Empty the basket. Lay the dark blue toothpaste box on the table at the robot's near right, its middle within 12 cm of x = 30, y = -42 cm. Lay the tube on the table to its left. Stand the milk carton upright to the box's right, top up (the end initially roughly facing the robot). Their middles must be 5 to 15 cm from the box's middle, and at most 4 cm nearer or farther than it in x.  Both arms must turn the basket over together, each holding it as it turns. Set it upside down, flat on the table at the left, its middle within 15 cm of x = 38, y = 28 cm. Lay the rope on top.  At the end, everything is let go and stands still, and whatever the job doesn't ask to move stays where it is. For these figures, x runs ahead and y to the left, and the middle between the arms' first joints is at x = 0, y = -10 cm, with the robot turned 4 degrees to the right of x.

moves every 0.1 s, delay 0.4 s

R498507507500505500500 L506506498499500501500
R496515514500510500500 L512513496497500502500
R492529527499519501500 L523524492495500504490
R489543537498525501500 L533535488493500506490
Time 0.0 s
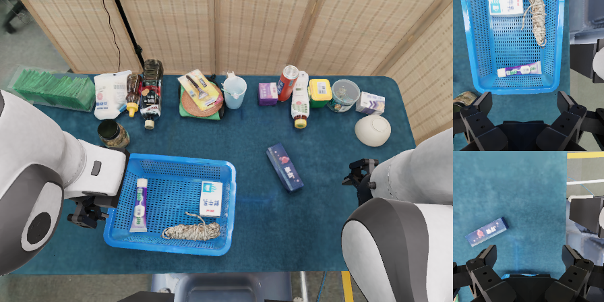C569 R565632271500600503494503400085e558551150 L442635278500600500490500401085e432551159

R485558549497533502500 L545548485490500507482
R483569557496539502500 L553557484489499508491
R482573562495542503500 L557562483488499508485
R481572566495543503500 L558565483487499508492
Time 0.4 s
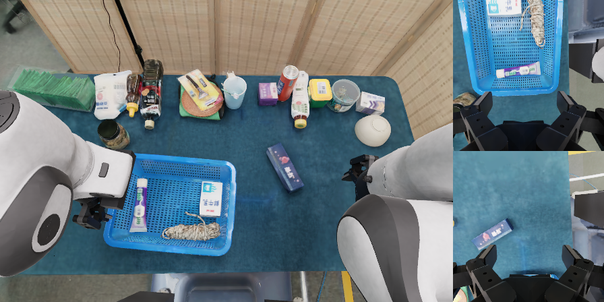C569 R564634275500600505483505402085e558550154 L444637277497600499489498401080e433550161

R480571569495543504500 L556563483487499507490
R480570570496544504500 L554560484487498507500
R483572564497539503500 L548550487488498506500
R486573558497534502500 L544542491489498505500
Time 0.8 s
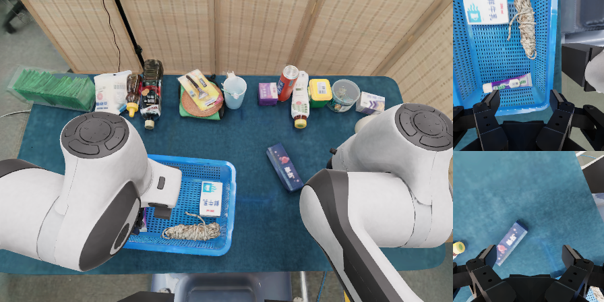C569 R560651289502600505448505415085e556544175 L458651272488599490489489401062e435547169

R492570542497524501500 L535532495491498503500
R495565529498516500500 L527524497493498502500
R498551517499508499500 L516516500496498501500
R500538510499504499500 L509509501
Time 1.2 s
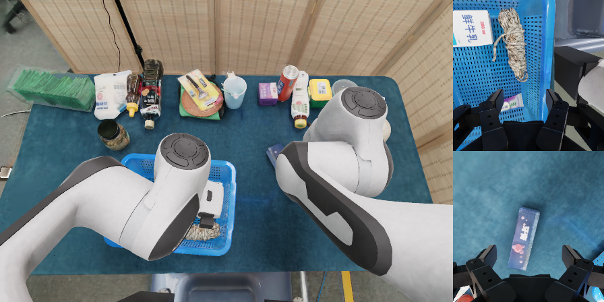C569 R554671306500600502417501445085e558545205 L472667266479596480490478403056e440543186

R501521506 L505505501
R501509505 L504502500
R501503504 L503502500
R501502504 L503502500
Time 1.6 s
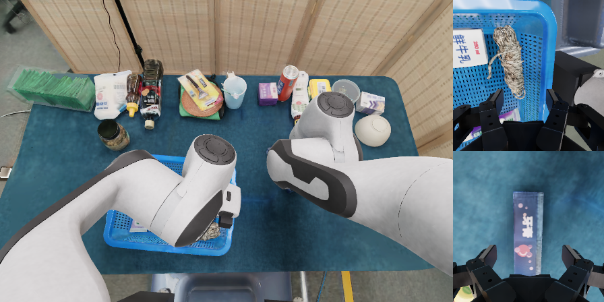C569 R552689314498600500409498460085e561551224 L479673264478594474491471405056e443543197

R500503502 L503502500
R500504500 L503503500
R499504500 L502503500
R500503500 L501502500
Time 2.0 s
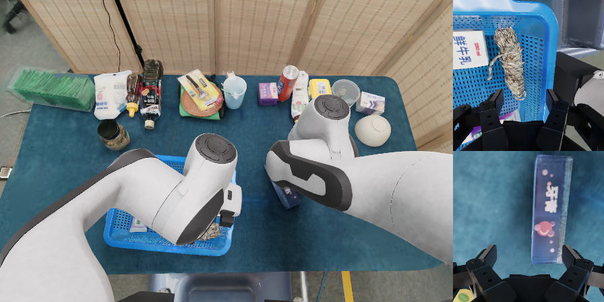C569 R552692315498600500408498461085e562553228 L479673265478594473492471405056e444543199

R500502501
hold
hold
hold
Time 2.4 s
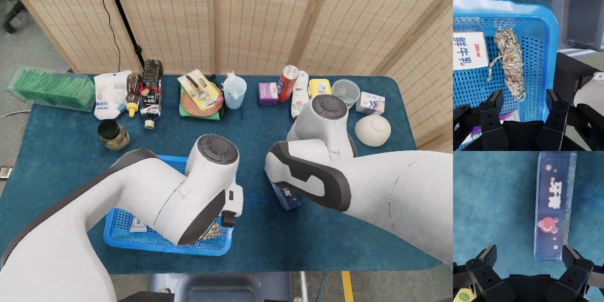C569 R552692315499600500408499461085e562553228 L480674264478594473493471405056e444543199

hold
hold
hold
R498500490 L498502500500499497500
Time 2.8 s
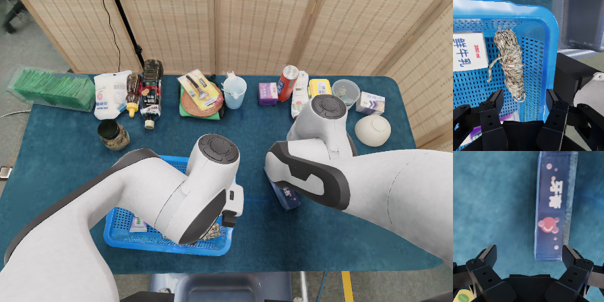C569 R552693316499600500408499461085e562554228 L480674265478594473493471405056e444543200

R495500481500502500500 L497504500499498493500
R492500468500503500500 L496506499499497489500
R490499457500504500500 L495508497498496485500
R491496455501504500500 L494509494498495484500
R493491458501504500500 L493507493498496485500
R496498468501503500500 L494513493499497489500
R498507478 L496520493500498493500
R499519485 L498530493500499495500
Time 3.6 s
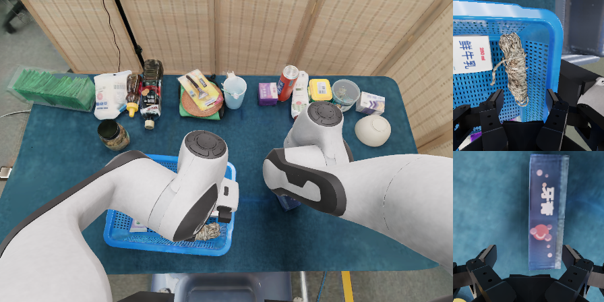C569 R550695311499600499407499463085e561553228 L480676266486595472493471405056e443543200

R500529488 L500540492500500496500
R501531491 L501546493499500496500
R501529493 L502548493498500497500
R501520494 L501543495498500497500
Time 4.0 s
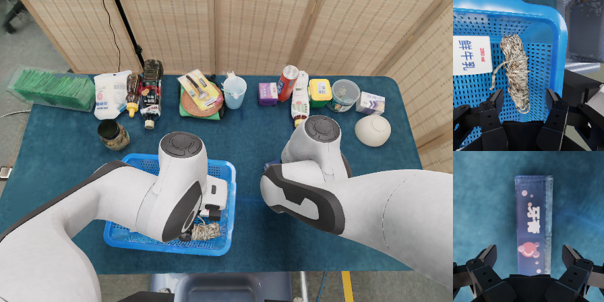C569 R549696304500600500406500465085e560552225 L478680266494596471494471404056e443543202

R500510496 L501538497498501498500
R500502498 L500530499
L499523501
R501497499501500500460 L497519502
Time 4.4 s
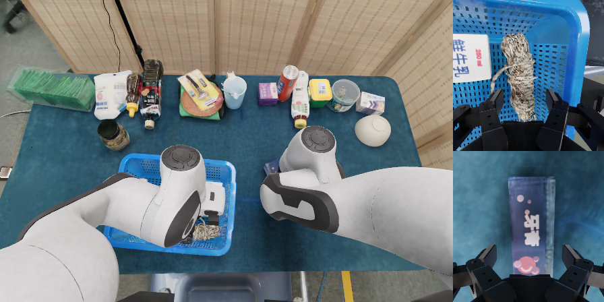C569 R549704303499600500406499465085e560554229 L479691265496596472494472404056e444544210

R501497499501500499460 L496517502
R501497499500500499460 L495513501
R501497498500500500460 L495511501
R500496498500500500460 L495509500
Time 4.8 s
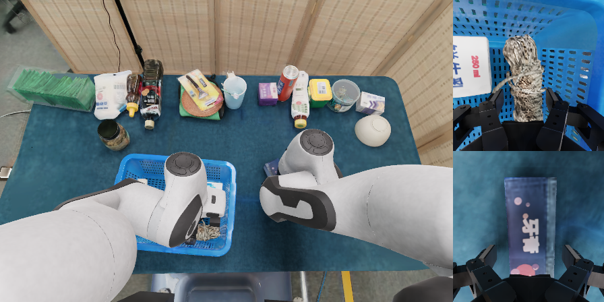C569 R549706302499600500406499465085e560555231 L480700265498596472494471404056e446547220

R501497497500500500460 L495508500
R501497497500500500460 L496508504502500500500
R501497497500500500460 L496509508504501499500
R501493497500500500460 L497510512508500499500
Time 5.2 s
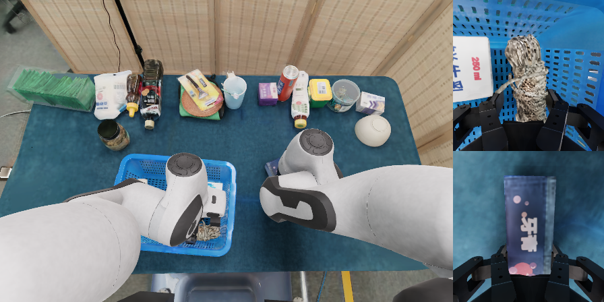C569 R549706303500600500406500465044e560555231 L480702265498596471493471404056e447548222

R501490497 L497509514511500499500
R501480497 L497508512512500499500
R501471496 L496506509511501499500
R500465495 L496504504507501500500
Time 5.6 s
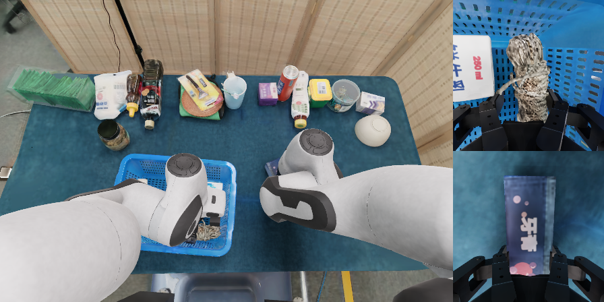C569 R549706303500600501406500465042e560555231 L480703266498596473493473404056e447548223

R499463493 L496502501504500500500
R498470492 L496501499
R498477490 L495500499
R498487489498500502490 L495500498502500501460
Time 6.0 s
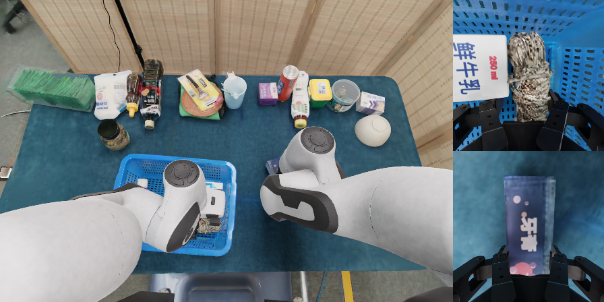C569 R549704304500600501406501465042e560554229 L480705270499598482493482402056e447549224

R498493489497500503490 L495500498501500501460
R497497490497500503490 L496500498501500501460
R497497491498500503490 L497499500501500500460
R497497492498500503490 L497498500501500500465
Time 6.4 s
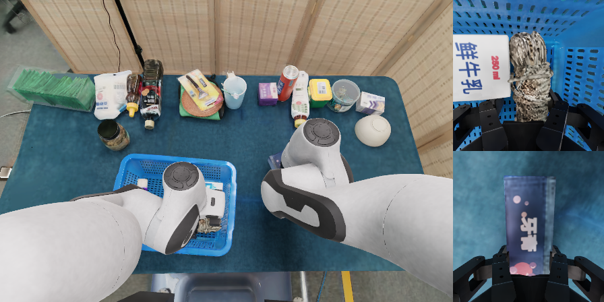C569 R549694305502600502406503465042e559551223 L480705271500599485493485401055e447549224

R497497492498500503490 L497498500501500500465
R498496493 L497497500500500500465
R500496495 L497497500
R501497497 L497493500
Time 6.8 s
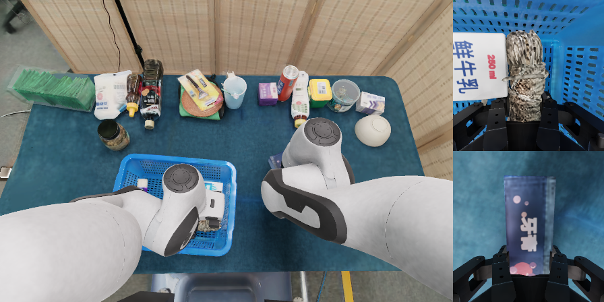C569 R549694304502600501406502466042e559550221 L480706270499599485493485401035e447549224

R501498499 L496488501
L495478502
L494469503
L494463503
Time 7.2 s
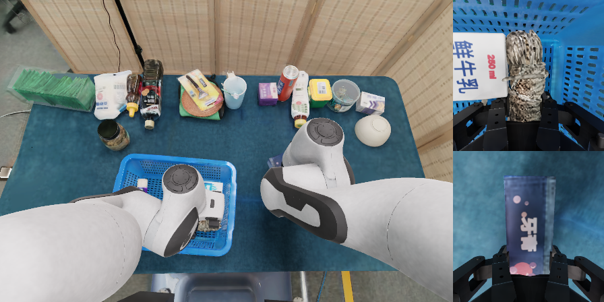C569 R549694302499600500406499465042e559550221 L480706270499599486493486401035e447549224

L495460503
L496466501
L497473499
L498482497
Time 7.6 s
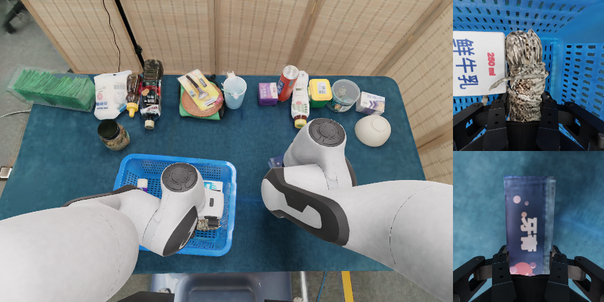C569 R549693302499600500406499466042e559549220 L479703271499599486493486401035e447548221

L499489495
L499493493497500498490
L500495493497500498490
L500495494497500498490
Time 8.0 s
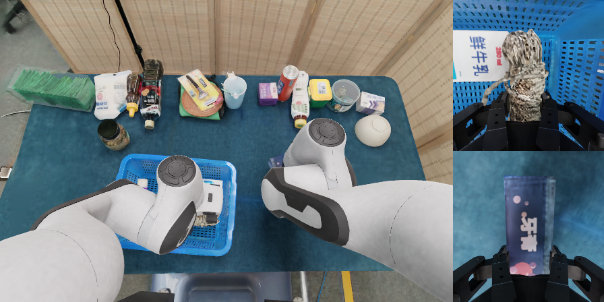C569 R549693302499600500406499466042e559549220 L478695273498599488493488401035e445545213

L500494494497501498490
L500494495
L501494497
L502496499
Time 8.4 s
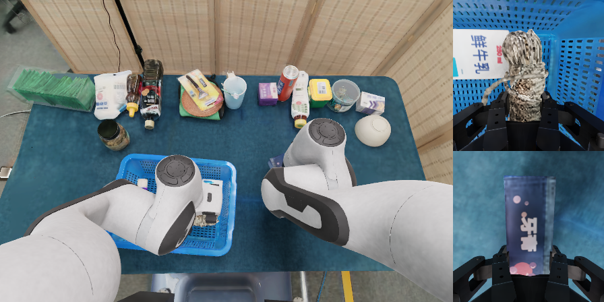C569 R549693302499600500406499466042e559549220 L478694273498599488493488401035e444545212

L502498499
hold
hold
L500502500
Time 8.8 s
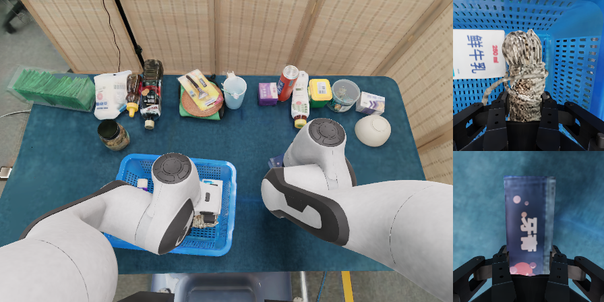C569 R549693302499600500406499466042e559549220 L477693272499599486492486401035e444544211

hold
hold
hold
hold
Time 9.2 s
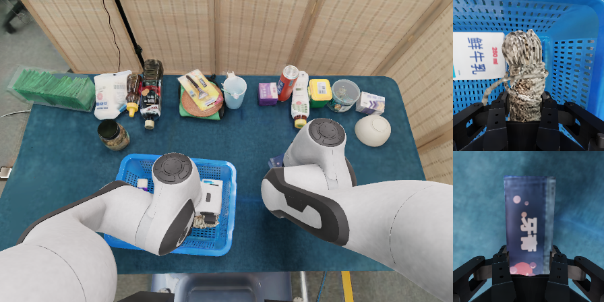C569 R549693302499600500406499466042e559549220 L478693272499599486492486401035e444544210

hold
R499500502
R499500502
hold
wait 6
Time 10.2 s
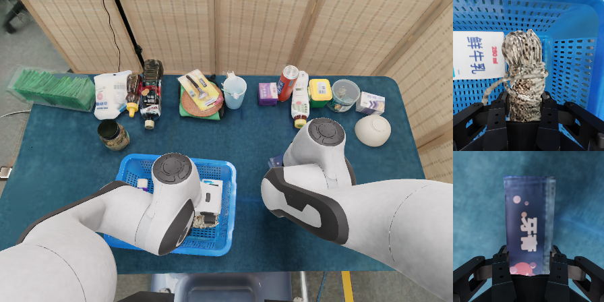C569 R549693302499600500406499465042e559549220 L478693272499599486492486401035e444544209

hold
R502490499 L500491501
R503480498 L500480501
R515474487500505500490 L500460501
R527469474500509499490 L500441500
R544471457500513499490 L494419503501498500490
R558475442500517499490 L488404505502497500490
R565481430500520499490 L464414515503492500490
R567484425500521499490 L443431524503487500490
R553503434501517499490 L424463532503483500490
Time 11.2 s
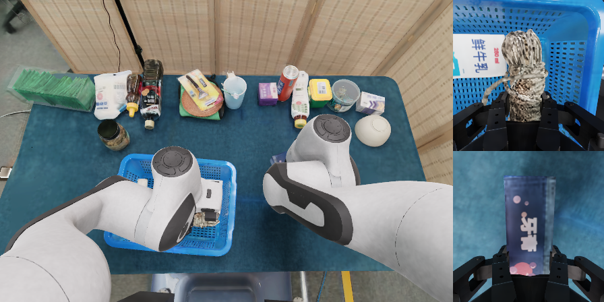C569 R551689302498600500404498471042e560548216 L478686272499599484492484402035e443544204

R540521446501513499490 L412489537501481501490
R521537465502508499490 L408505540500480502490
R509547479501504499490 L409512542499480503490
R502544489 L413515547499481503490
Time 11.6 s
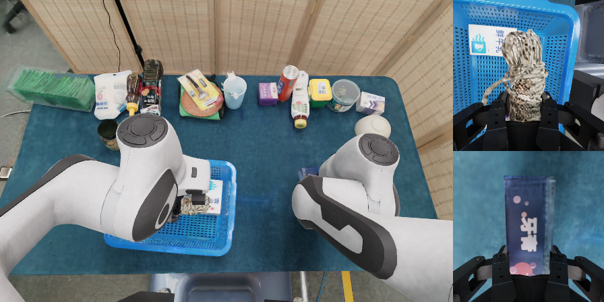C569 R569686287499600499400499490042e561544205 L470663278501599486501486401035e438543188

R501538494 L415516550499481503490
R501530496 L417517550499482503490
R502522499 L418517549499482503490
R503512501 L417517549498482503490
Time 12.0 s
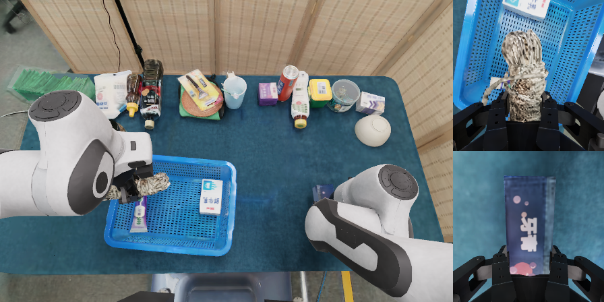C569 R577694277499600500400499499042e563544204 L444662288506599488523487404035e436543191

R504505502 L415516550498482503490
R504501501 L413516551498481503490
R504500500 L413517553498480503490
R504500499501499499528 L414518552498480502490
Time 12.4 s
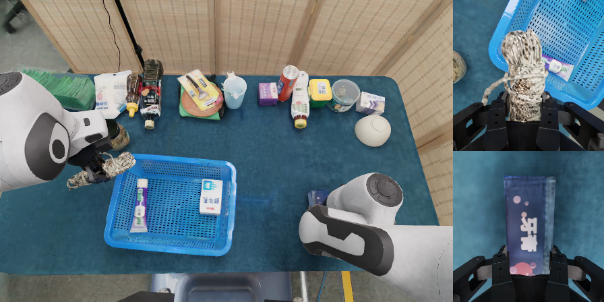C569 R576703276499600499400499500042e565547214 L423666299508599490541487410035e433543204

R504500499501499499528 L418519552498479501490
R503500499501499499528 L426526549498480500490
R502500498501499499522 L432531545497481499490
R500500497500499499509 L451543536497485499490
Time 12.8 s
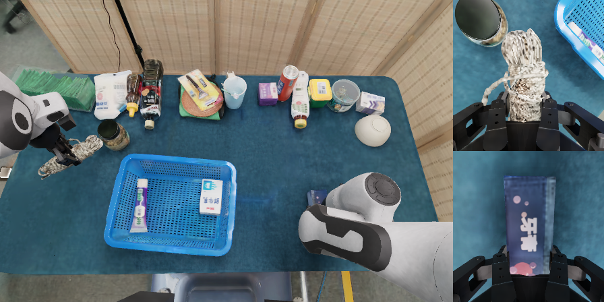C569 R576704276499600499400499501042e566548216 L394672313509599491559488421035e426548224

R499501497 L467551527497489499490
R499501496 L484554518498493499490
R499501496 L493553514499496500490
R499500497 L497541511
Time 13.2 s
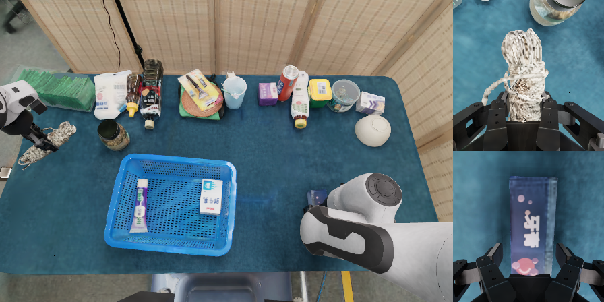C569 R577704277499600500400499500070e566548216 L373679324509599493572488432035e418557238

L499529510
L499516510
L498508510
L497501510
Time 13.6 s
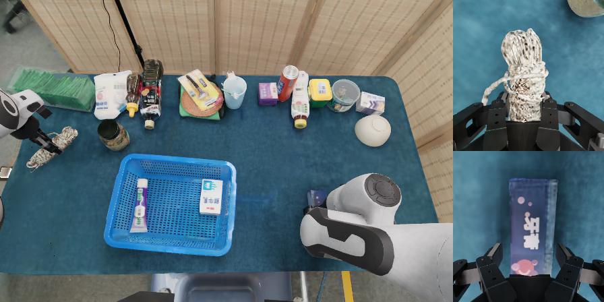C569 R577704276500600500400500499070e566548216 L365698328511599490577485438035e412569251

L497498509
L497497509
L498498508
L498497508502499500519
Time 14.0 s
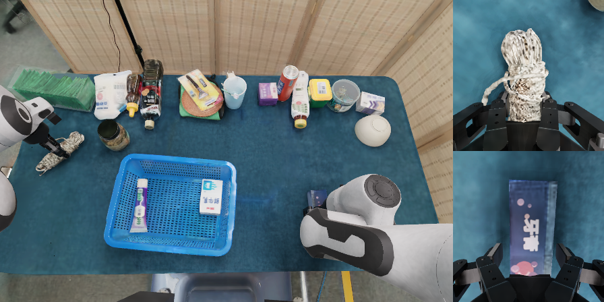C569 R577704276500600500400500499070e566548216 L366706329511599489577484438035e411574255

L498497508502499500519
L498497507502499500519
L499498505501499500513
L499499502
hold
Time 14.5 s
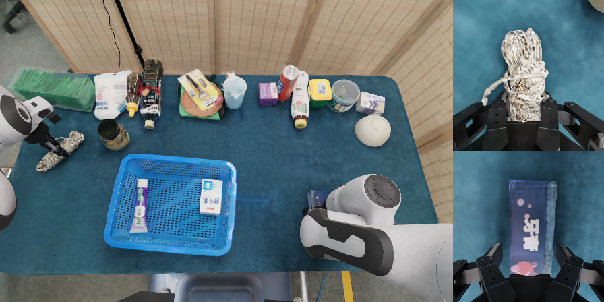C569 R577704276500600500400500499070e566548216 L365706329511599490577485438038e411574255

hold
hold
hold
hold
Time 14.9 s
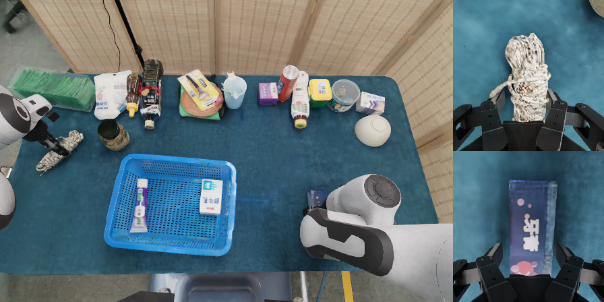C569 R577704276500600500400500499070e566548216 L365705331511599491578486439053e410574255

hold
R500489500 L501490499
R500478500 L501480499
R500459499 L501462499
R499443497 L502446497
R489426497500494501500 L512433485497496492500
R477415498501488502500 L520426472495493486500
R453431500502475505500 L531440458493488476500
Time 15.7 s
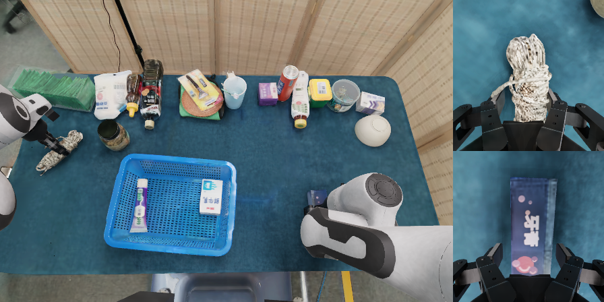C569 R577703277500600501400500499070e566547214 L364705332511599492578486439053e410574255

R434452502502464506500 L538457450493485470500
R421475503502456507494 L544475444491483466500
R416492502501453507494 L549487440489483464500
R416499502500451507492 L551491440488484463500
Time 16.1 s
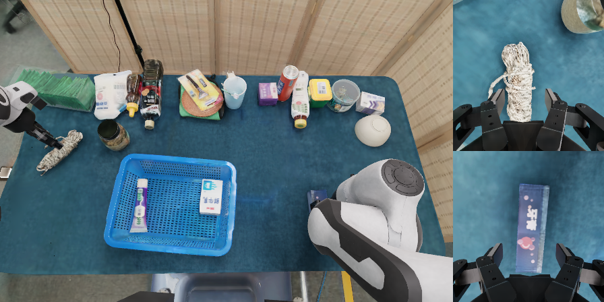C569 R576683278502600500400502492070e560543194 L368688330520597491579478443053e411568249

R417500504500451506500 L552490442487485463500
R418498507501451506495 L552487443486486463500
R417497512502451506500 L552486443484487462500
R416498515502451506495 L551489446483488464500
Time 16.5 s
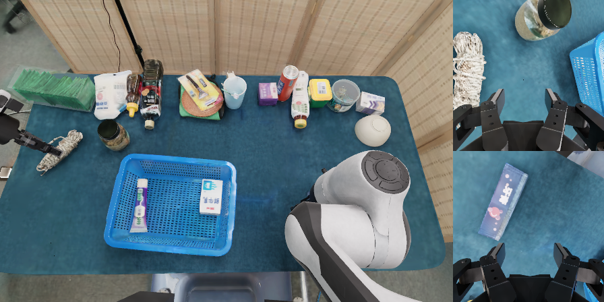C569 R555672279497600504413500451064e558543180 L379680317554584489575447461053e408564243

R415501516502451506500 L550493449483489465500
R416503517502453506495 L546506460486492473500
R417506517502454506500 L542516470489494480500
R417507517503454506495 L533519481493497488500
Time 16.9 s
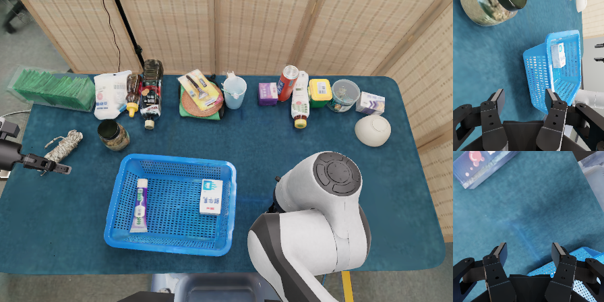C569 R532670279493600505448500415059e559543180 L393676301583555490553417480053e402564240

R415508517504453506500 L526517488496499493500
R413510517505453505500 L516508493498500496500
R411511516505452505500 L509503495
R410513516506452505500 L505499495
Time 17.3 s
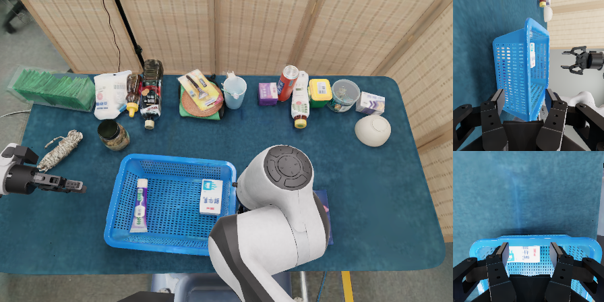C569 R510667281488599505494505400054e557543187 L405679291595530492530405495053e397568241

R409515516506452505500 L504498495
R409517516506452505500 L504498495
R409518516507452505500 L504498495
R412519517507453505500 L504498495
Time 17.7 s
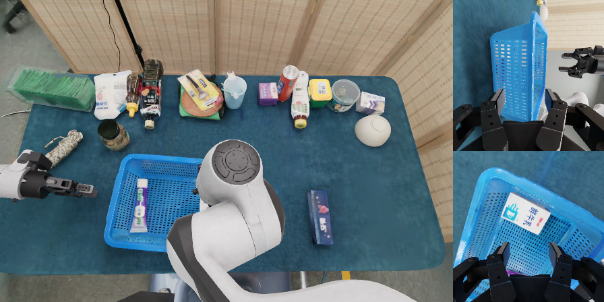C569 R488667283483598506542513410052e551544196 L409682289596525492525403499053e396571244

R416520517507455505500 L504498495
R427519516507461504500 L503498496
R435519516506466503500 L502497497
R450517514504474502500 L501497498
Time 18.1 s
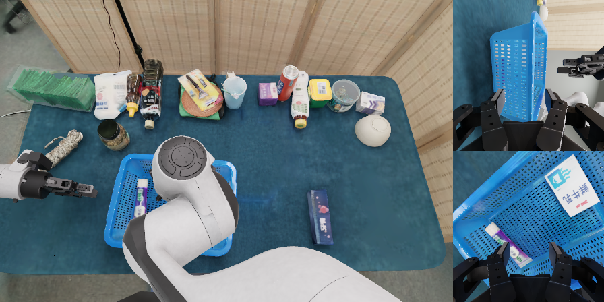C569 R464668285478597506579521442052e543547206 L409682289596525492525403499053e396571244

R460514512503480502500 L500498499
R473512509501488502500
R482510507499493502500
R488509506499496501500 L499502500
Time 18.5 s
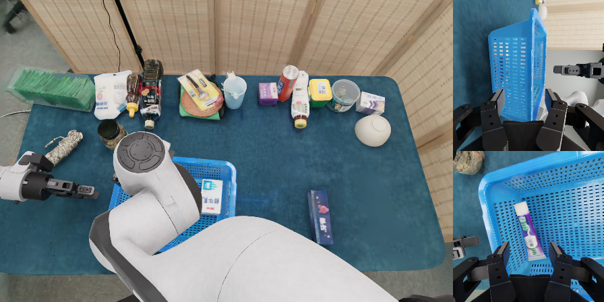C569 R446670287473596504594527478052e536552216 L410682288597524492524403498053e396570243

R491509505498497501500 L500503501
R491509504498497501500 L500502501
R491509504498497501500
R492509504498498501500
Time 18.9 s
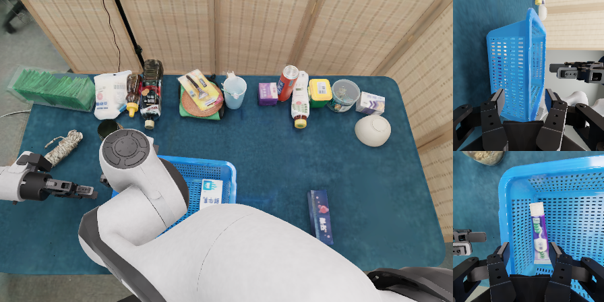C569 R440671289472596504595528490052e533554220 L410681288596525492525403498053e397569243

R494507503
R497504503
hold
R501498500
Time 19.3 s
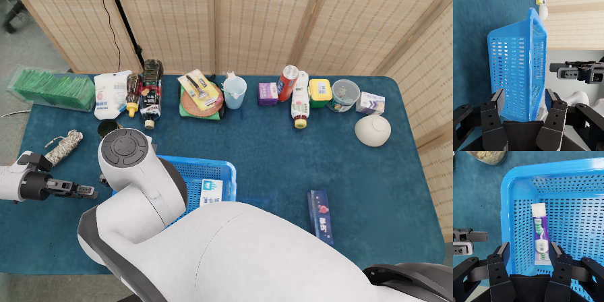C569 R438672289472596504596528492052e533555221 L410681288596525492525403498053e397569243

R502497498
R502497496
R502497496
R503497497
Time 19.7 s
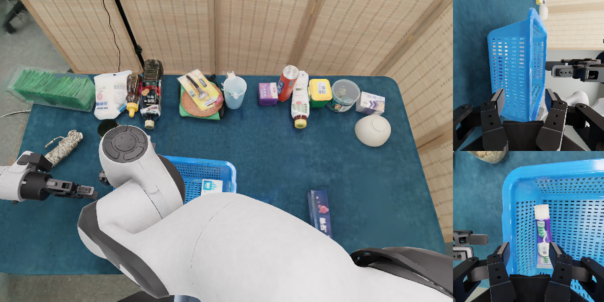C569 R437675291471596502595529492052e531557224 L410681288596526492525403498053e397569243

R503497498
R503497498
R503497498
R503498498
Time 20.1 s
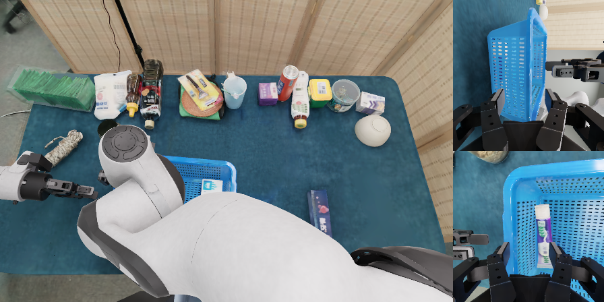C569 R437674291471596502595529492052e532557224 L410681288596526492525403498053e397569243

R503499498
R503500498
R503501498
R502502498
R502501499
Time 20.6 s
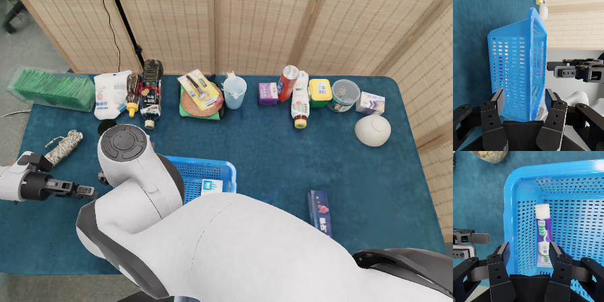C569 R437674291471596502595529492052e532557224 L410682288596525492525403498053e397570243

hold
hold
hold
hold
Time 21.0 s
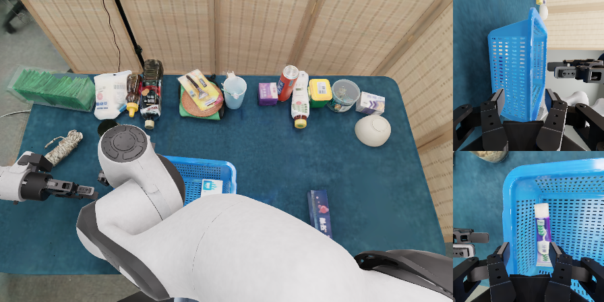C569 R437674290472596502596528492052e532556223 L410682288596525492525403498053e397570243

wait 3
R498510500
R498519499
R497531499
R495542499
R492549499
R491553500
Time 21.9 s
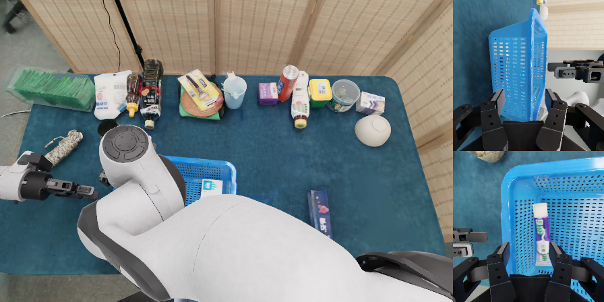C569 R438674290472596502596528492052e532556223 L410682288596526492525403498053e397570243

R490552501
R491549502
R492542503501497500500
R493536504502497500500
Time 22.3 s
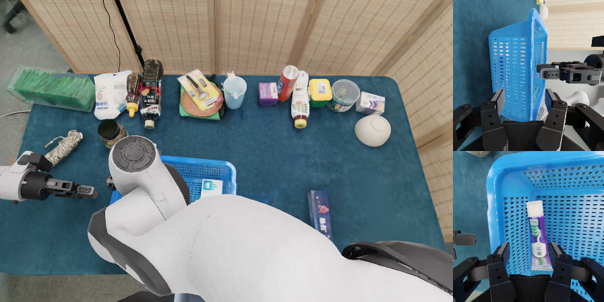C569 R439683288471596502595529491052e530559226 L410682288596526492525403498053e397570243

R494530506502497500500
R494526506502497500500
R494523506502497500500
R493522506502497500500
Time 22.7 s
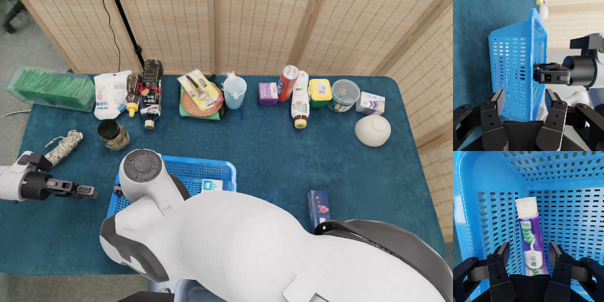C569 R439695287471596501595529490052e526564231 L410682288596525492525403498053e397570243

R493517506502497500500
R492514506502497500500
R492511506502497499500
R492509506502497499500
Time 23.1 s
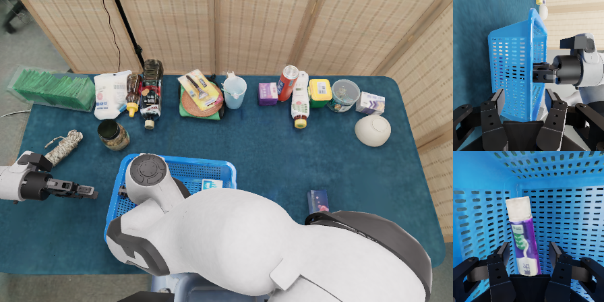C569 R439700287471596501595529490052e525567234 L410682288596525492525403498053e397570243

R495509506502497498500
R499509506502497496500
R502509505501498495500
R505509504500499493500
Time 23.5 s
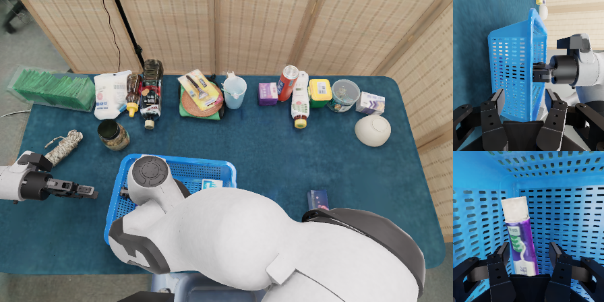C569 R440702287471596501595529490052e525568234 L410682288596525492525403498053e397570243

R508510503499500490500
R511510503498500488500
R512510502498500488500
R509507502499500489500
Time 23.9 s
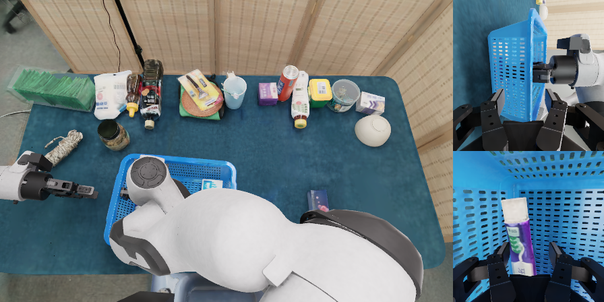C569 R440703287473596502596528493052e524568234 L410682288596525492525403498053e397570243

R504505501499500492500
R502504501500500494500
R500503502500500496500
R500503502500500497500
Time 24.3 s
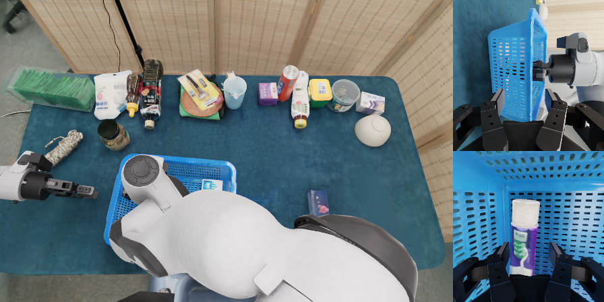C569 R443705288481598501598519492052e522568233 L410682288596525492525403498053e397570243

R500503502500500497460
R500502502500500497460
R499502502500500497460
R499502501500500498464
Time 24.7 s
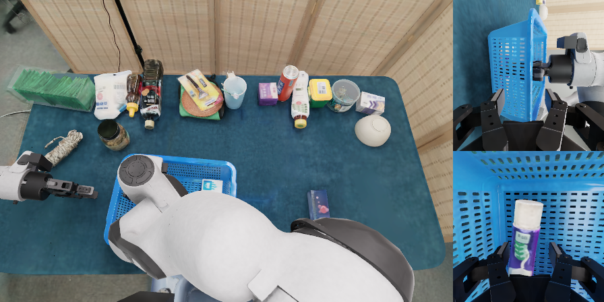C569 R444705287484599501598516492052e521568232 L410682288596525492525403498053e397570243

R498502501500500499471
R497502501500500500471
R497502501500500501471
R497502501
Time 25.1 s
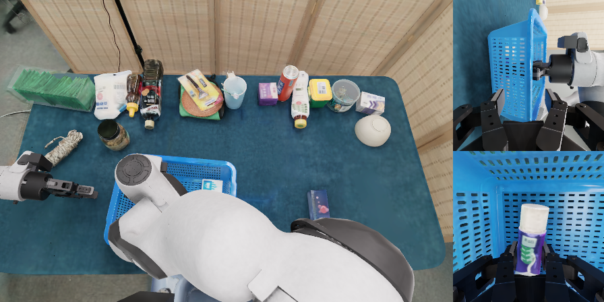C569 R445705288486599501599514492029e521568232 L410682288596525492525403498053e397570243

R499497501
R499493500
R501483500
R503473499
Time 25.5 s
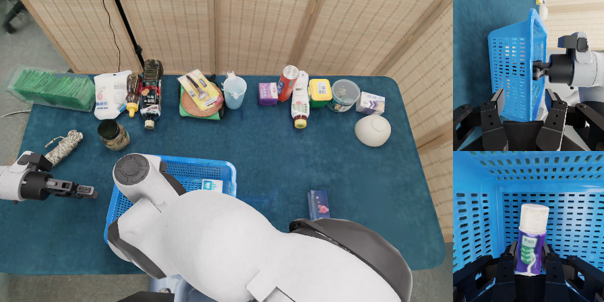C569 R444705288487599501599513492029e520568231 L410682288596525492525403498053e397570243

R505466498
R507461497
R508463495
R509468494
R509477492
R509484491
R509489490
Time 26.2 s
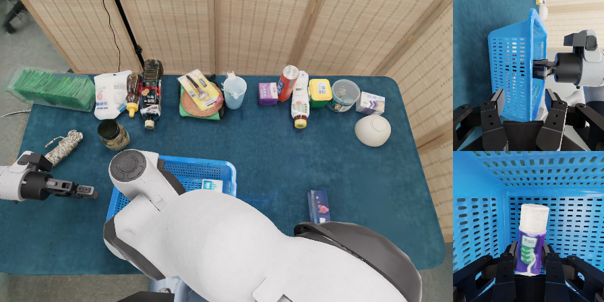C569 R444700289487599501599513493029e521567230 L410682288596525492525403498053e397570243

R509490490
R508490491
R507490493
R504493495
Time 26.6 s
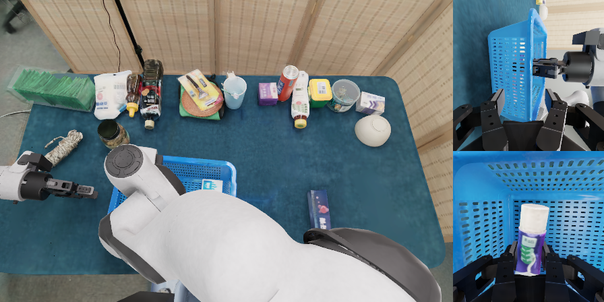C569 R444696290487599502599513493029e523564229 L410682288596525492525403498053e397570243

R501496497
hold
R497503500
R497504502
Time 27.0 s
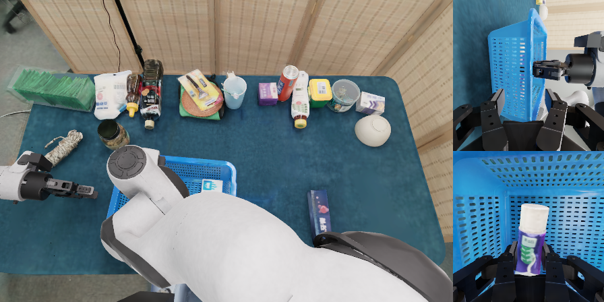C569 R446694288487599501599513492029e525562228 L410682288596525492525403498053e397570243

R497504502
R497504502
R498504502
R498504502
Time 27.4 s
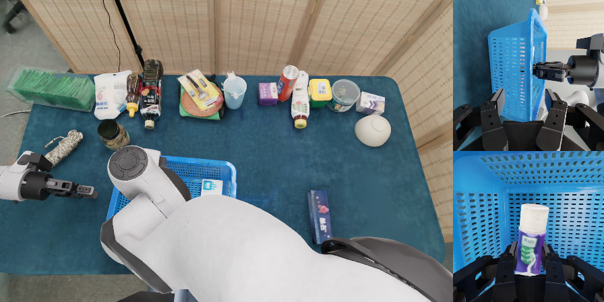C569 R446692287486599501599514492029e526561226 L410682288596525492525403498053e397570243

R497503503
R497502503
R497501503
R497500504
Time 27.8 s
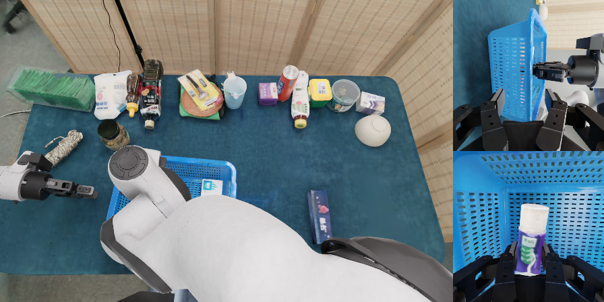C569 R446692287486599501599514492029e526561226 L410682288596525492525403498053e397570243

R497499504
R497500503
R498500502
hold
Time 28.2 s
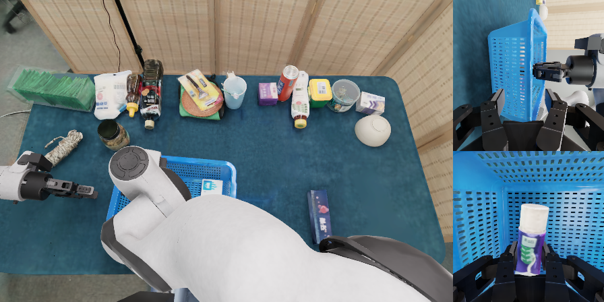C569 R447693287487599500599513492029e526561227 L410682288596525492525403498053e397570243

hold
hold
hold
hold
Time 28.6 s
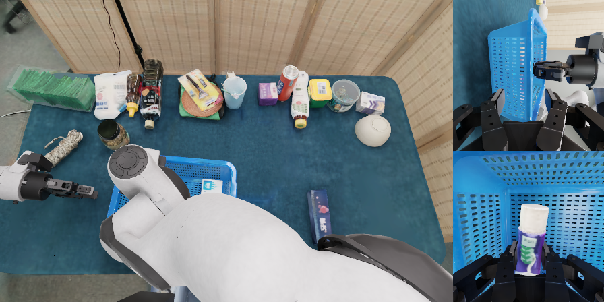C569 R446693287486599500599514492029e525562227 L410682288596525492525403498053e397570243

R501489500
R501479500
R501460499
R503442497
R510422495
R516408493
R542418489499499499490
R567435487
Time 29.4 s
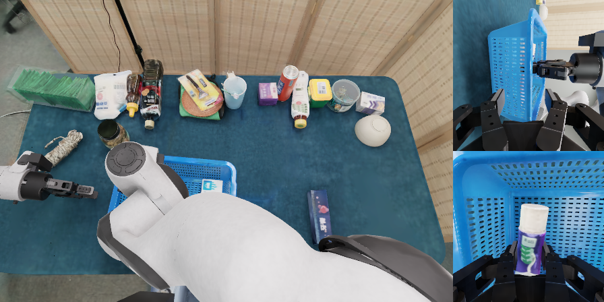C569 R445690289486599501599514492029e527561226 L410682288596525492525403498053e397570243

R591467485500498499490
R607494482
R613511479500499498490
R612517478500499498490
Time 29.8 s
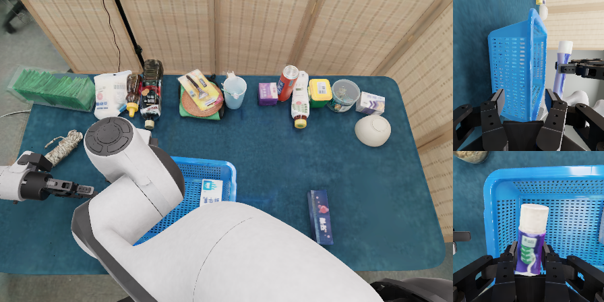C569 R447667290485599501599515493029e534553217 L410682288596525492525403498053e397570243

R606516479
R600514480502499499490
R597513480
R596513480503499500490
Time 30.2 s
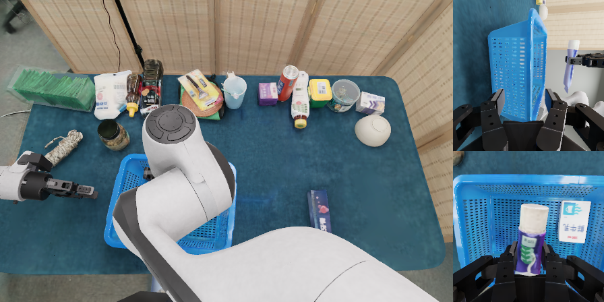C569 R473662289486599499599514495029e546546206 L410682288596525492525403498053e397570243

R597514479
R597515479502499501490
R594516479
R590516480502499500490
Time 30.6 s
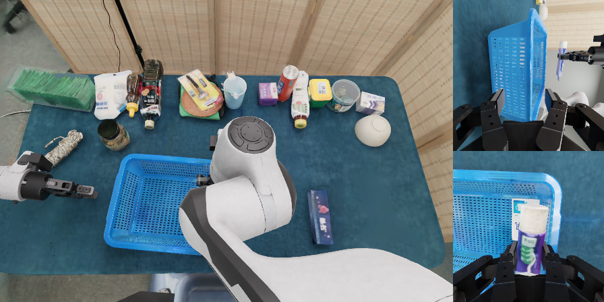C569 R502668287487599498599513497029e553544198 L410682288596525492525403498053e397570243

R581524482
R573531483502498499490
R553544484
R536556486
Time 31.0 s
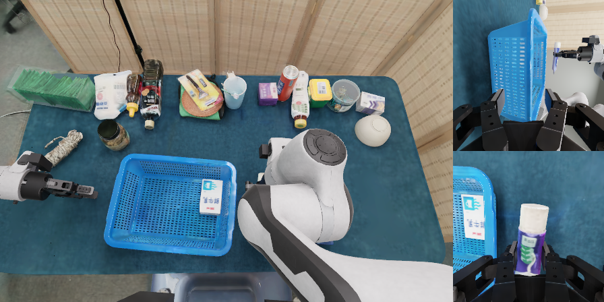C569 R531674284486599498599514499029e560543193 L410682288596525492525403498053e397570243

R517563490
R507566492
R501557494498499497490
R499546496498499497490
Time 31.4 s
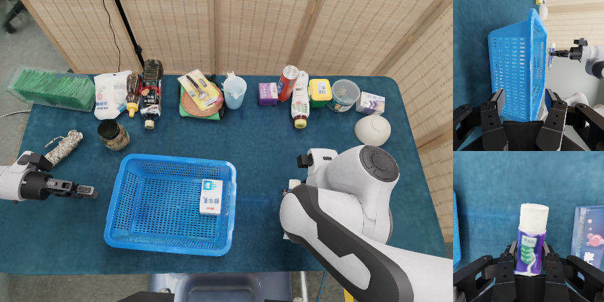C569 R552681282485599500599515500029e562543195 L410682288596525492525403498053e397570243

R498532500
R497522502
R497512502
R498507501
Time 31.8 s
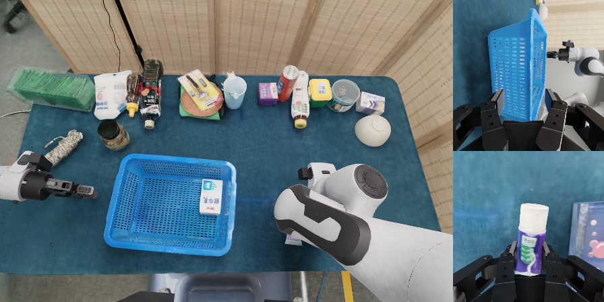C569 R556698279485599500599515500029e558546209 L410682288596525492525403498053e397570243

R499503499
R499502499
R499501498500500500517
R499501498500500500517
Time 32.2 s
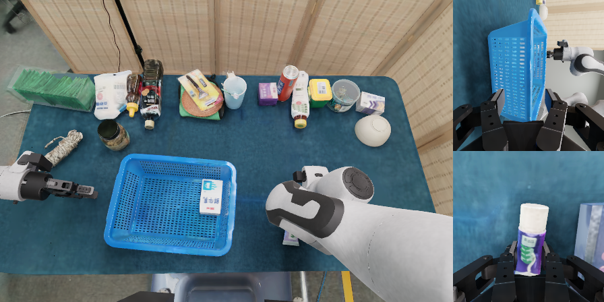C569 R555705280486599499599514501029e555549218 L410682288596525492525403498053e397570243

R500501498500500500517
R501501498500501500513
R501501498
R501501497
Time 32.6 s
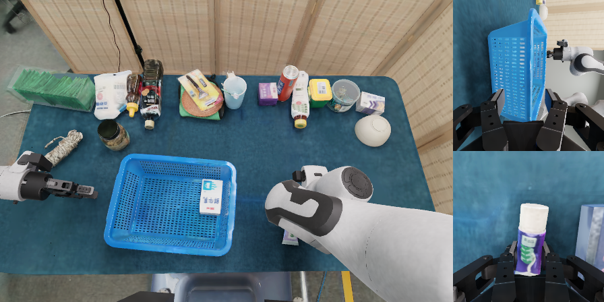C569 R555705280486599499599514501031e555549219 L410682288596525492525403498053e397570243

R501501497
R501501497
R500501497
R500501497
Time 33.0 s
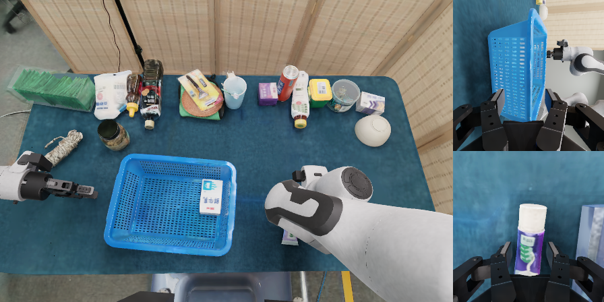C569 R555705280486599499599514500046e555549219 L410682288596525492525403498053e397570243

R500501498
hold
hold
hold
hold
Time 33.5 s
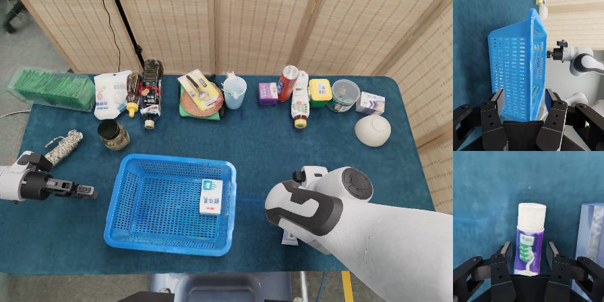C569 R555705280486599499599514500046e555549219 L410682288596525492525403498053e397570243

R500490500
R500480500
R500461500
R499443499
R491423497501500501500
R485409494502501500500
R462419493504501495514
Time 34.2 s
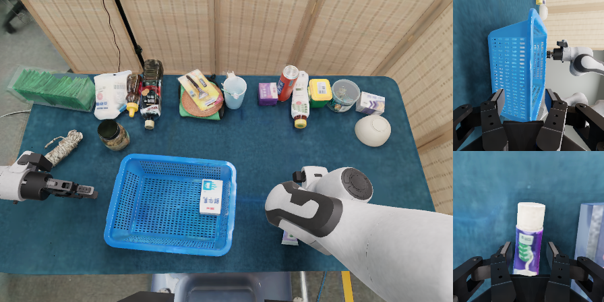C569 R555704280487599499599513501046e555548217 L410682288596525492525403498053e397570243

R443434494506502490514
R426457494508503485527
R419475495507503482515
R421489498507503482521
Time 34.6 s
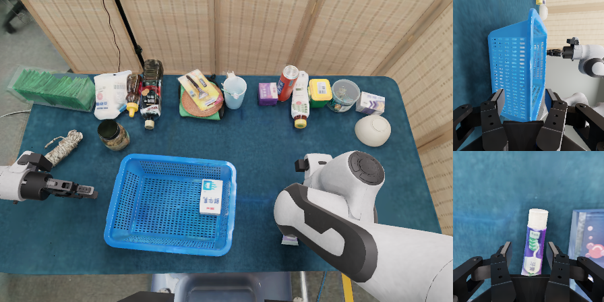C569 R554691283488599499599512501046e560544204 L410682288596525492525403498053e397570243

R424494505507503482510
R429500513507503483511
R431506518506504483500
R440511520505504485500
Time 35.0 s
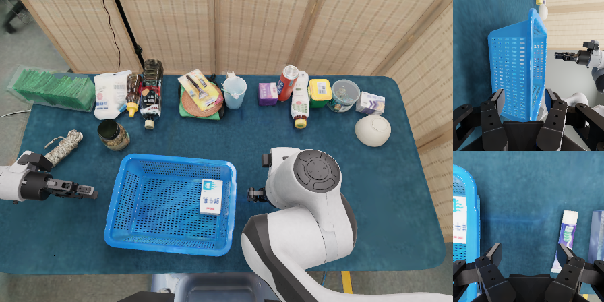C569 R529673282500600508600500499073e558543188 L410682288596525492525403498053e397570243

R447514520504504486500
R463512520504504489500
R475508519504504490500
R490503518503503492500
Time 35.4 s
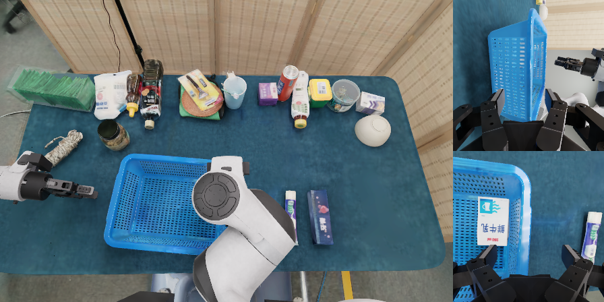C569 R506673281515597517599486498084e551543193 L410682288596525492525403498053e397570243

R500498516503503494500
R505494515504502495500
R508492513505502495500
R509492513505502495500
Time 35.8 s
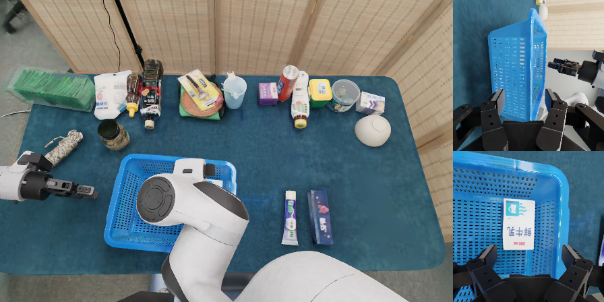C569 R492678283522596518598479496084e545546205 L410682288596525492525403498053e397570243

R509492512505502495500
R508493511504502496500
R505495508502501497500
R503497504
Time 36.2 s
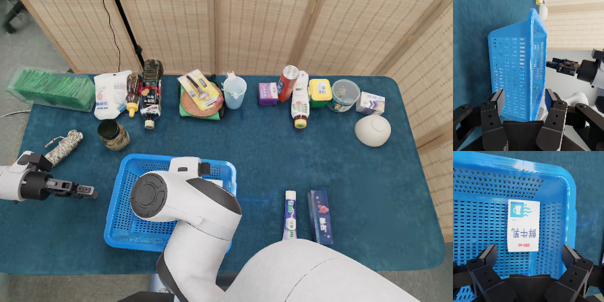C569 R490679284523596517597478495084e544547208 L410682288596525492525403498053e397570243

hold
hold
R499501498
hold
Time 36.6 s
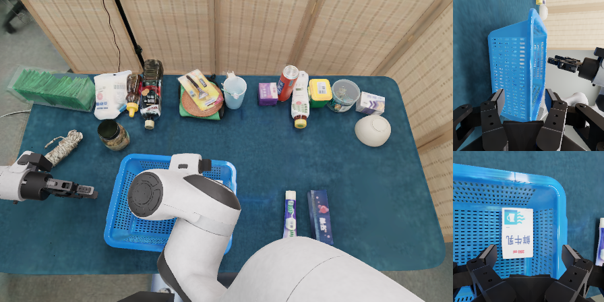C569 R492677286526594520596474493084e544547208 L410682288596525492525403498053e397570243

hold
hold
hold
hold
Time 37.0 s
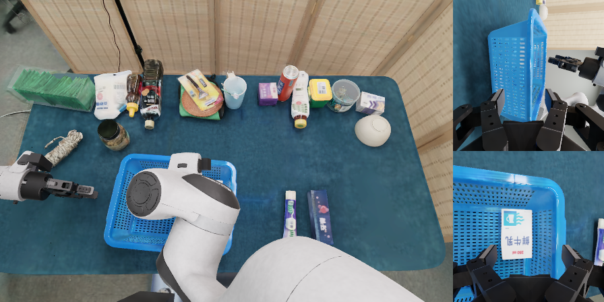C569 R492676287527594520596474493084e544547208 L410682288596525492525403498053e397570243

R501506502504500500500
R502510505508499499500
R502523505510499500500
R500535503509498501500
R500544499505498502500
R499548496
R498545496
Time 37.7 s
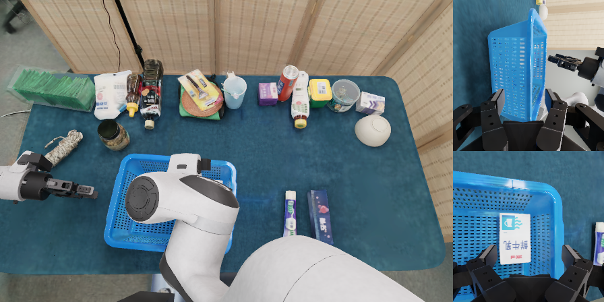C569 R493677288529592525596472492084e544547210 L410682288596525492525403498053e397570243

R496541497
R491542495498500504500
R491538497498500503500
R490530500498500503500
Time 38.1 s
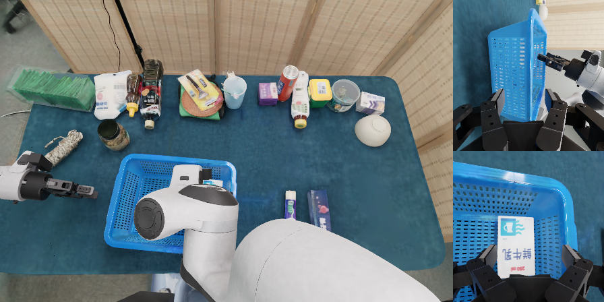C569 R495687289530589533595471491084e542550216 L410682288596525492525403498053e397570243

R492526500498500503500
R494525499498501503500
R496524498498501503500
R497521498498501503500
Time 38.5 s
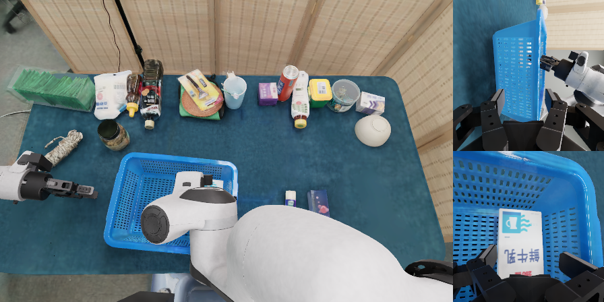C569 R494696289530590533595472491084e539554222 L410682288596525492525403498053e397570243

R497517498497501503500
R498513498498500502500
R499509499
R495506500499500504500
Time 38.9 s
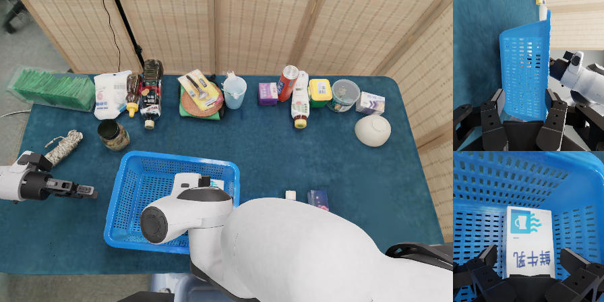C569 R493700289529590533596472491084e537556226 L410682288596525492525403498053e397570243

R491505500499500507500
R487504501500500509500
R483504500500500512500
R480505499500499515500
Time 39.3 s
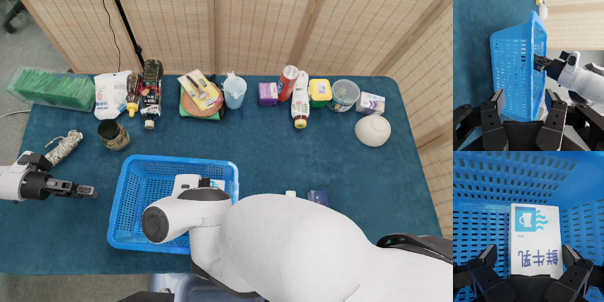C569 R492703289529590532596472491084e536557228 L410682288596525492525403498053e397570243

R480507497500499517500
R483506496499499516500
R486506495499500514500
R490504495498500510500
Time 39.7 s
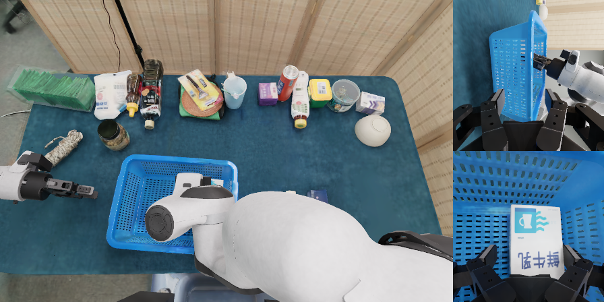C569 R490703290523591533597479490084e537558228 L410682288596525492525403498053e397570243

R491502494498499507500
R492500494498499505500
R493499495499499504500
R493499495499499504460
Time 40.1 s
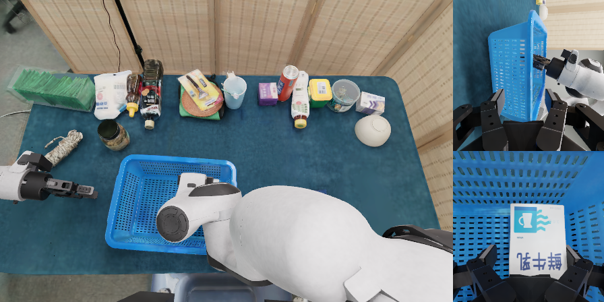C569 R487705291512593534599491490084e537558230 L410682288596525492525403498053e397570243

R494499495499499504460
R496499496499499503460
R498498497499500502460
R500499498500500500460
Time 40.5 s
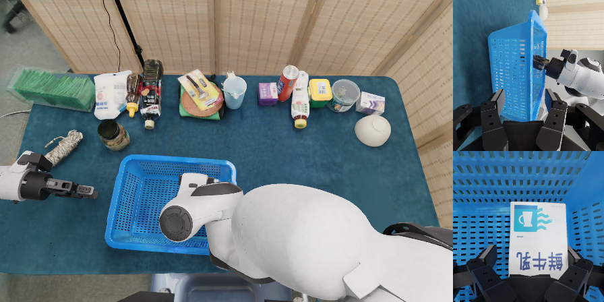C569 R486706290510594534599493490084e537559230 L410682288596525492525403498053e397570243

R501498498500500500460
R501498498500500500460
R501498498
R501498499
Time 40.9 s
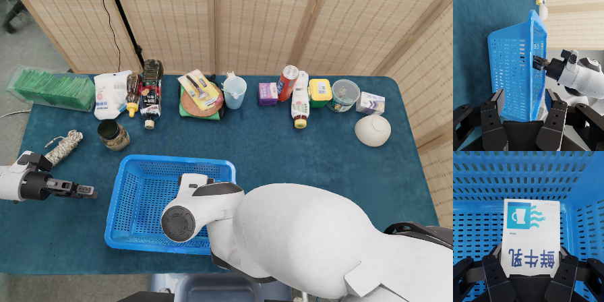C569 R484706290506594533600496491060e537559231 L410682288596525492525403498053e397570243

R501498499
R501494499
R500489499
R498479499
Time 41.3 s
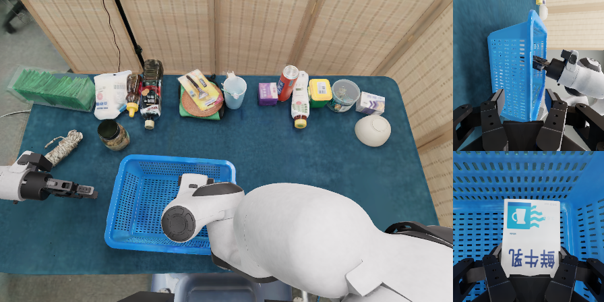C569 R484706289506594533600497491060e538559231 L410682288596525492525403498053e397570243

R497469499
R498463500
R501459502
R505464502502500497490
R507471502501501497490
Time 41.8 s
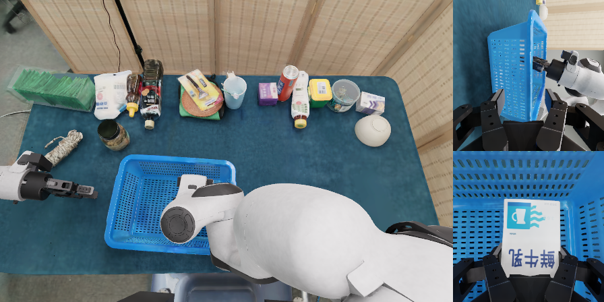C569 R483705288505594532600497491060e538558230 L410682288596525492525403498053e397570243

R508480501501501497490
R508486501500501497490
R507490502
R506491502
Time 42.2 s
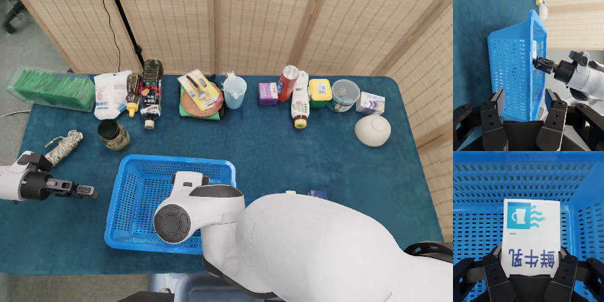C569 R481698288504594533600499492060e540555226 L410682288596525492525403498053e397570243

R505490503
R505490503
R504490503
R503492502
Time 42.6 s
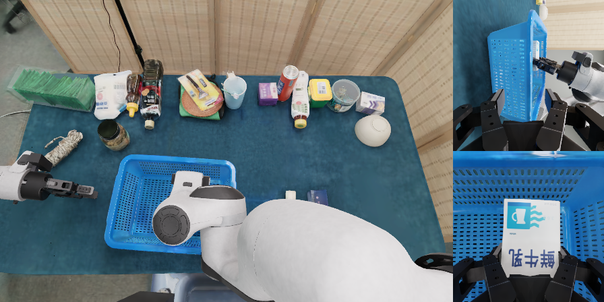C569 R481695288504594533600498492060e541553223 L410682288596525492525403498053e397570243

R502495500
R501498499
R500501498
R499502499
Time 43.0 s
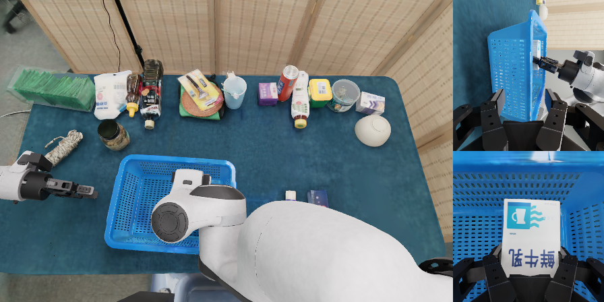C569 R482694289506594533600496491060e541553222 L410682288596525492525403498053e397570243

R499502500
R498502500
R498501501
R498501501
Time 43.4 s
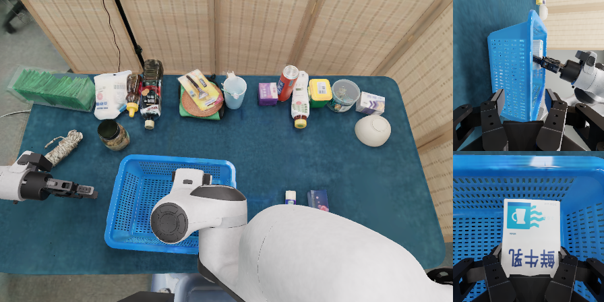C569 R483692289507594533600496491060e542552221 L410682288596525492525403498053e397570243

R498501501
R498501501
R498501501
R498501501
R498501501
R498501501
R499501501
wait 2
R499490501
R499479501
R500459501
R502440502
R519427501498499499490
R525438498498499498490
R544436494493499498490
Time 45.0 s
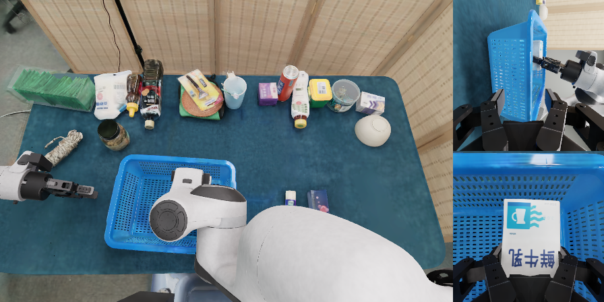C569 R482691288506595531599496491060e542551219 L410682288596525492525403498053e397570243

R569457489483499497490
R590473486474498497490
R604488488470497498490
R609500490467498499490
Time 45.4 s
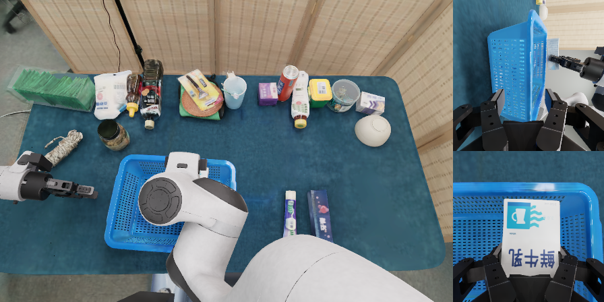C569 R482674289505596526600497492060e546547207 L410682288596525492525403498053e397570243

R607507489466499500490
R602508490464499500490
R594508493465499500490
R588509497465499501490
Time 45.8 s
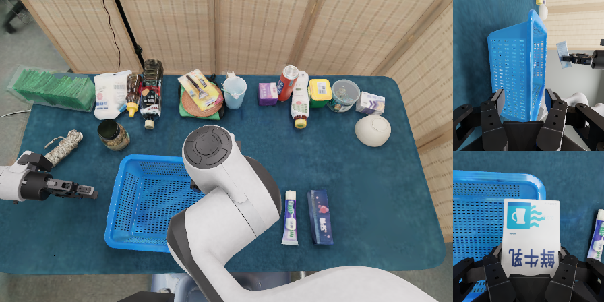C569 R501665286508600504600493496059e551544196 L410682288596525492525403498053e397570243

R588511500464499501490
R594512501463499500490
R601513501462498499490
R606513502461498498490
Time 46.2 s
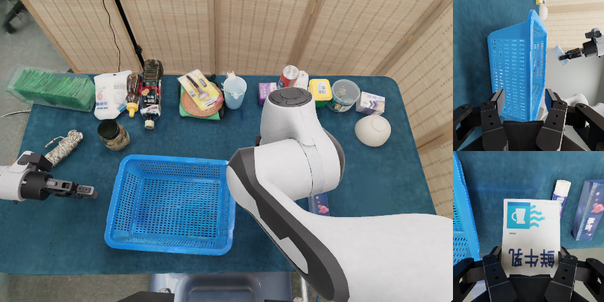C569 R537666279508593464600492502059e556544203 L410682288596525492525403498053e397570243

R605514501462498498490
R602515501463497498490
R592525502467497498490
R583533502470497498490
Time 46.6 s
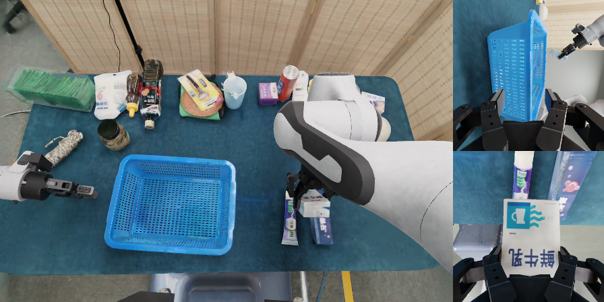C569 R562667276504574433600499504059e560551221 L410682288596525492525403498053e397570243

R559544503479497497490
R539551504486497496490
R524544504492497495490
R517533503495496495490
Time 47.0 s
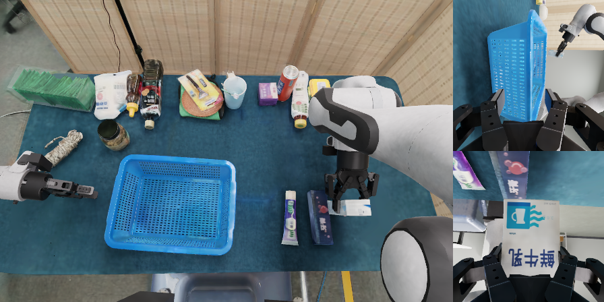C569 R588672274502548412600504505059e567565242 L410682288596525492525403498053e397570243

R516522504498496495490
R516515504499496494490
R517508503500496494490
R517504502500497494490
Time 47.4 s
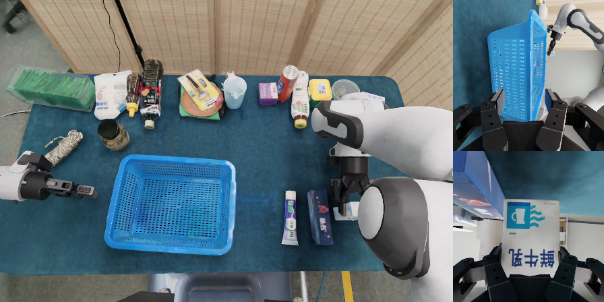C569 R596687274501535406600506503059e572581255 L410682288596525492525403498053e397570243

R517502501499497494490
R516502501499497494490
R516502500499497494490
R516502500499497494490
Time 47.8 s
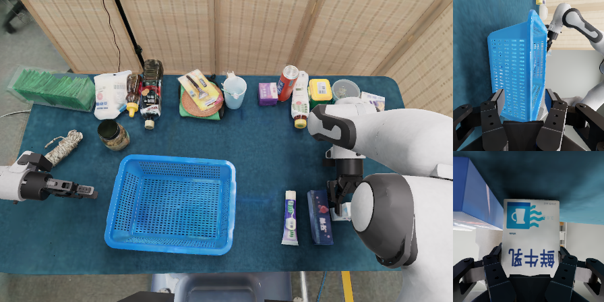C569 R596692275502534406600507504059e572585258 L410682288596525492525403498053e397570243

R514502499499497495526
R510502500499498496526
R506502500500499498526
R503501500500500499521
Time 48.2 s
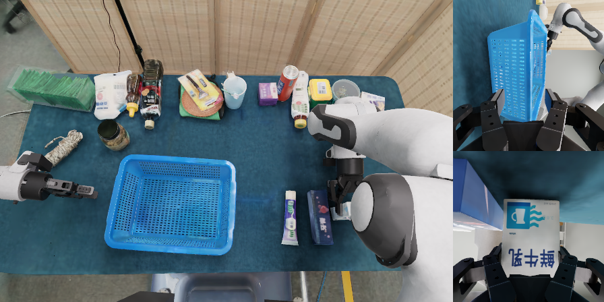C569 R597692275503534406600505505059e572585258 L410682288596525492525403498053e397570243

R500501500500501500507
hold
hold
hold
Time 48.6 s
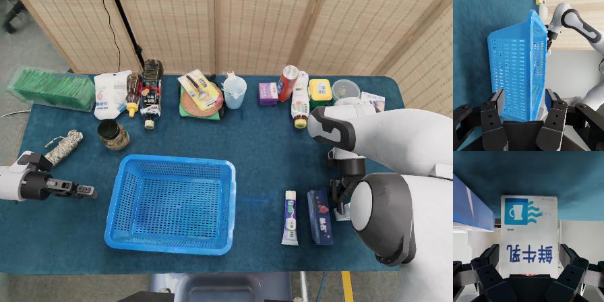C569 R600692275507533406600501507081e572586258 L410682288596525492525403498053e397570243

hold
hold
hold
hold
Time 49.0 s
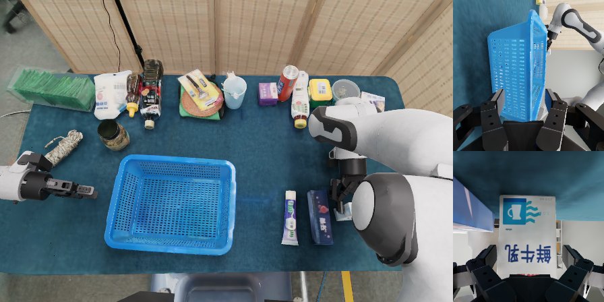C569 R600692275506534406600501507085e573586258 L410682288596525492525403498053e397570243

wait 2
R499491506
R499483513
R498466522
R498453528
R494434525502501503500
R491420518503502505500
R472431508508509516492
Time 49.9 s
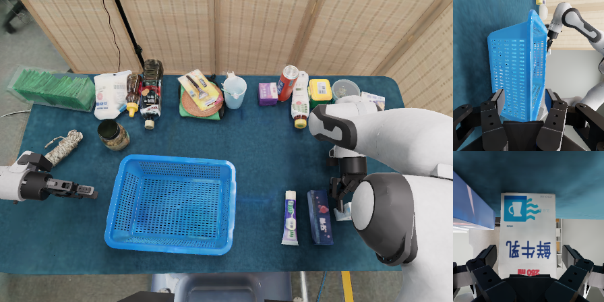C569 R600690277506533406600501507085e573586258 L410682288596525492525403498053e397570243

R453448500513517526492
R439475494516523533485
R436493488517526535492
R434506484519527536486
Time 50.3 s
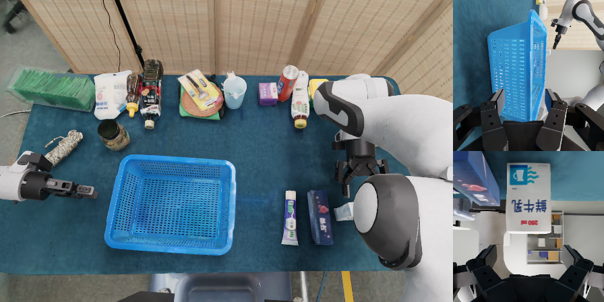C569 R599673284504533406600502504085e573583256 L410682288596525492525403498053e397570243

R431512482522528536492
R430512482525527533487
R430508481526527530493
R429505481529527528489
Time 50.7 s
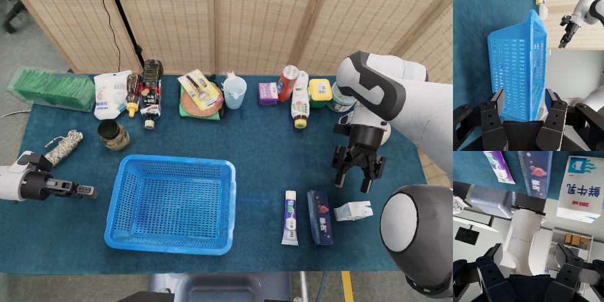C569 R583664286473542414594531485070e576573249 L410682288596525492525403498053e397570243

R428504481531528526495
R427504481533530523494
R428505481534531521500
R432508480533531518500
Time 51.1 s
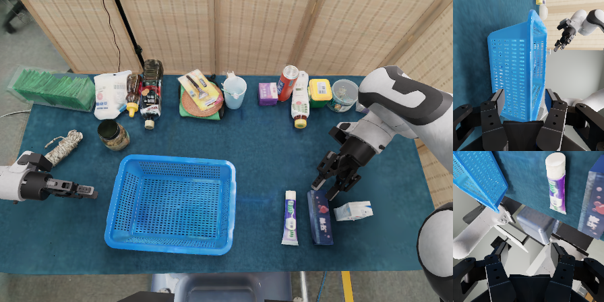C569 R565669285437542435571565473057e579566241 L410682288596525492525403498053e397570243

R436510480532531515500
R446519482526525510500
R455528484519520505500
R470529488512513501500
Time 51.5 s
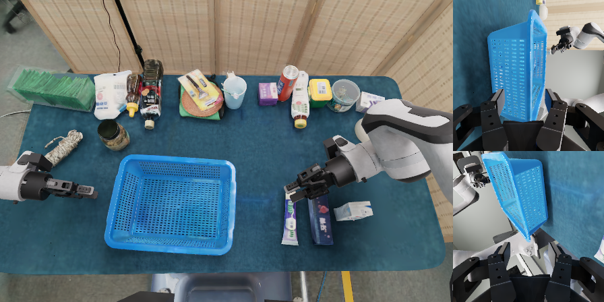C569 R543671285411535469542589480051e577558231 L410682288596525492525403498053e397570243

R480527493507508499500
R491521497504505498500
R496516499502504497500
R499512499502504497500
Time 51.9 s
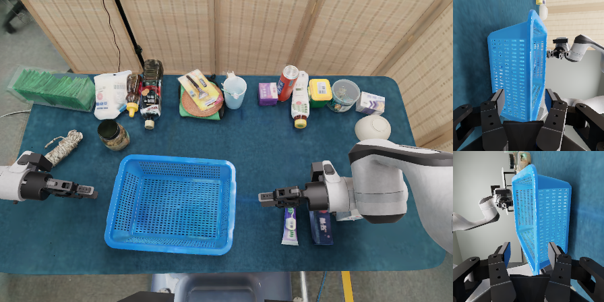C569 R526676281403525498525597495050e575554227 L410682288596525492525403498053e397570243

R499509500502503497500
R499508500502503497500
R499508500502503497500
R499507498501503497500
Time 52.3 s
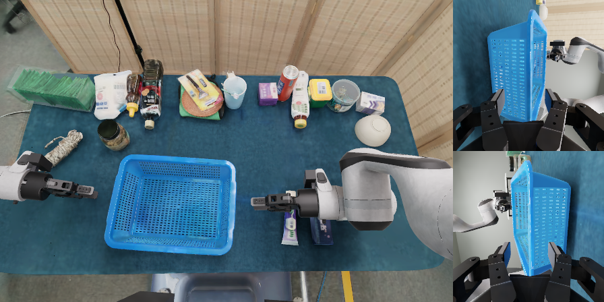C569 R523679280403524502524597497050e575556229 L410682288596525492525403498053e397570243

R499505496
R500503495
R501501496
R502499498
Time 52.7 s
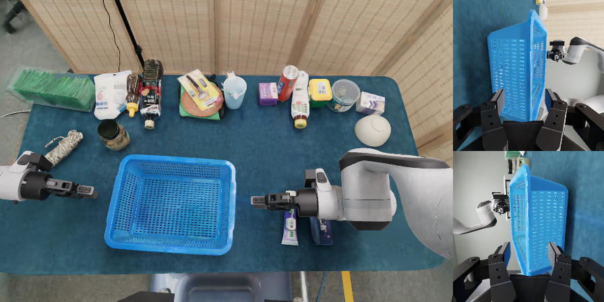C569 R523680281403525504525597498050e575556229 L410682288596525492525403498053e397570243

R502498500
R501497501
R500497501
R499497500
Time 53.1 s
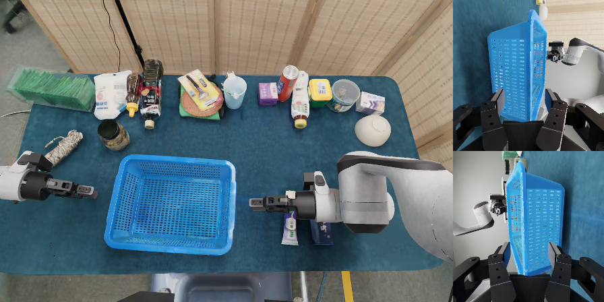C569 R522682280404526505526596498050e574556229 L410682288596525492525403498053e397570243

R499497500
R491499501501499500493 L508502497500499501490
R483501501501500500493 L516503494500498500490
R475503501500500500490 L523504494500498501487
R470505499 L528504495501497501500
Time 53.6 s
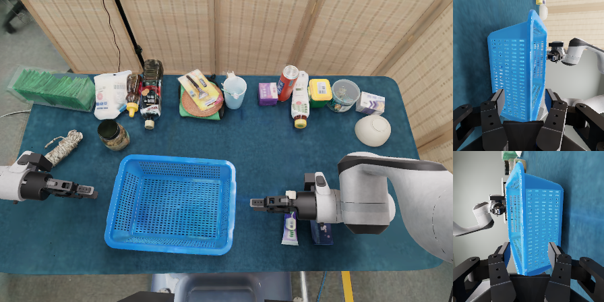C569 R522682280404526505526596498050e574556229 L410682288596525492525403498053e397570243

R471505498 L528503499502497501500
R475504498 L526501503503496500500
R480503499 L523500506503496500500
R484503500 L520499507503496499500
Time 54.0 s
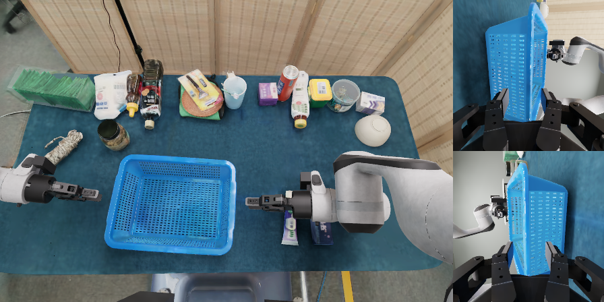C569 R518682281404526506526597498042e572556229 L414682286596525491525403500042e398569242

R490503500 L513500508503496499500
R494503500 L508500509503496499500
R497503499 L504501510503495500500
R498503499 L503501511503495500500
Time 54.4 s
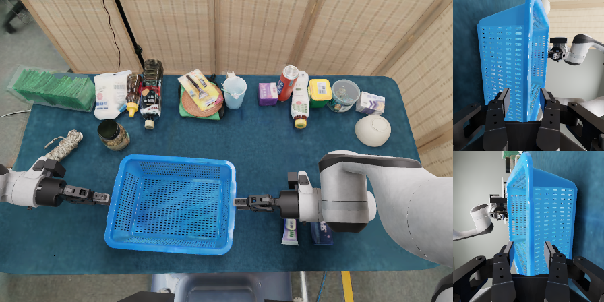C569 R511682281404526505526596498040e570555230 L421683284596526490526403500040e401566242

R498502499500500501460 L503501511503496499460
R499502500500500501460 L503500510503496499460
R500501500500500501460 L503501508503497499461
R501502501500500501476 L502501505502498500476
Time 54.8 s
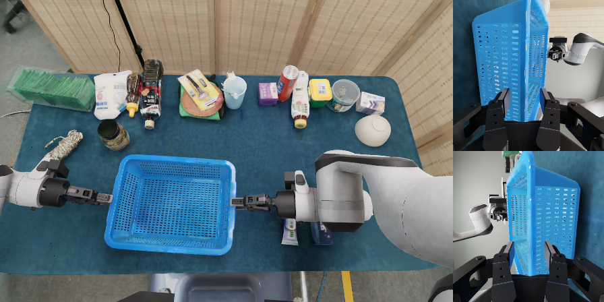C569 R509683281404527505527596498040e569555230 L423683283596526490526403500040e402565241

R501501501500500501491 L501500502501499499491
R500501501500500501490 L501499502500499499491
R500501501499500501490 L500499502500499500491
hold
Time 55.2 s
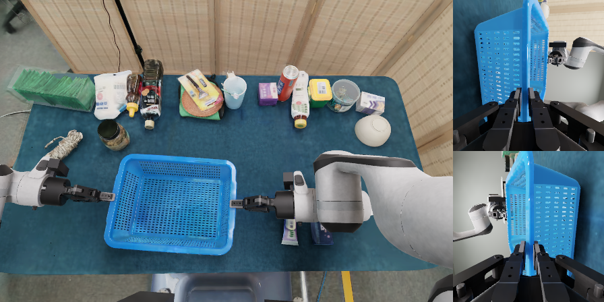C569 R508683281404527505527596498010e569555230 L423683285596526493526403499009e402565241

hold
hold
hold
hold
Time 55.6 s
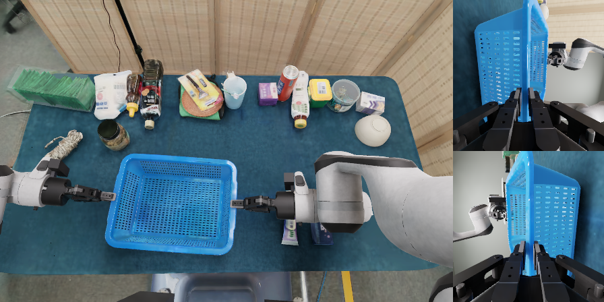C569 R509683281404526506526596498010e570556231 L423683285596526494526403499009e402565241

hold
hold
hold
hold
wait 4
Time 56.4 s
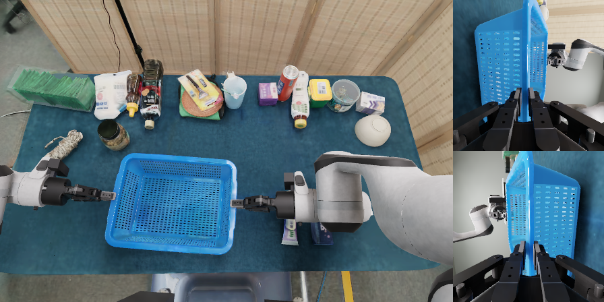C569 R509683281404526506526597498010e570556231 L423683286596526495526403499009e402565241

R500494499 L500496499
R500490499 L500491499
R499483499 L500485499499501500491
R499477498498499500490 L500479498498501499491
R497471497494499501490 L498474497494501498491
R496467496490499501490 L496471495490501497491
R493464495485499503490 L493470494484501495491
R490464493481499505490 L490470493479502493491
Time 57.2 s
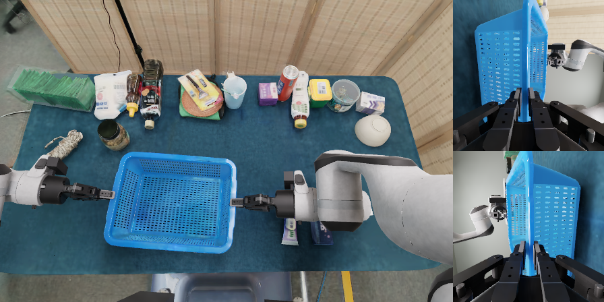C569 R508682282403525506525597498010e570556231 L423681287596527495527404499009e403564240

R486465492475499507490 L486472492473502492491
R484468491472500509490 L484476492469502491491
R481472492467501510490 L481481491465502490491
R479476493464502510491 L479486490462502490492
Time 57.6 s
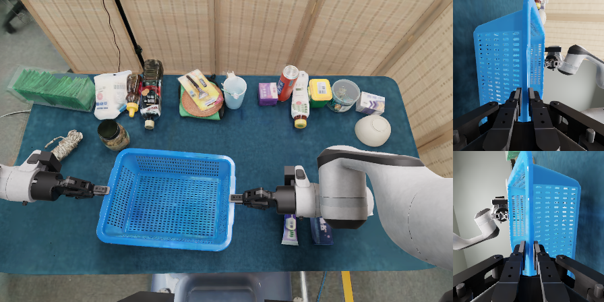C569 R507675283402521504521597487010e569554228 L422673288597524496524404510009e404561237

R477481495461503510491 L476493491458502490492
R474486498458505510491 L474498492455501490492
R472492499455506508491 L472502493453500491493
R471498499452507507491 L471504493451500492493
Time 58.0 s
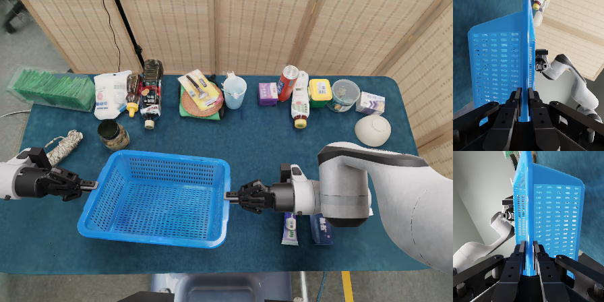C569 R503667282401512501511590458009e568553226 L418664288599515495516410540008e403562237

R471502498450506506492 L471503494449500494493
R471504497448505504492 L471502496448501495493
R471504496447504503493 L471500498447501497493
R470505496447503502493 L471501499446502498493
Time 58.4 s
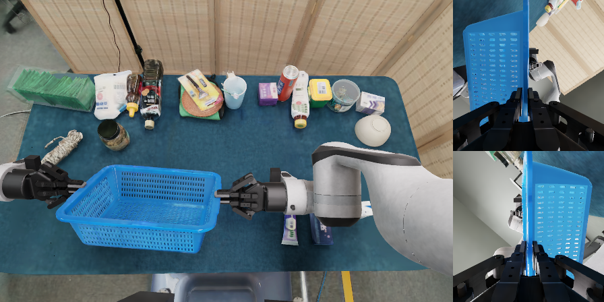C569 R497662282400504500502569427008e567553226 L412661288600508496508431572007e399565239

R470508495447504501493 L471504500446501498493
R471511495447505501493 L471508501446499499493
R472516495447507499493 L472514501447497500493
R472520494448508498493 L473518500448496501493
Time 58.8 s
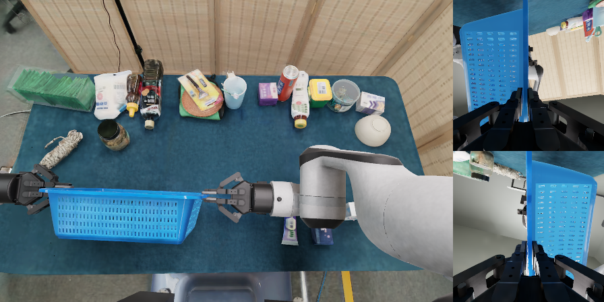C569 R488661282400498504495516401007e565554229 L402662286600503498503484599007e395570242

R473525493449509496493 L473522500449495503493
R474528491450509494493 L474524500451494505494
R476531491452509492493 L475528502453493507494
R477534492454509489493 L476532503456494510494
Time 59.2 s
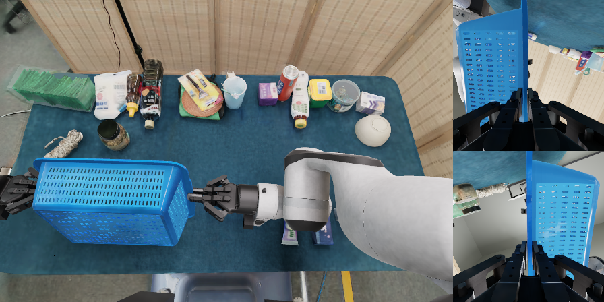C569 R479663283400500509492462408007e561554230 L394664287600506502496538593006e394574245

R479536493457508488494 L478534504459495512494
R480537496460507487494 L479536504462496513494
R482537498464506487494 L480537504466497514494
R483539500467505487494 L480539503469499514494
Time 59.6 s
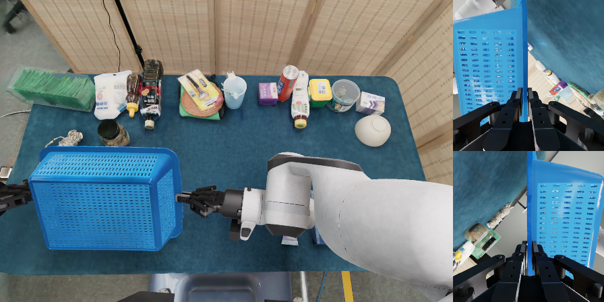C569 R471669283402510515483423439007e557555230 L386670286599514506485577562006e393577247

R485542500473504487494 L482540502473500513493
R487543499476502488493 L484540501476502512493
R490542499482501489493 L486539499482503510493
R492540498487499491493 L488538498486504508493
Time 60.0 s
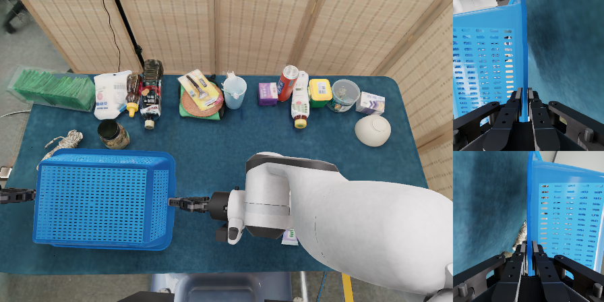C569 R465678282404527513471408476007e553555230 L380679286596529505471592527007e395579250

R495537498492498493493 L492535497491505506493
R497535498496498494493 L494533496494505504493
R500531498498498495492 L496529496496505502493
R501527499499498496492 L498525497497505501493
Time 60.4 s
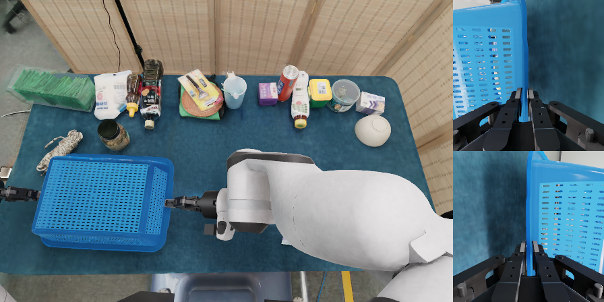C569 R461687282408538509462408498008e551559236 L376688288592540501460591507007e397583254

R502521501501498496492 L499520499498505500493
R503517502502498496492 L499517500499505500493
R503513502502498496492 L499512500499505500493
R503509501502498496492 L499509499499504500493
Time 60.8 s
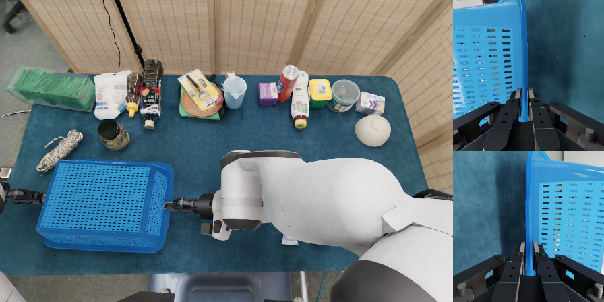C569 R460695282409541507460409504008e550564242 L375696287590543499457590502007e396587257

R503508501502498496492 L499507498499504500493
R503507501502497496492 L499507498500504500493
R503507501502497496492 L500507498500504500493
R503507501502498496492 L500507498500504500493
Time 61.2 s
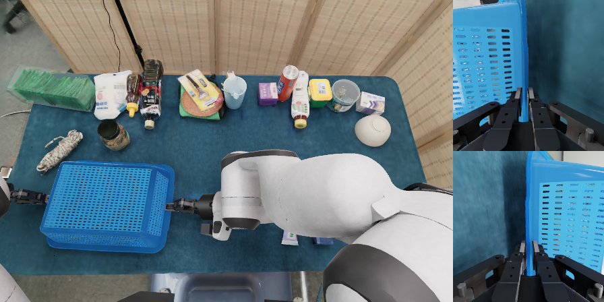C569 R460699282409541507460409505008e550567244 L375699287590544498456590501007e396589258

R503506500502498497492 L500506498500504500493
R503505499501498497492 L500505498500504500493
R503503499 L499503498500503499493
R502502499 L499500497
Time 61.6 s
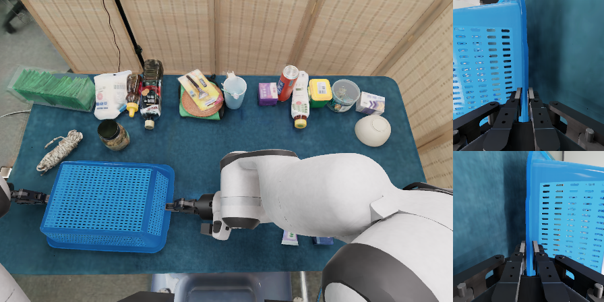C569 R460699282409541506459409505008e549567244 L374700287590544498456590501007e396589258

R501501499 L498497497
L498495497
L498495498
L499496499
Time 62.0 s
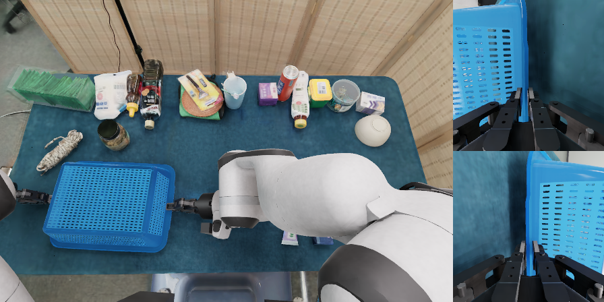C569 R460700282410544506456410503008e549567244 L375702287590544496456590502008e396591259

R502500499 L499497500
R502500500
R502500500
R502500500
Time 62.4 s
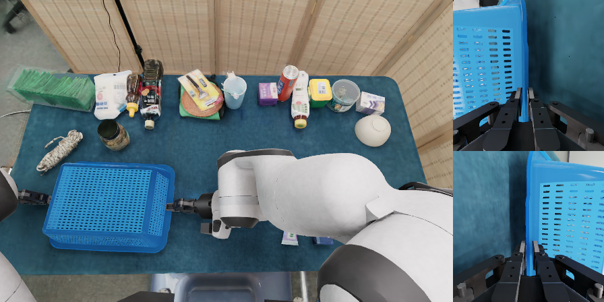C569 R460700282410544505456410502008e548567244 L375702287590543495457590503008e396592260

R502500500
R502500500
R502500500
R502500500
R502500500
R502500500
R502500500500501500518 L500499499499500501519
R502500500500501500518 L500499499499500501519
R502500500500501500518 L500499499499500501519
R500498499501500501510 L500500499499500501509
R496496498 L502501499
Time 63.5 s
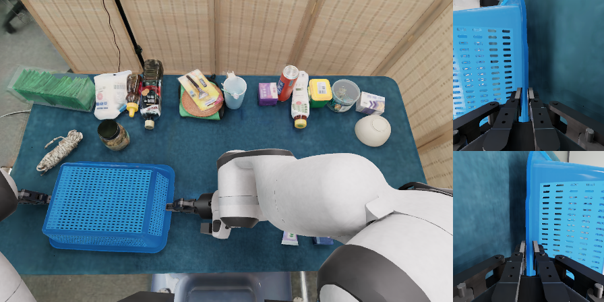C569 R460700282410544505456410503008e548567244 L375701287590543495457590503007e396592260

R495495498 L503503498
R495495498 L503504498
R495495498 L503504499
R497496499 L503504499
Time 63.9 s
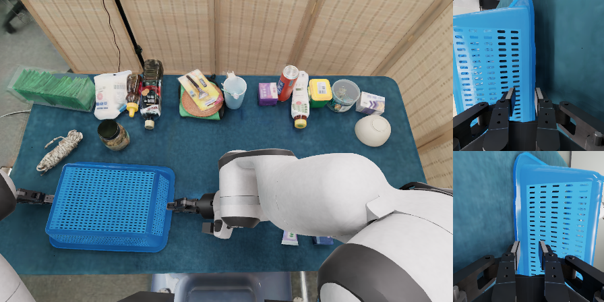C569 R462702282411546506455411504026e549567245 L374700287590544495456590503026e396591259

R498497500 L503504499
L502504499
R508499500 L494503500
R515499500 L486502501
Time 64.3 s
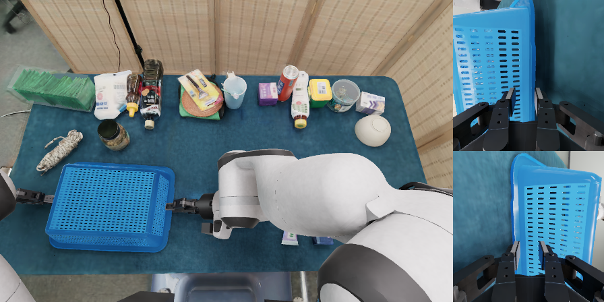C569 R461701282411545505456411504026e548567245 L374700287590544495456590502026e396591259

R523499499 L476500502
R529497499 L468498502
R532483498 L464483503
R532468498 L465468503
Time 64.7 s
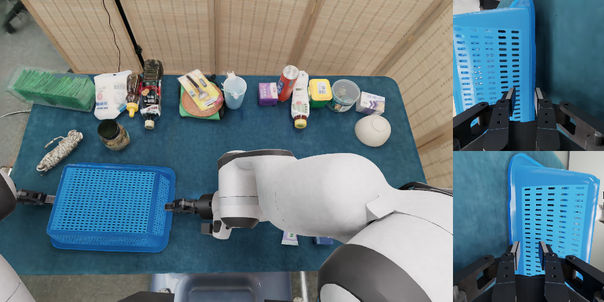C569 R461701282410544505456410503026e549567245 L374701287590544495456590502026e396591259

R533446497 L466446506501502500500
R534429496500499497500 L466430509502503502500
R546422497502497490509 L476435524508506514511
R558420496505495483509 L485446538513509524511
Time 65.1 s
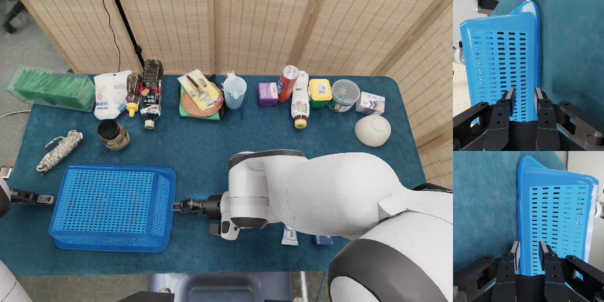C569 R466701282410543506457410503026e551567245 L369700287589545496455589502026e394592258

R570431498509493476522 L498467550516513533522
R579442499511492471514 L511484556518516538511
R586453502512490466528 L519496554517519538519
R590460504513489464516 L521502548516520537509
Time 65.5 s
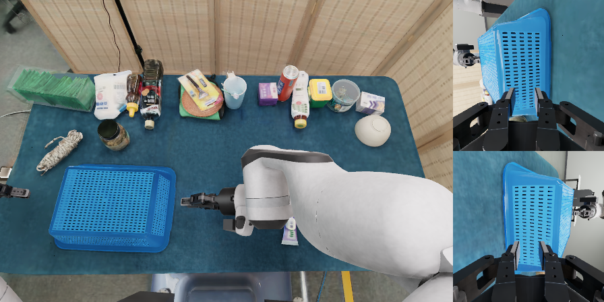C569 R476685283411545505455411500031e554555229 L359683290586551495449586507032e394586254

R588463508513489464527 L518504545514521537514
R585464509512488465514 L513503543513522538506
R585464509510487465519 L510506541511522536505
R585462509508485465508 L508509540509522535500
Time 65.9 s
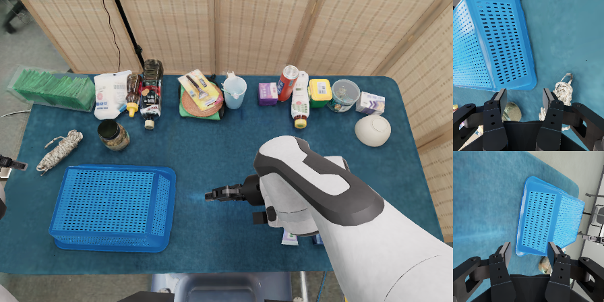C569 R495670283423563500437423486049e553544203 L358677307563578495425562525048e408573253

R581460511507485467510 L505524527506517526500
R577458514506485469500 L500537516503512518500
R565461514504487473500 L494539503500506510500
R555465513503489476500 L486537497499503506500
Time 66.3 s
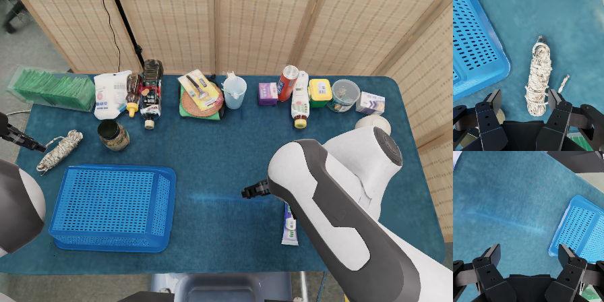C569 R524660285455589499417458464079e551543184 L364679326521598497416519551062e426565251

R540472512503492482500 L485524497499501503500
R529478511503494486500 L488513500
R516483508502496491500 L491505503
R508486506502497494500 L493501505
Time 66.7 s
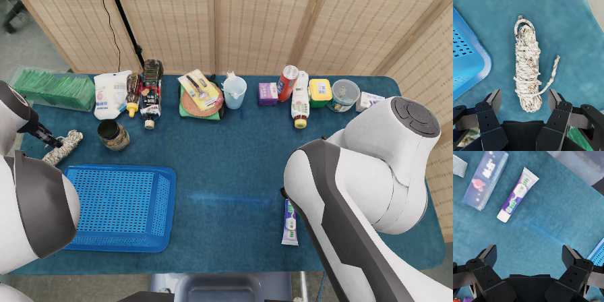C569 R548651287484599498416486448085e548544178 L368688332502600500421502561062e434567253

R504487506502498496500 L493501505
R503488506502499497500 L494501505
R503488506502500497500 L496501505
R503488506502500497500 L498502504
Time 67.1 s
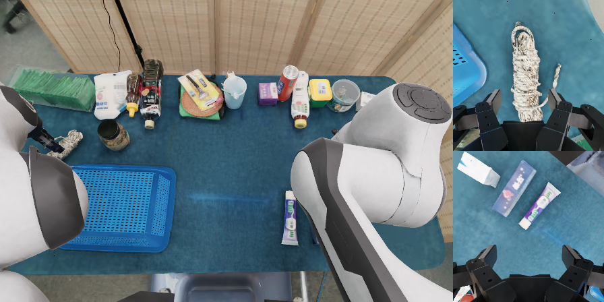C569 R556648288496600498418496443085e547544177 L366692330499600498421501562062e435569256

R502489505502500497500 L500503503
R501492503 L501503502
R500496501 L501503501
hold
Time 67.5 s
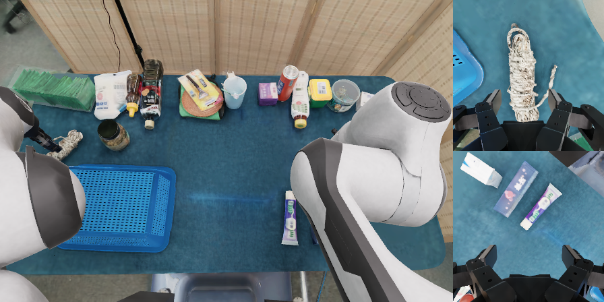C569 R557647289498600498419497442085e547544177 L364692331500600500421500562062e434569256

hold
R500502500
R500502500 L500498499
R500502500 L500498499
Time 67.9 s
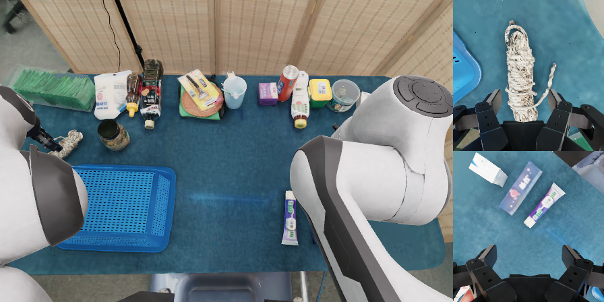C569 R557644290500600500419500441085e546544176 L364693332500600500421500562062e434570256

R500502500 L500498499
R500502500 L500498499
R500502500 L500498499
R500502500 L501498499
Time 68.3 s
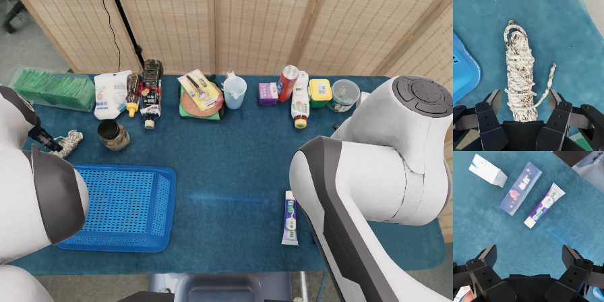C569 R557644290500600500418500442085e546544176 L364693332500600500422500562062e434570257

R500502500 L501498499
R500502500 L501499499
R500502500 L501499499
R500502500 L501499499
R500502500 L501499499
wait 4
L503503496500497500500
L505508493500494500500
L505518492500494500500
L505528492500495500500
L503533493500496501500
L500537496500497502500
L496534498500499503500
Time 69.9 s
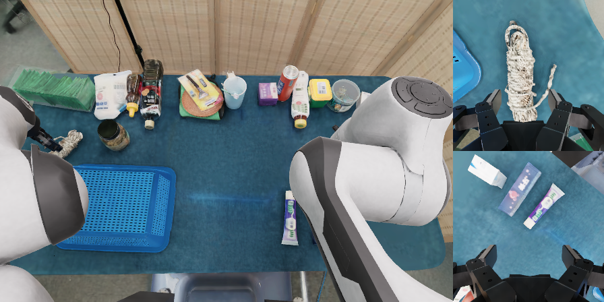C569 R557645289500600500418500442085e546544176 L364693331501600500420501560062e434571257

L494529499500499503500
L494520501501500503500
L494513502501500503500
L494509503501501503500
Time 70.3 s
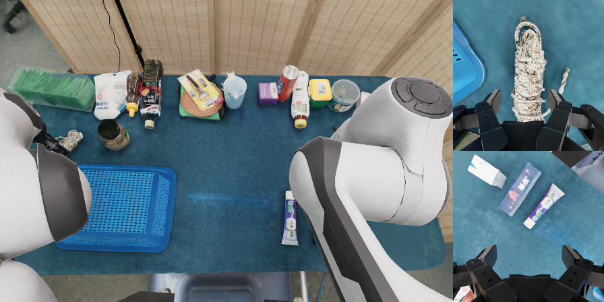C569 R557645289500600500418500442085e546544176 L367699330503600499418503557062e434572258

L494508503501501503500
L494507503502501503460
L494507503501501503460
L496506502501501502460
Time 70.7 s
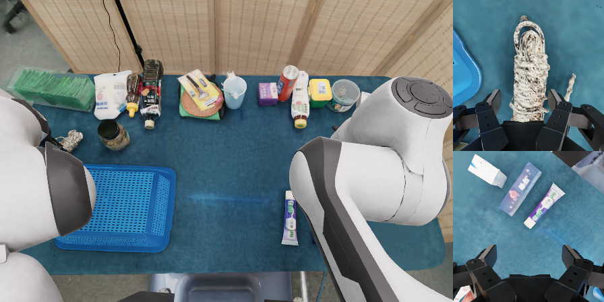C569 R557645290500600500418500442085e546544176 L367704329503600498417503556062e434574260

L497505500500500501460
L498504500500500501465
L498503500500500501465
L498503500500500501465
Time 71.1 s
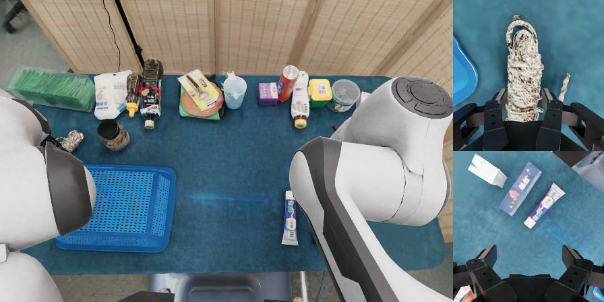C569 R557645290500600500418500442085e546544176 L366704330501600500418501557040e434574260

L498503500
L498499500
L498496500
L499486500
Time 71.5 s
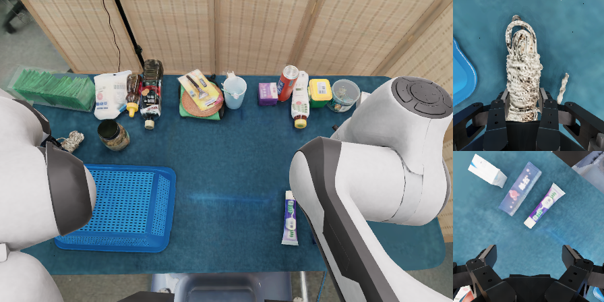C569 R557645290500600500418500442085e546544176 L366704330501600500418501557035e434575260

L499476500
L499469499
L502463498
L505465497
L507470494
L507478492497500499490
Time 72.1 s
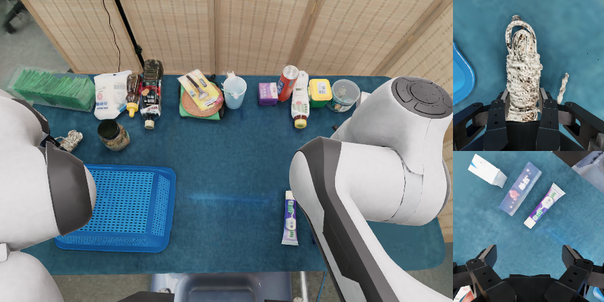C569 R557645290500600500418500442085e546544176 L365703330500600500418499557035e434574260

L507484490496500499490
L507488489496500499490
L507489489496500499490
L506489489496500499490
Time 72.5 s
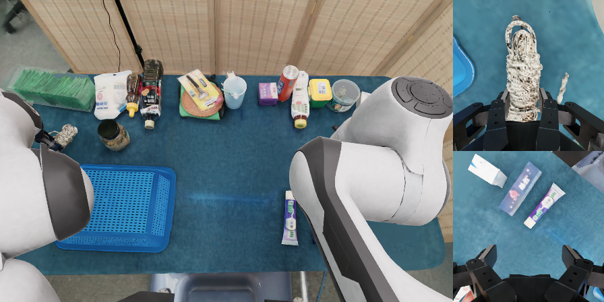C569 R557645290500600500418500442085e546544176 L364696332499600503418498557035e434572258

L506489490496500499490
L506489491
L505491493
L504495495
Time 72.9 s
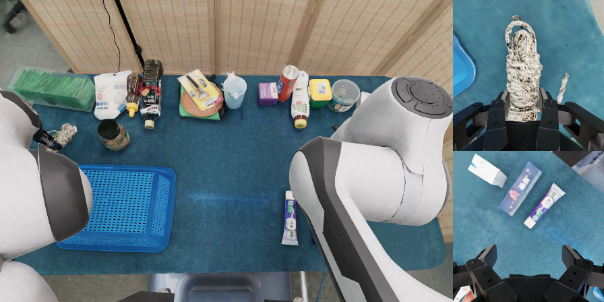C569 R557645290500600500418500442085e546544176 L364696332500600503418498557035e435571258

L502499496
L500502498
L499503499
L498502501
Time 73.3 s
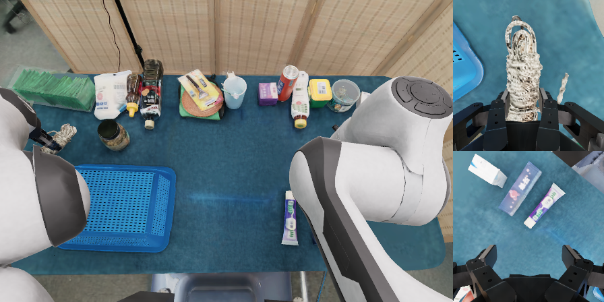C569 R557645290500600500418500442085e546544176 L365693330500600500418500557035e435570256

L498502502
L498501503
L498501503
L498501503
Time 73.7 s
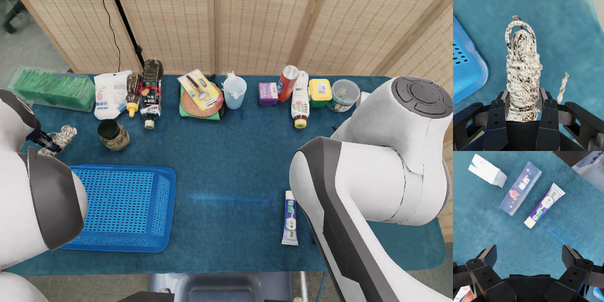C569 R557645290500600500418500442085e546544176 L366693329501600499418501557035e435569255

L498501503
L498501503
L498501503
L498501503
L498501503
L498501503
L498502502
L498502501
L499502501
L499502500
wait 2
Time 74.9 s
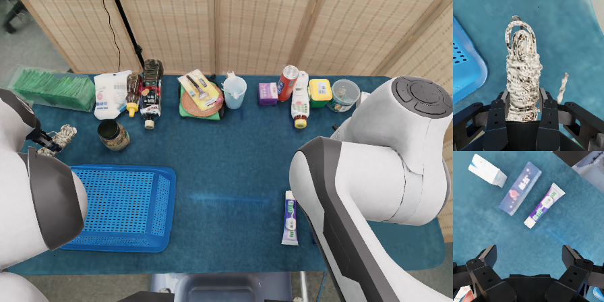C569 R557645290500600500418500442085e546544176 L366692330501600500418501557035e435569255

hold
hold
hold
L501489500
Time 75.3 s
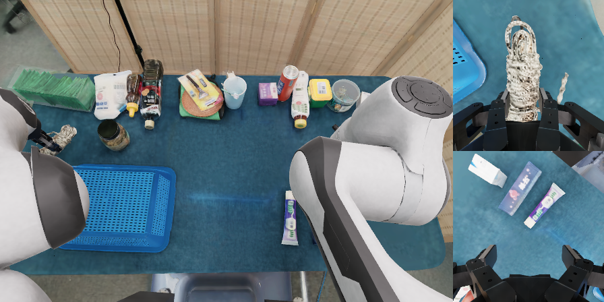C569 R557645290500600500418500442085e546544176 L365693330500600499418500557035e435569256

L501478500
L508461493500503500490
L516446486500507499490
L536439470500515497490
L554440455500521495490
L571446439500528494490
L583454428500533492490
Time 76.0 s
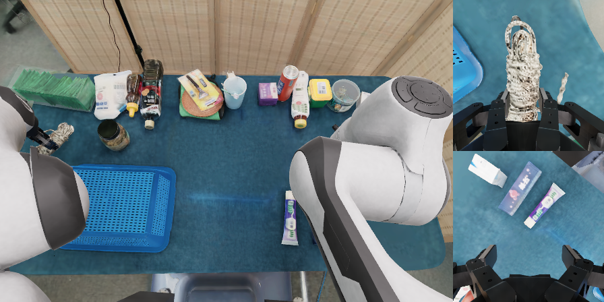C569 R557645290500600500418500442085e546544176 L364689331497600499420498559035e436567254

L588461426501534490490
L590467427503534488490
L592468428503535487490
L591467426503537488490
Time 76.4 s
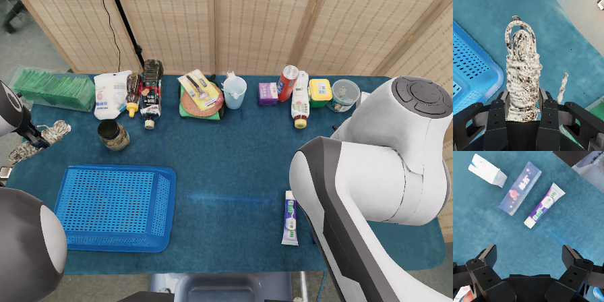C569 R557645290500600500418500442085e546544176 L372671323491600497434497575035e436555238

L587471428502537490490
L580477429502536492490
L561507442501529494490
L543535454501522496490
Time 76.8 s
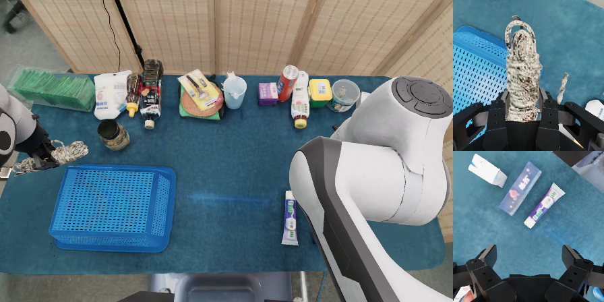C569 R557645290500600500418500442085e546544176 L392661306493600497464500593035e422545205

L524555468499513497490
L513564479499508498490
L506557486499505499490
L501547491498503500490
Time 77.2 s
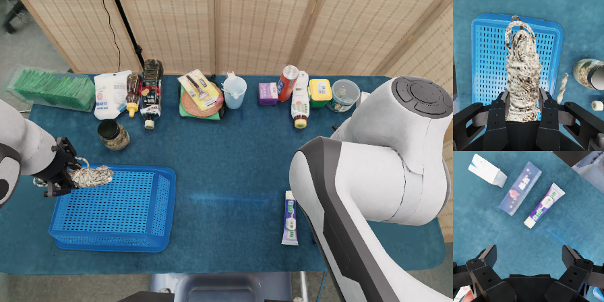C569 R557645290500600500418500442085e546544176 L413654291498600500495499600035e410548180

L500536494498503500490
L502528495498503500490
L504519495498503499490
L507513494499502498490
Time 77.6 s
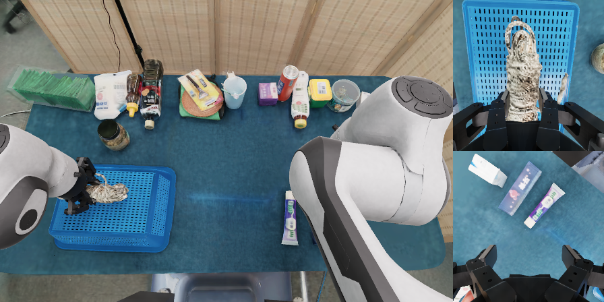C569 R557645290500600500418500442085e546544176 L418669285500600502502498600035e410548181

L508509494499502498490
L508506494499502497490
L508506493499502497519
L508506493499502497519
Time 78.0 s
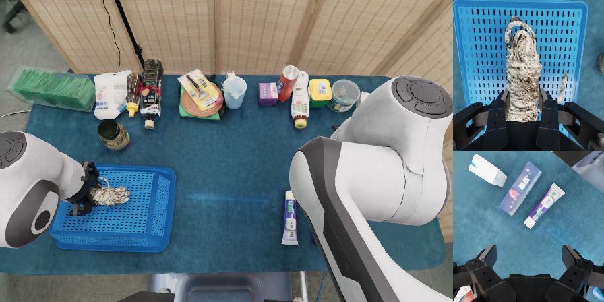C569 R557645290500600500418500442085e546544176 L416675286498600501503499600035e414546188

L508505493499501497519
L507504495499500498513
L505502497
L504500499
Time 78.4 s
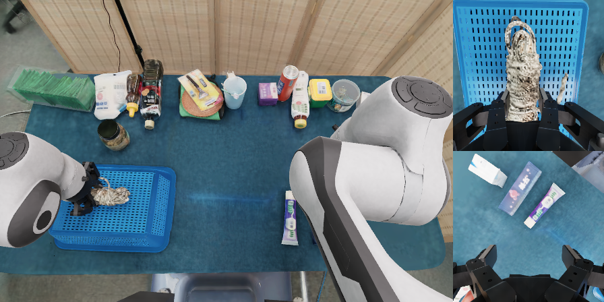C569 R557645290500600500418500442085e546544176 L416676286498600501503499600035e414546189

L502499500
hold
hold
hold
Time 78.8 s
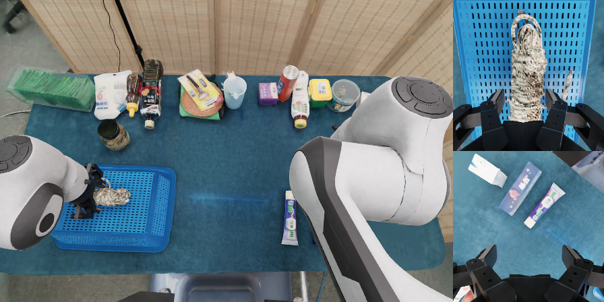C569 R557645290500600500418500442085e546544176 L417677284499600500504500600054e414546189

hold
L500490500
L500481500
L500464500
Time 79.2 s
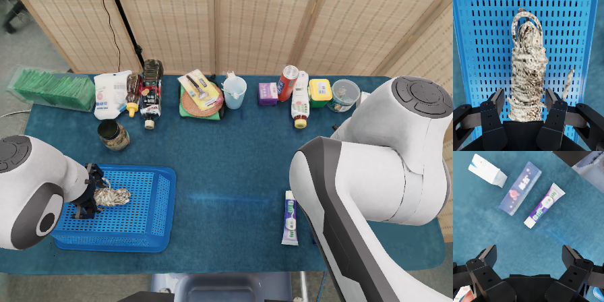C569 R557645290500600500418500442085e546544176 L418677284500600500504500600054e414546189

L499449499
L497434499500500500508
L496426498501499500508
L495429497501499500522
L495437496501499500515
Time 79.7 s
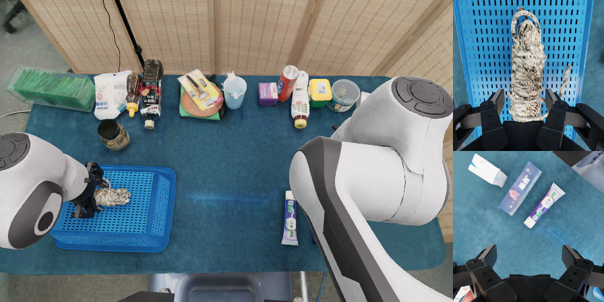C569 R557645290500600500418500442085e546544176 L419674284500600499505501600054e413546186

L495453495500499500522
L494465495499499501510
L494480495499499502507
L494488496498499502500
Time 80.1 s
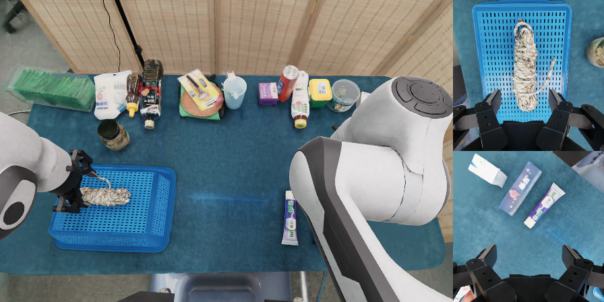C569 R557645290500600500418500442085e546544176 L419656285501600500505500600069e410550174

L494493496498499502500
L494495496498499502500
L493495496498499502500
L493495496498499502500
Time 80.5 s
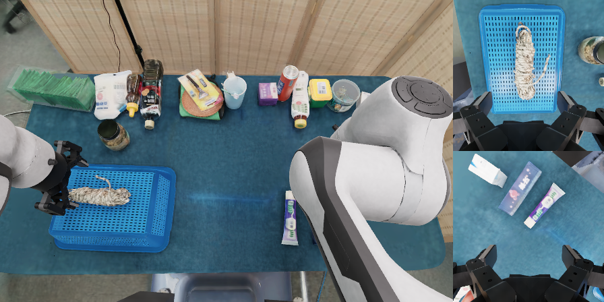C569 R557645290500600500418500442085e546544176 L419646285502600502505498600085e408552168

L494495497
L495496499
L498497500
L499499500
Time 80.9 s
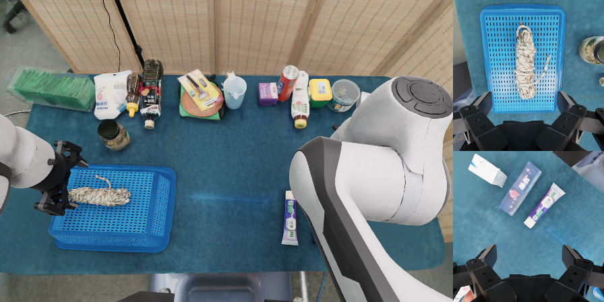C569 R557645290500600500418500442085e546544177 L419646285502600501505499600085e408552168

hold
hold
hold
hold
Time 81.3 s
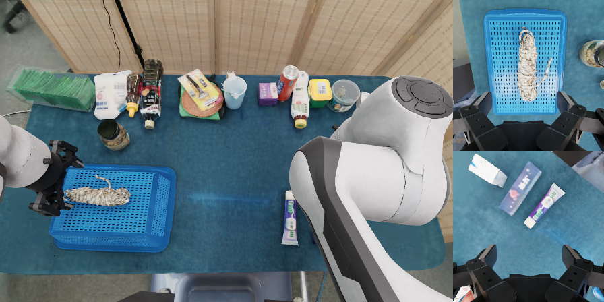C569 R557645290500600500418500442085e546544177 L418644284500600500504500600085e409552168

hold
hold
hold
hold
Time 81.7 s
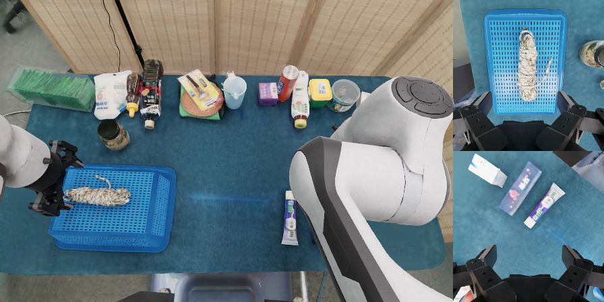C569 R557645290500600500418500442085e546544177 L418644284500600500504500600085e409552168

hold
hold
hold
hold
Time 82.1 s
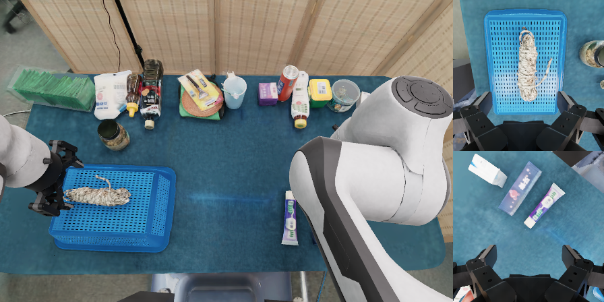C569 R557645290500600500418500442085e546544177 L418644284500600500504500600085e409552168

hold
hold
hold
hold
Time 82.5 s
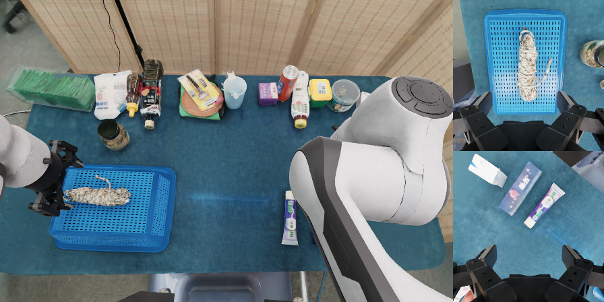C569 R557645290500600500418500442085e546544177 L418644284500600500504500600085e409552168

done
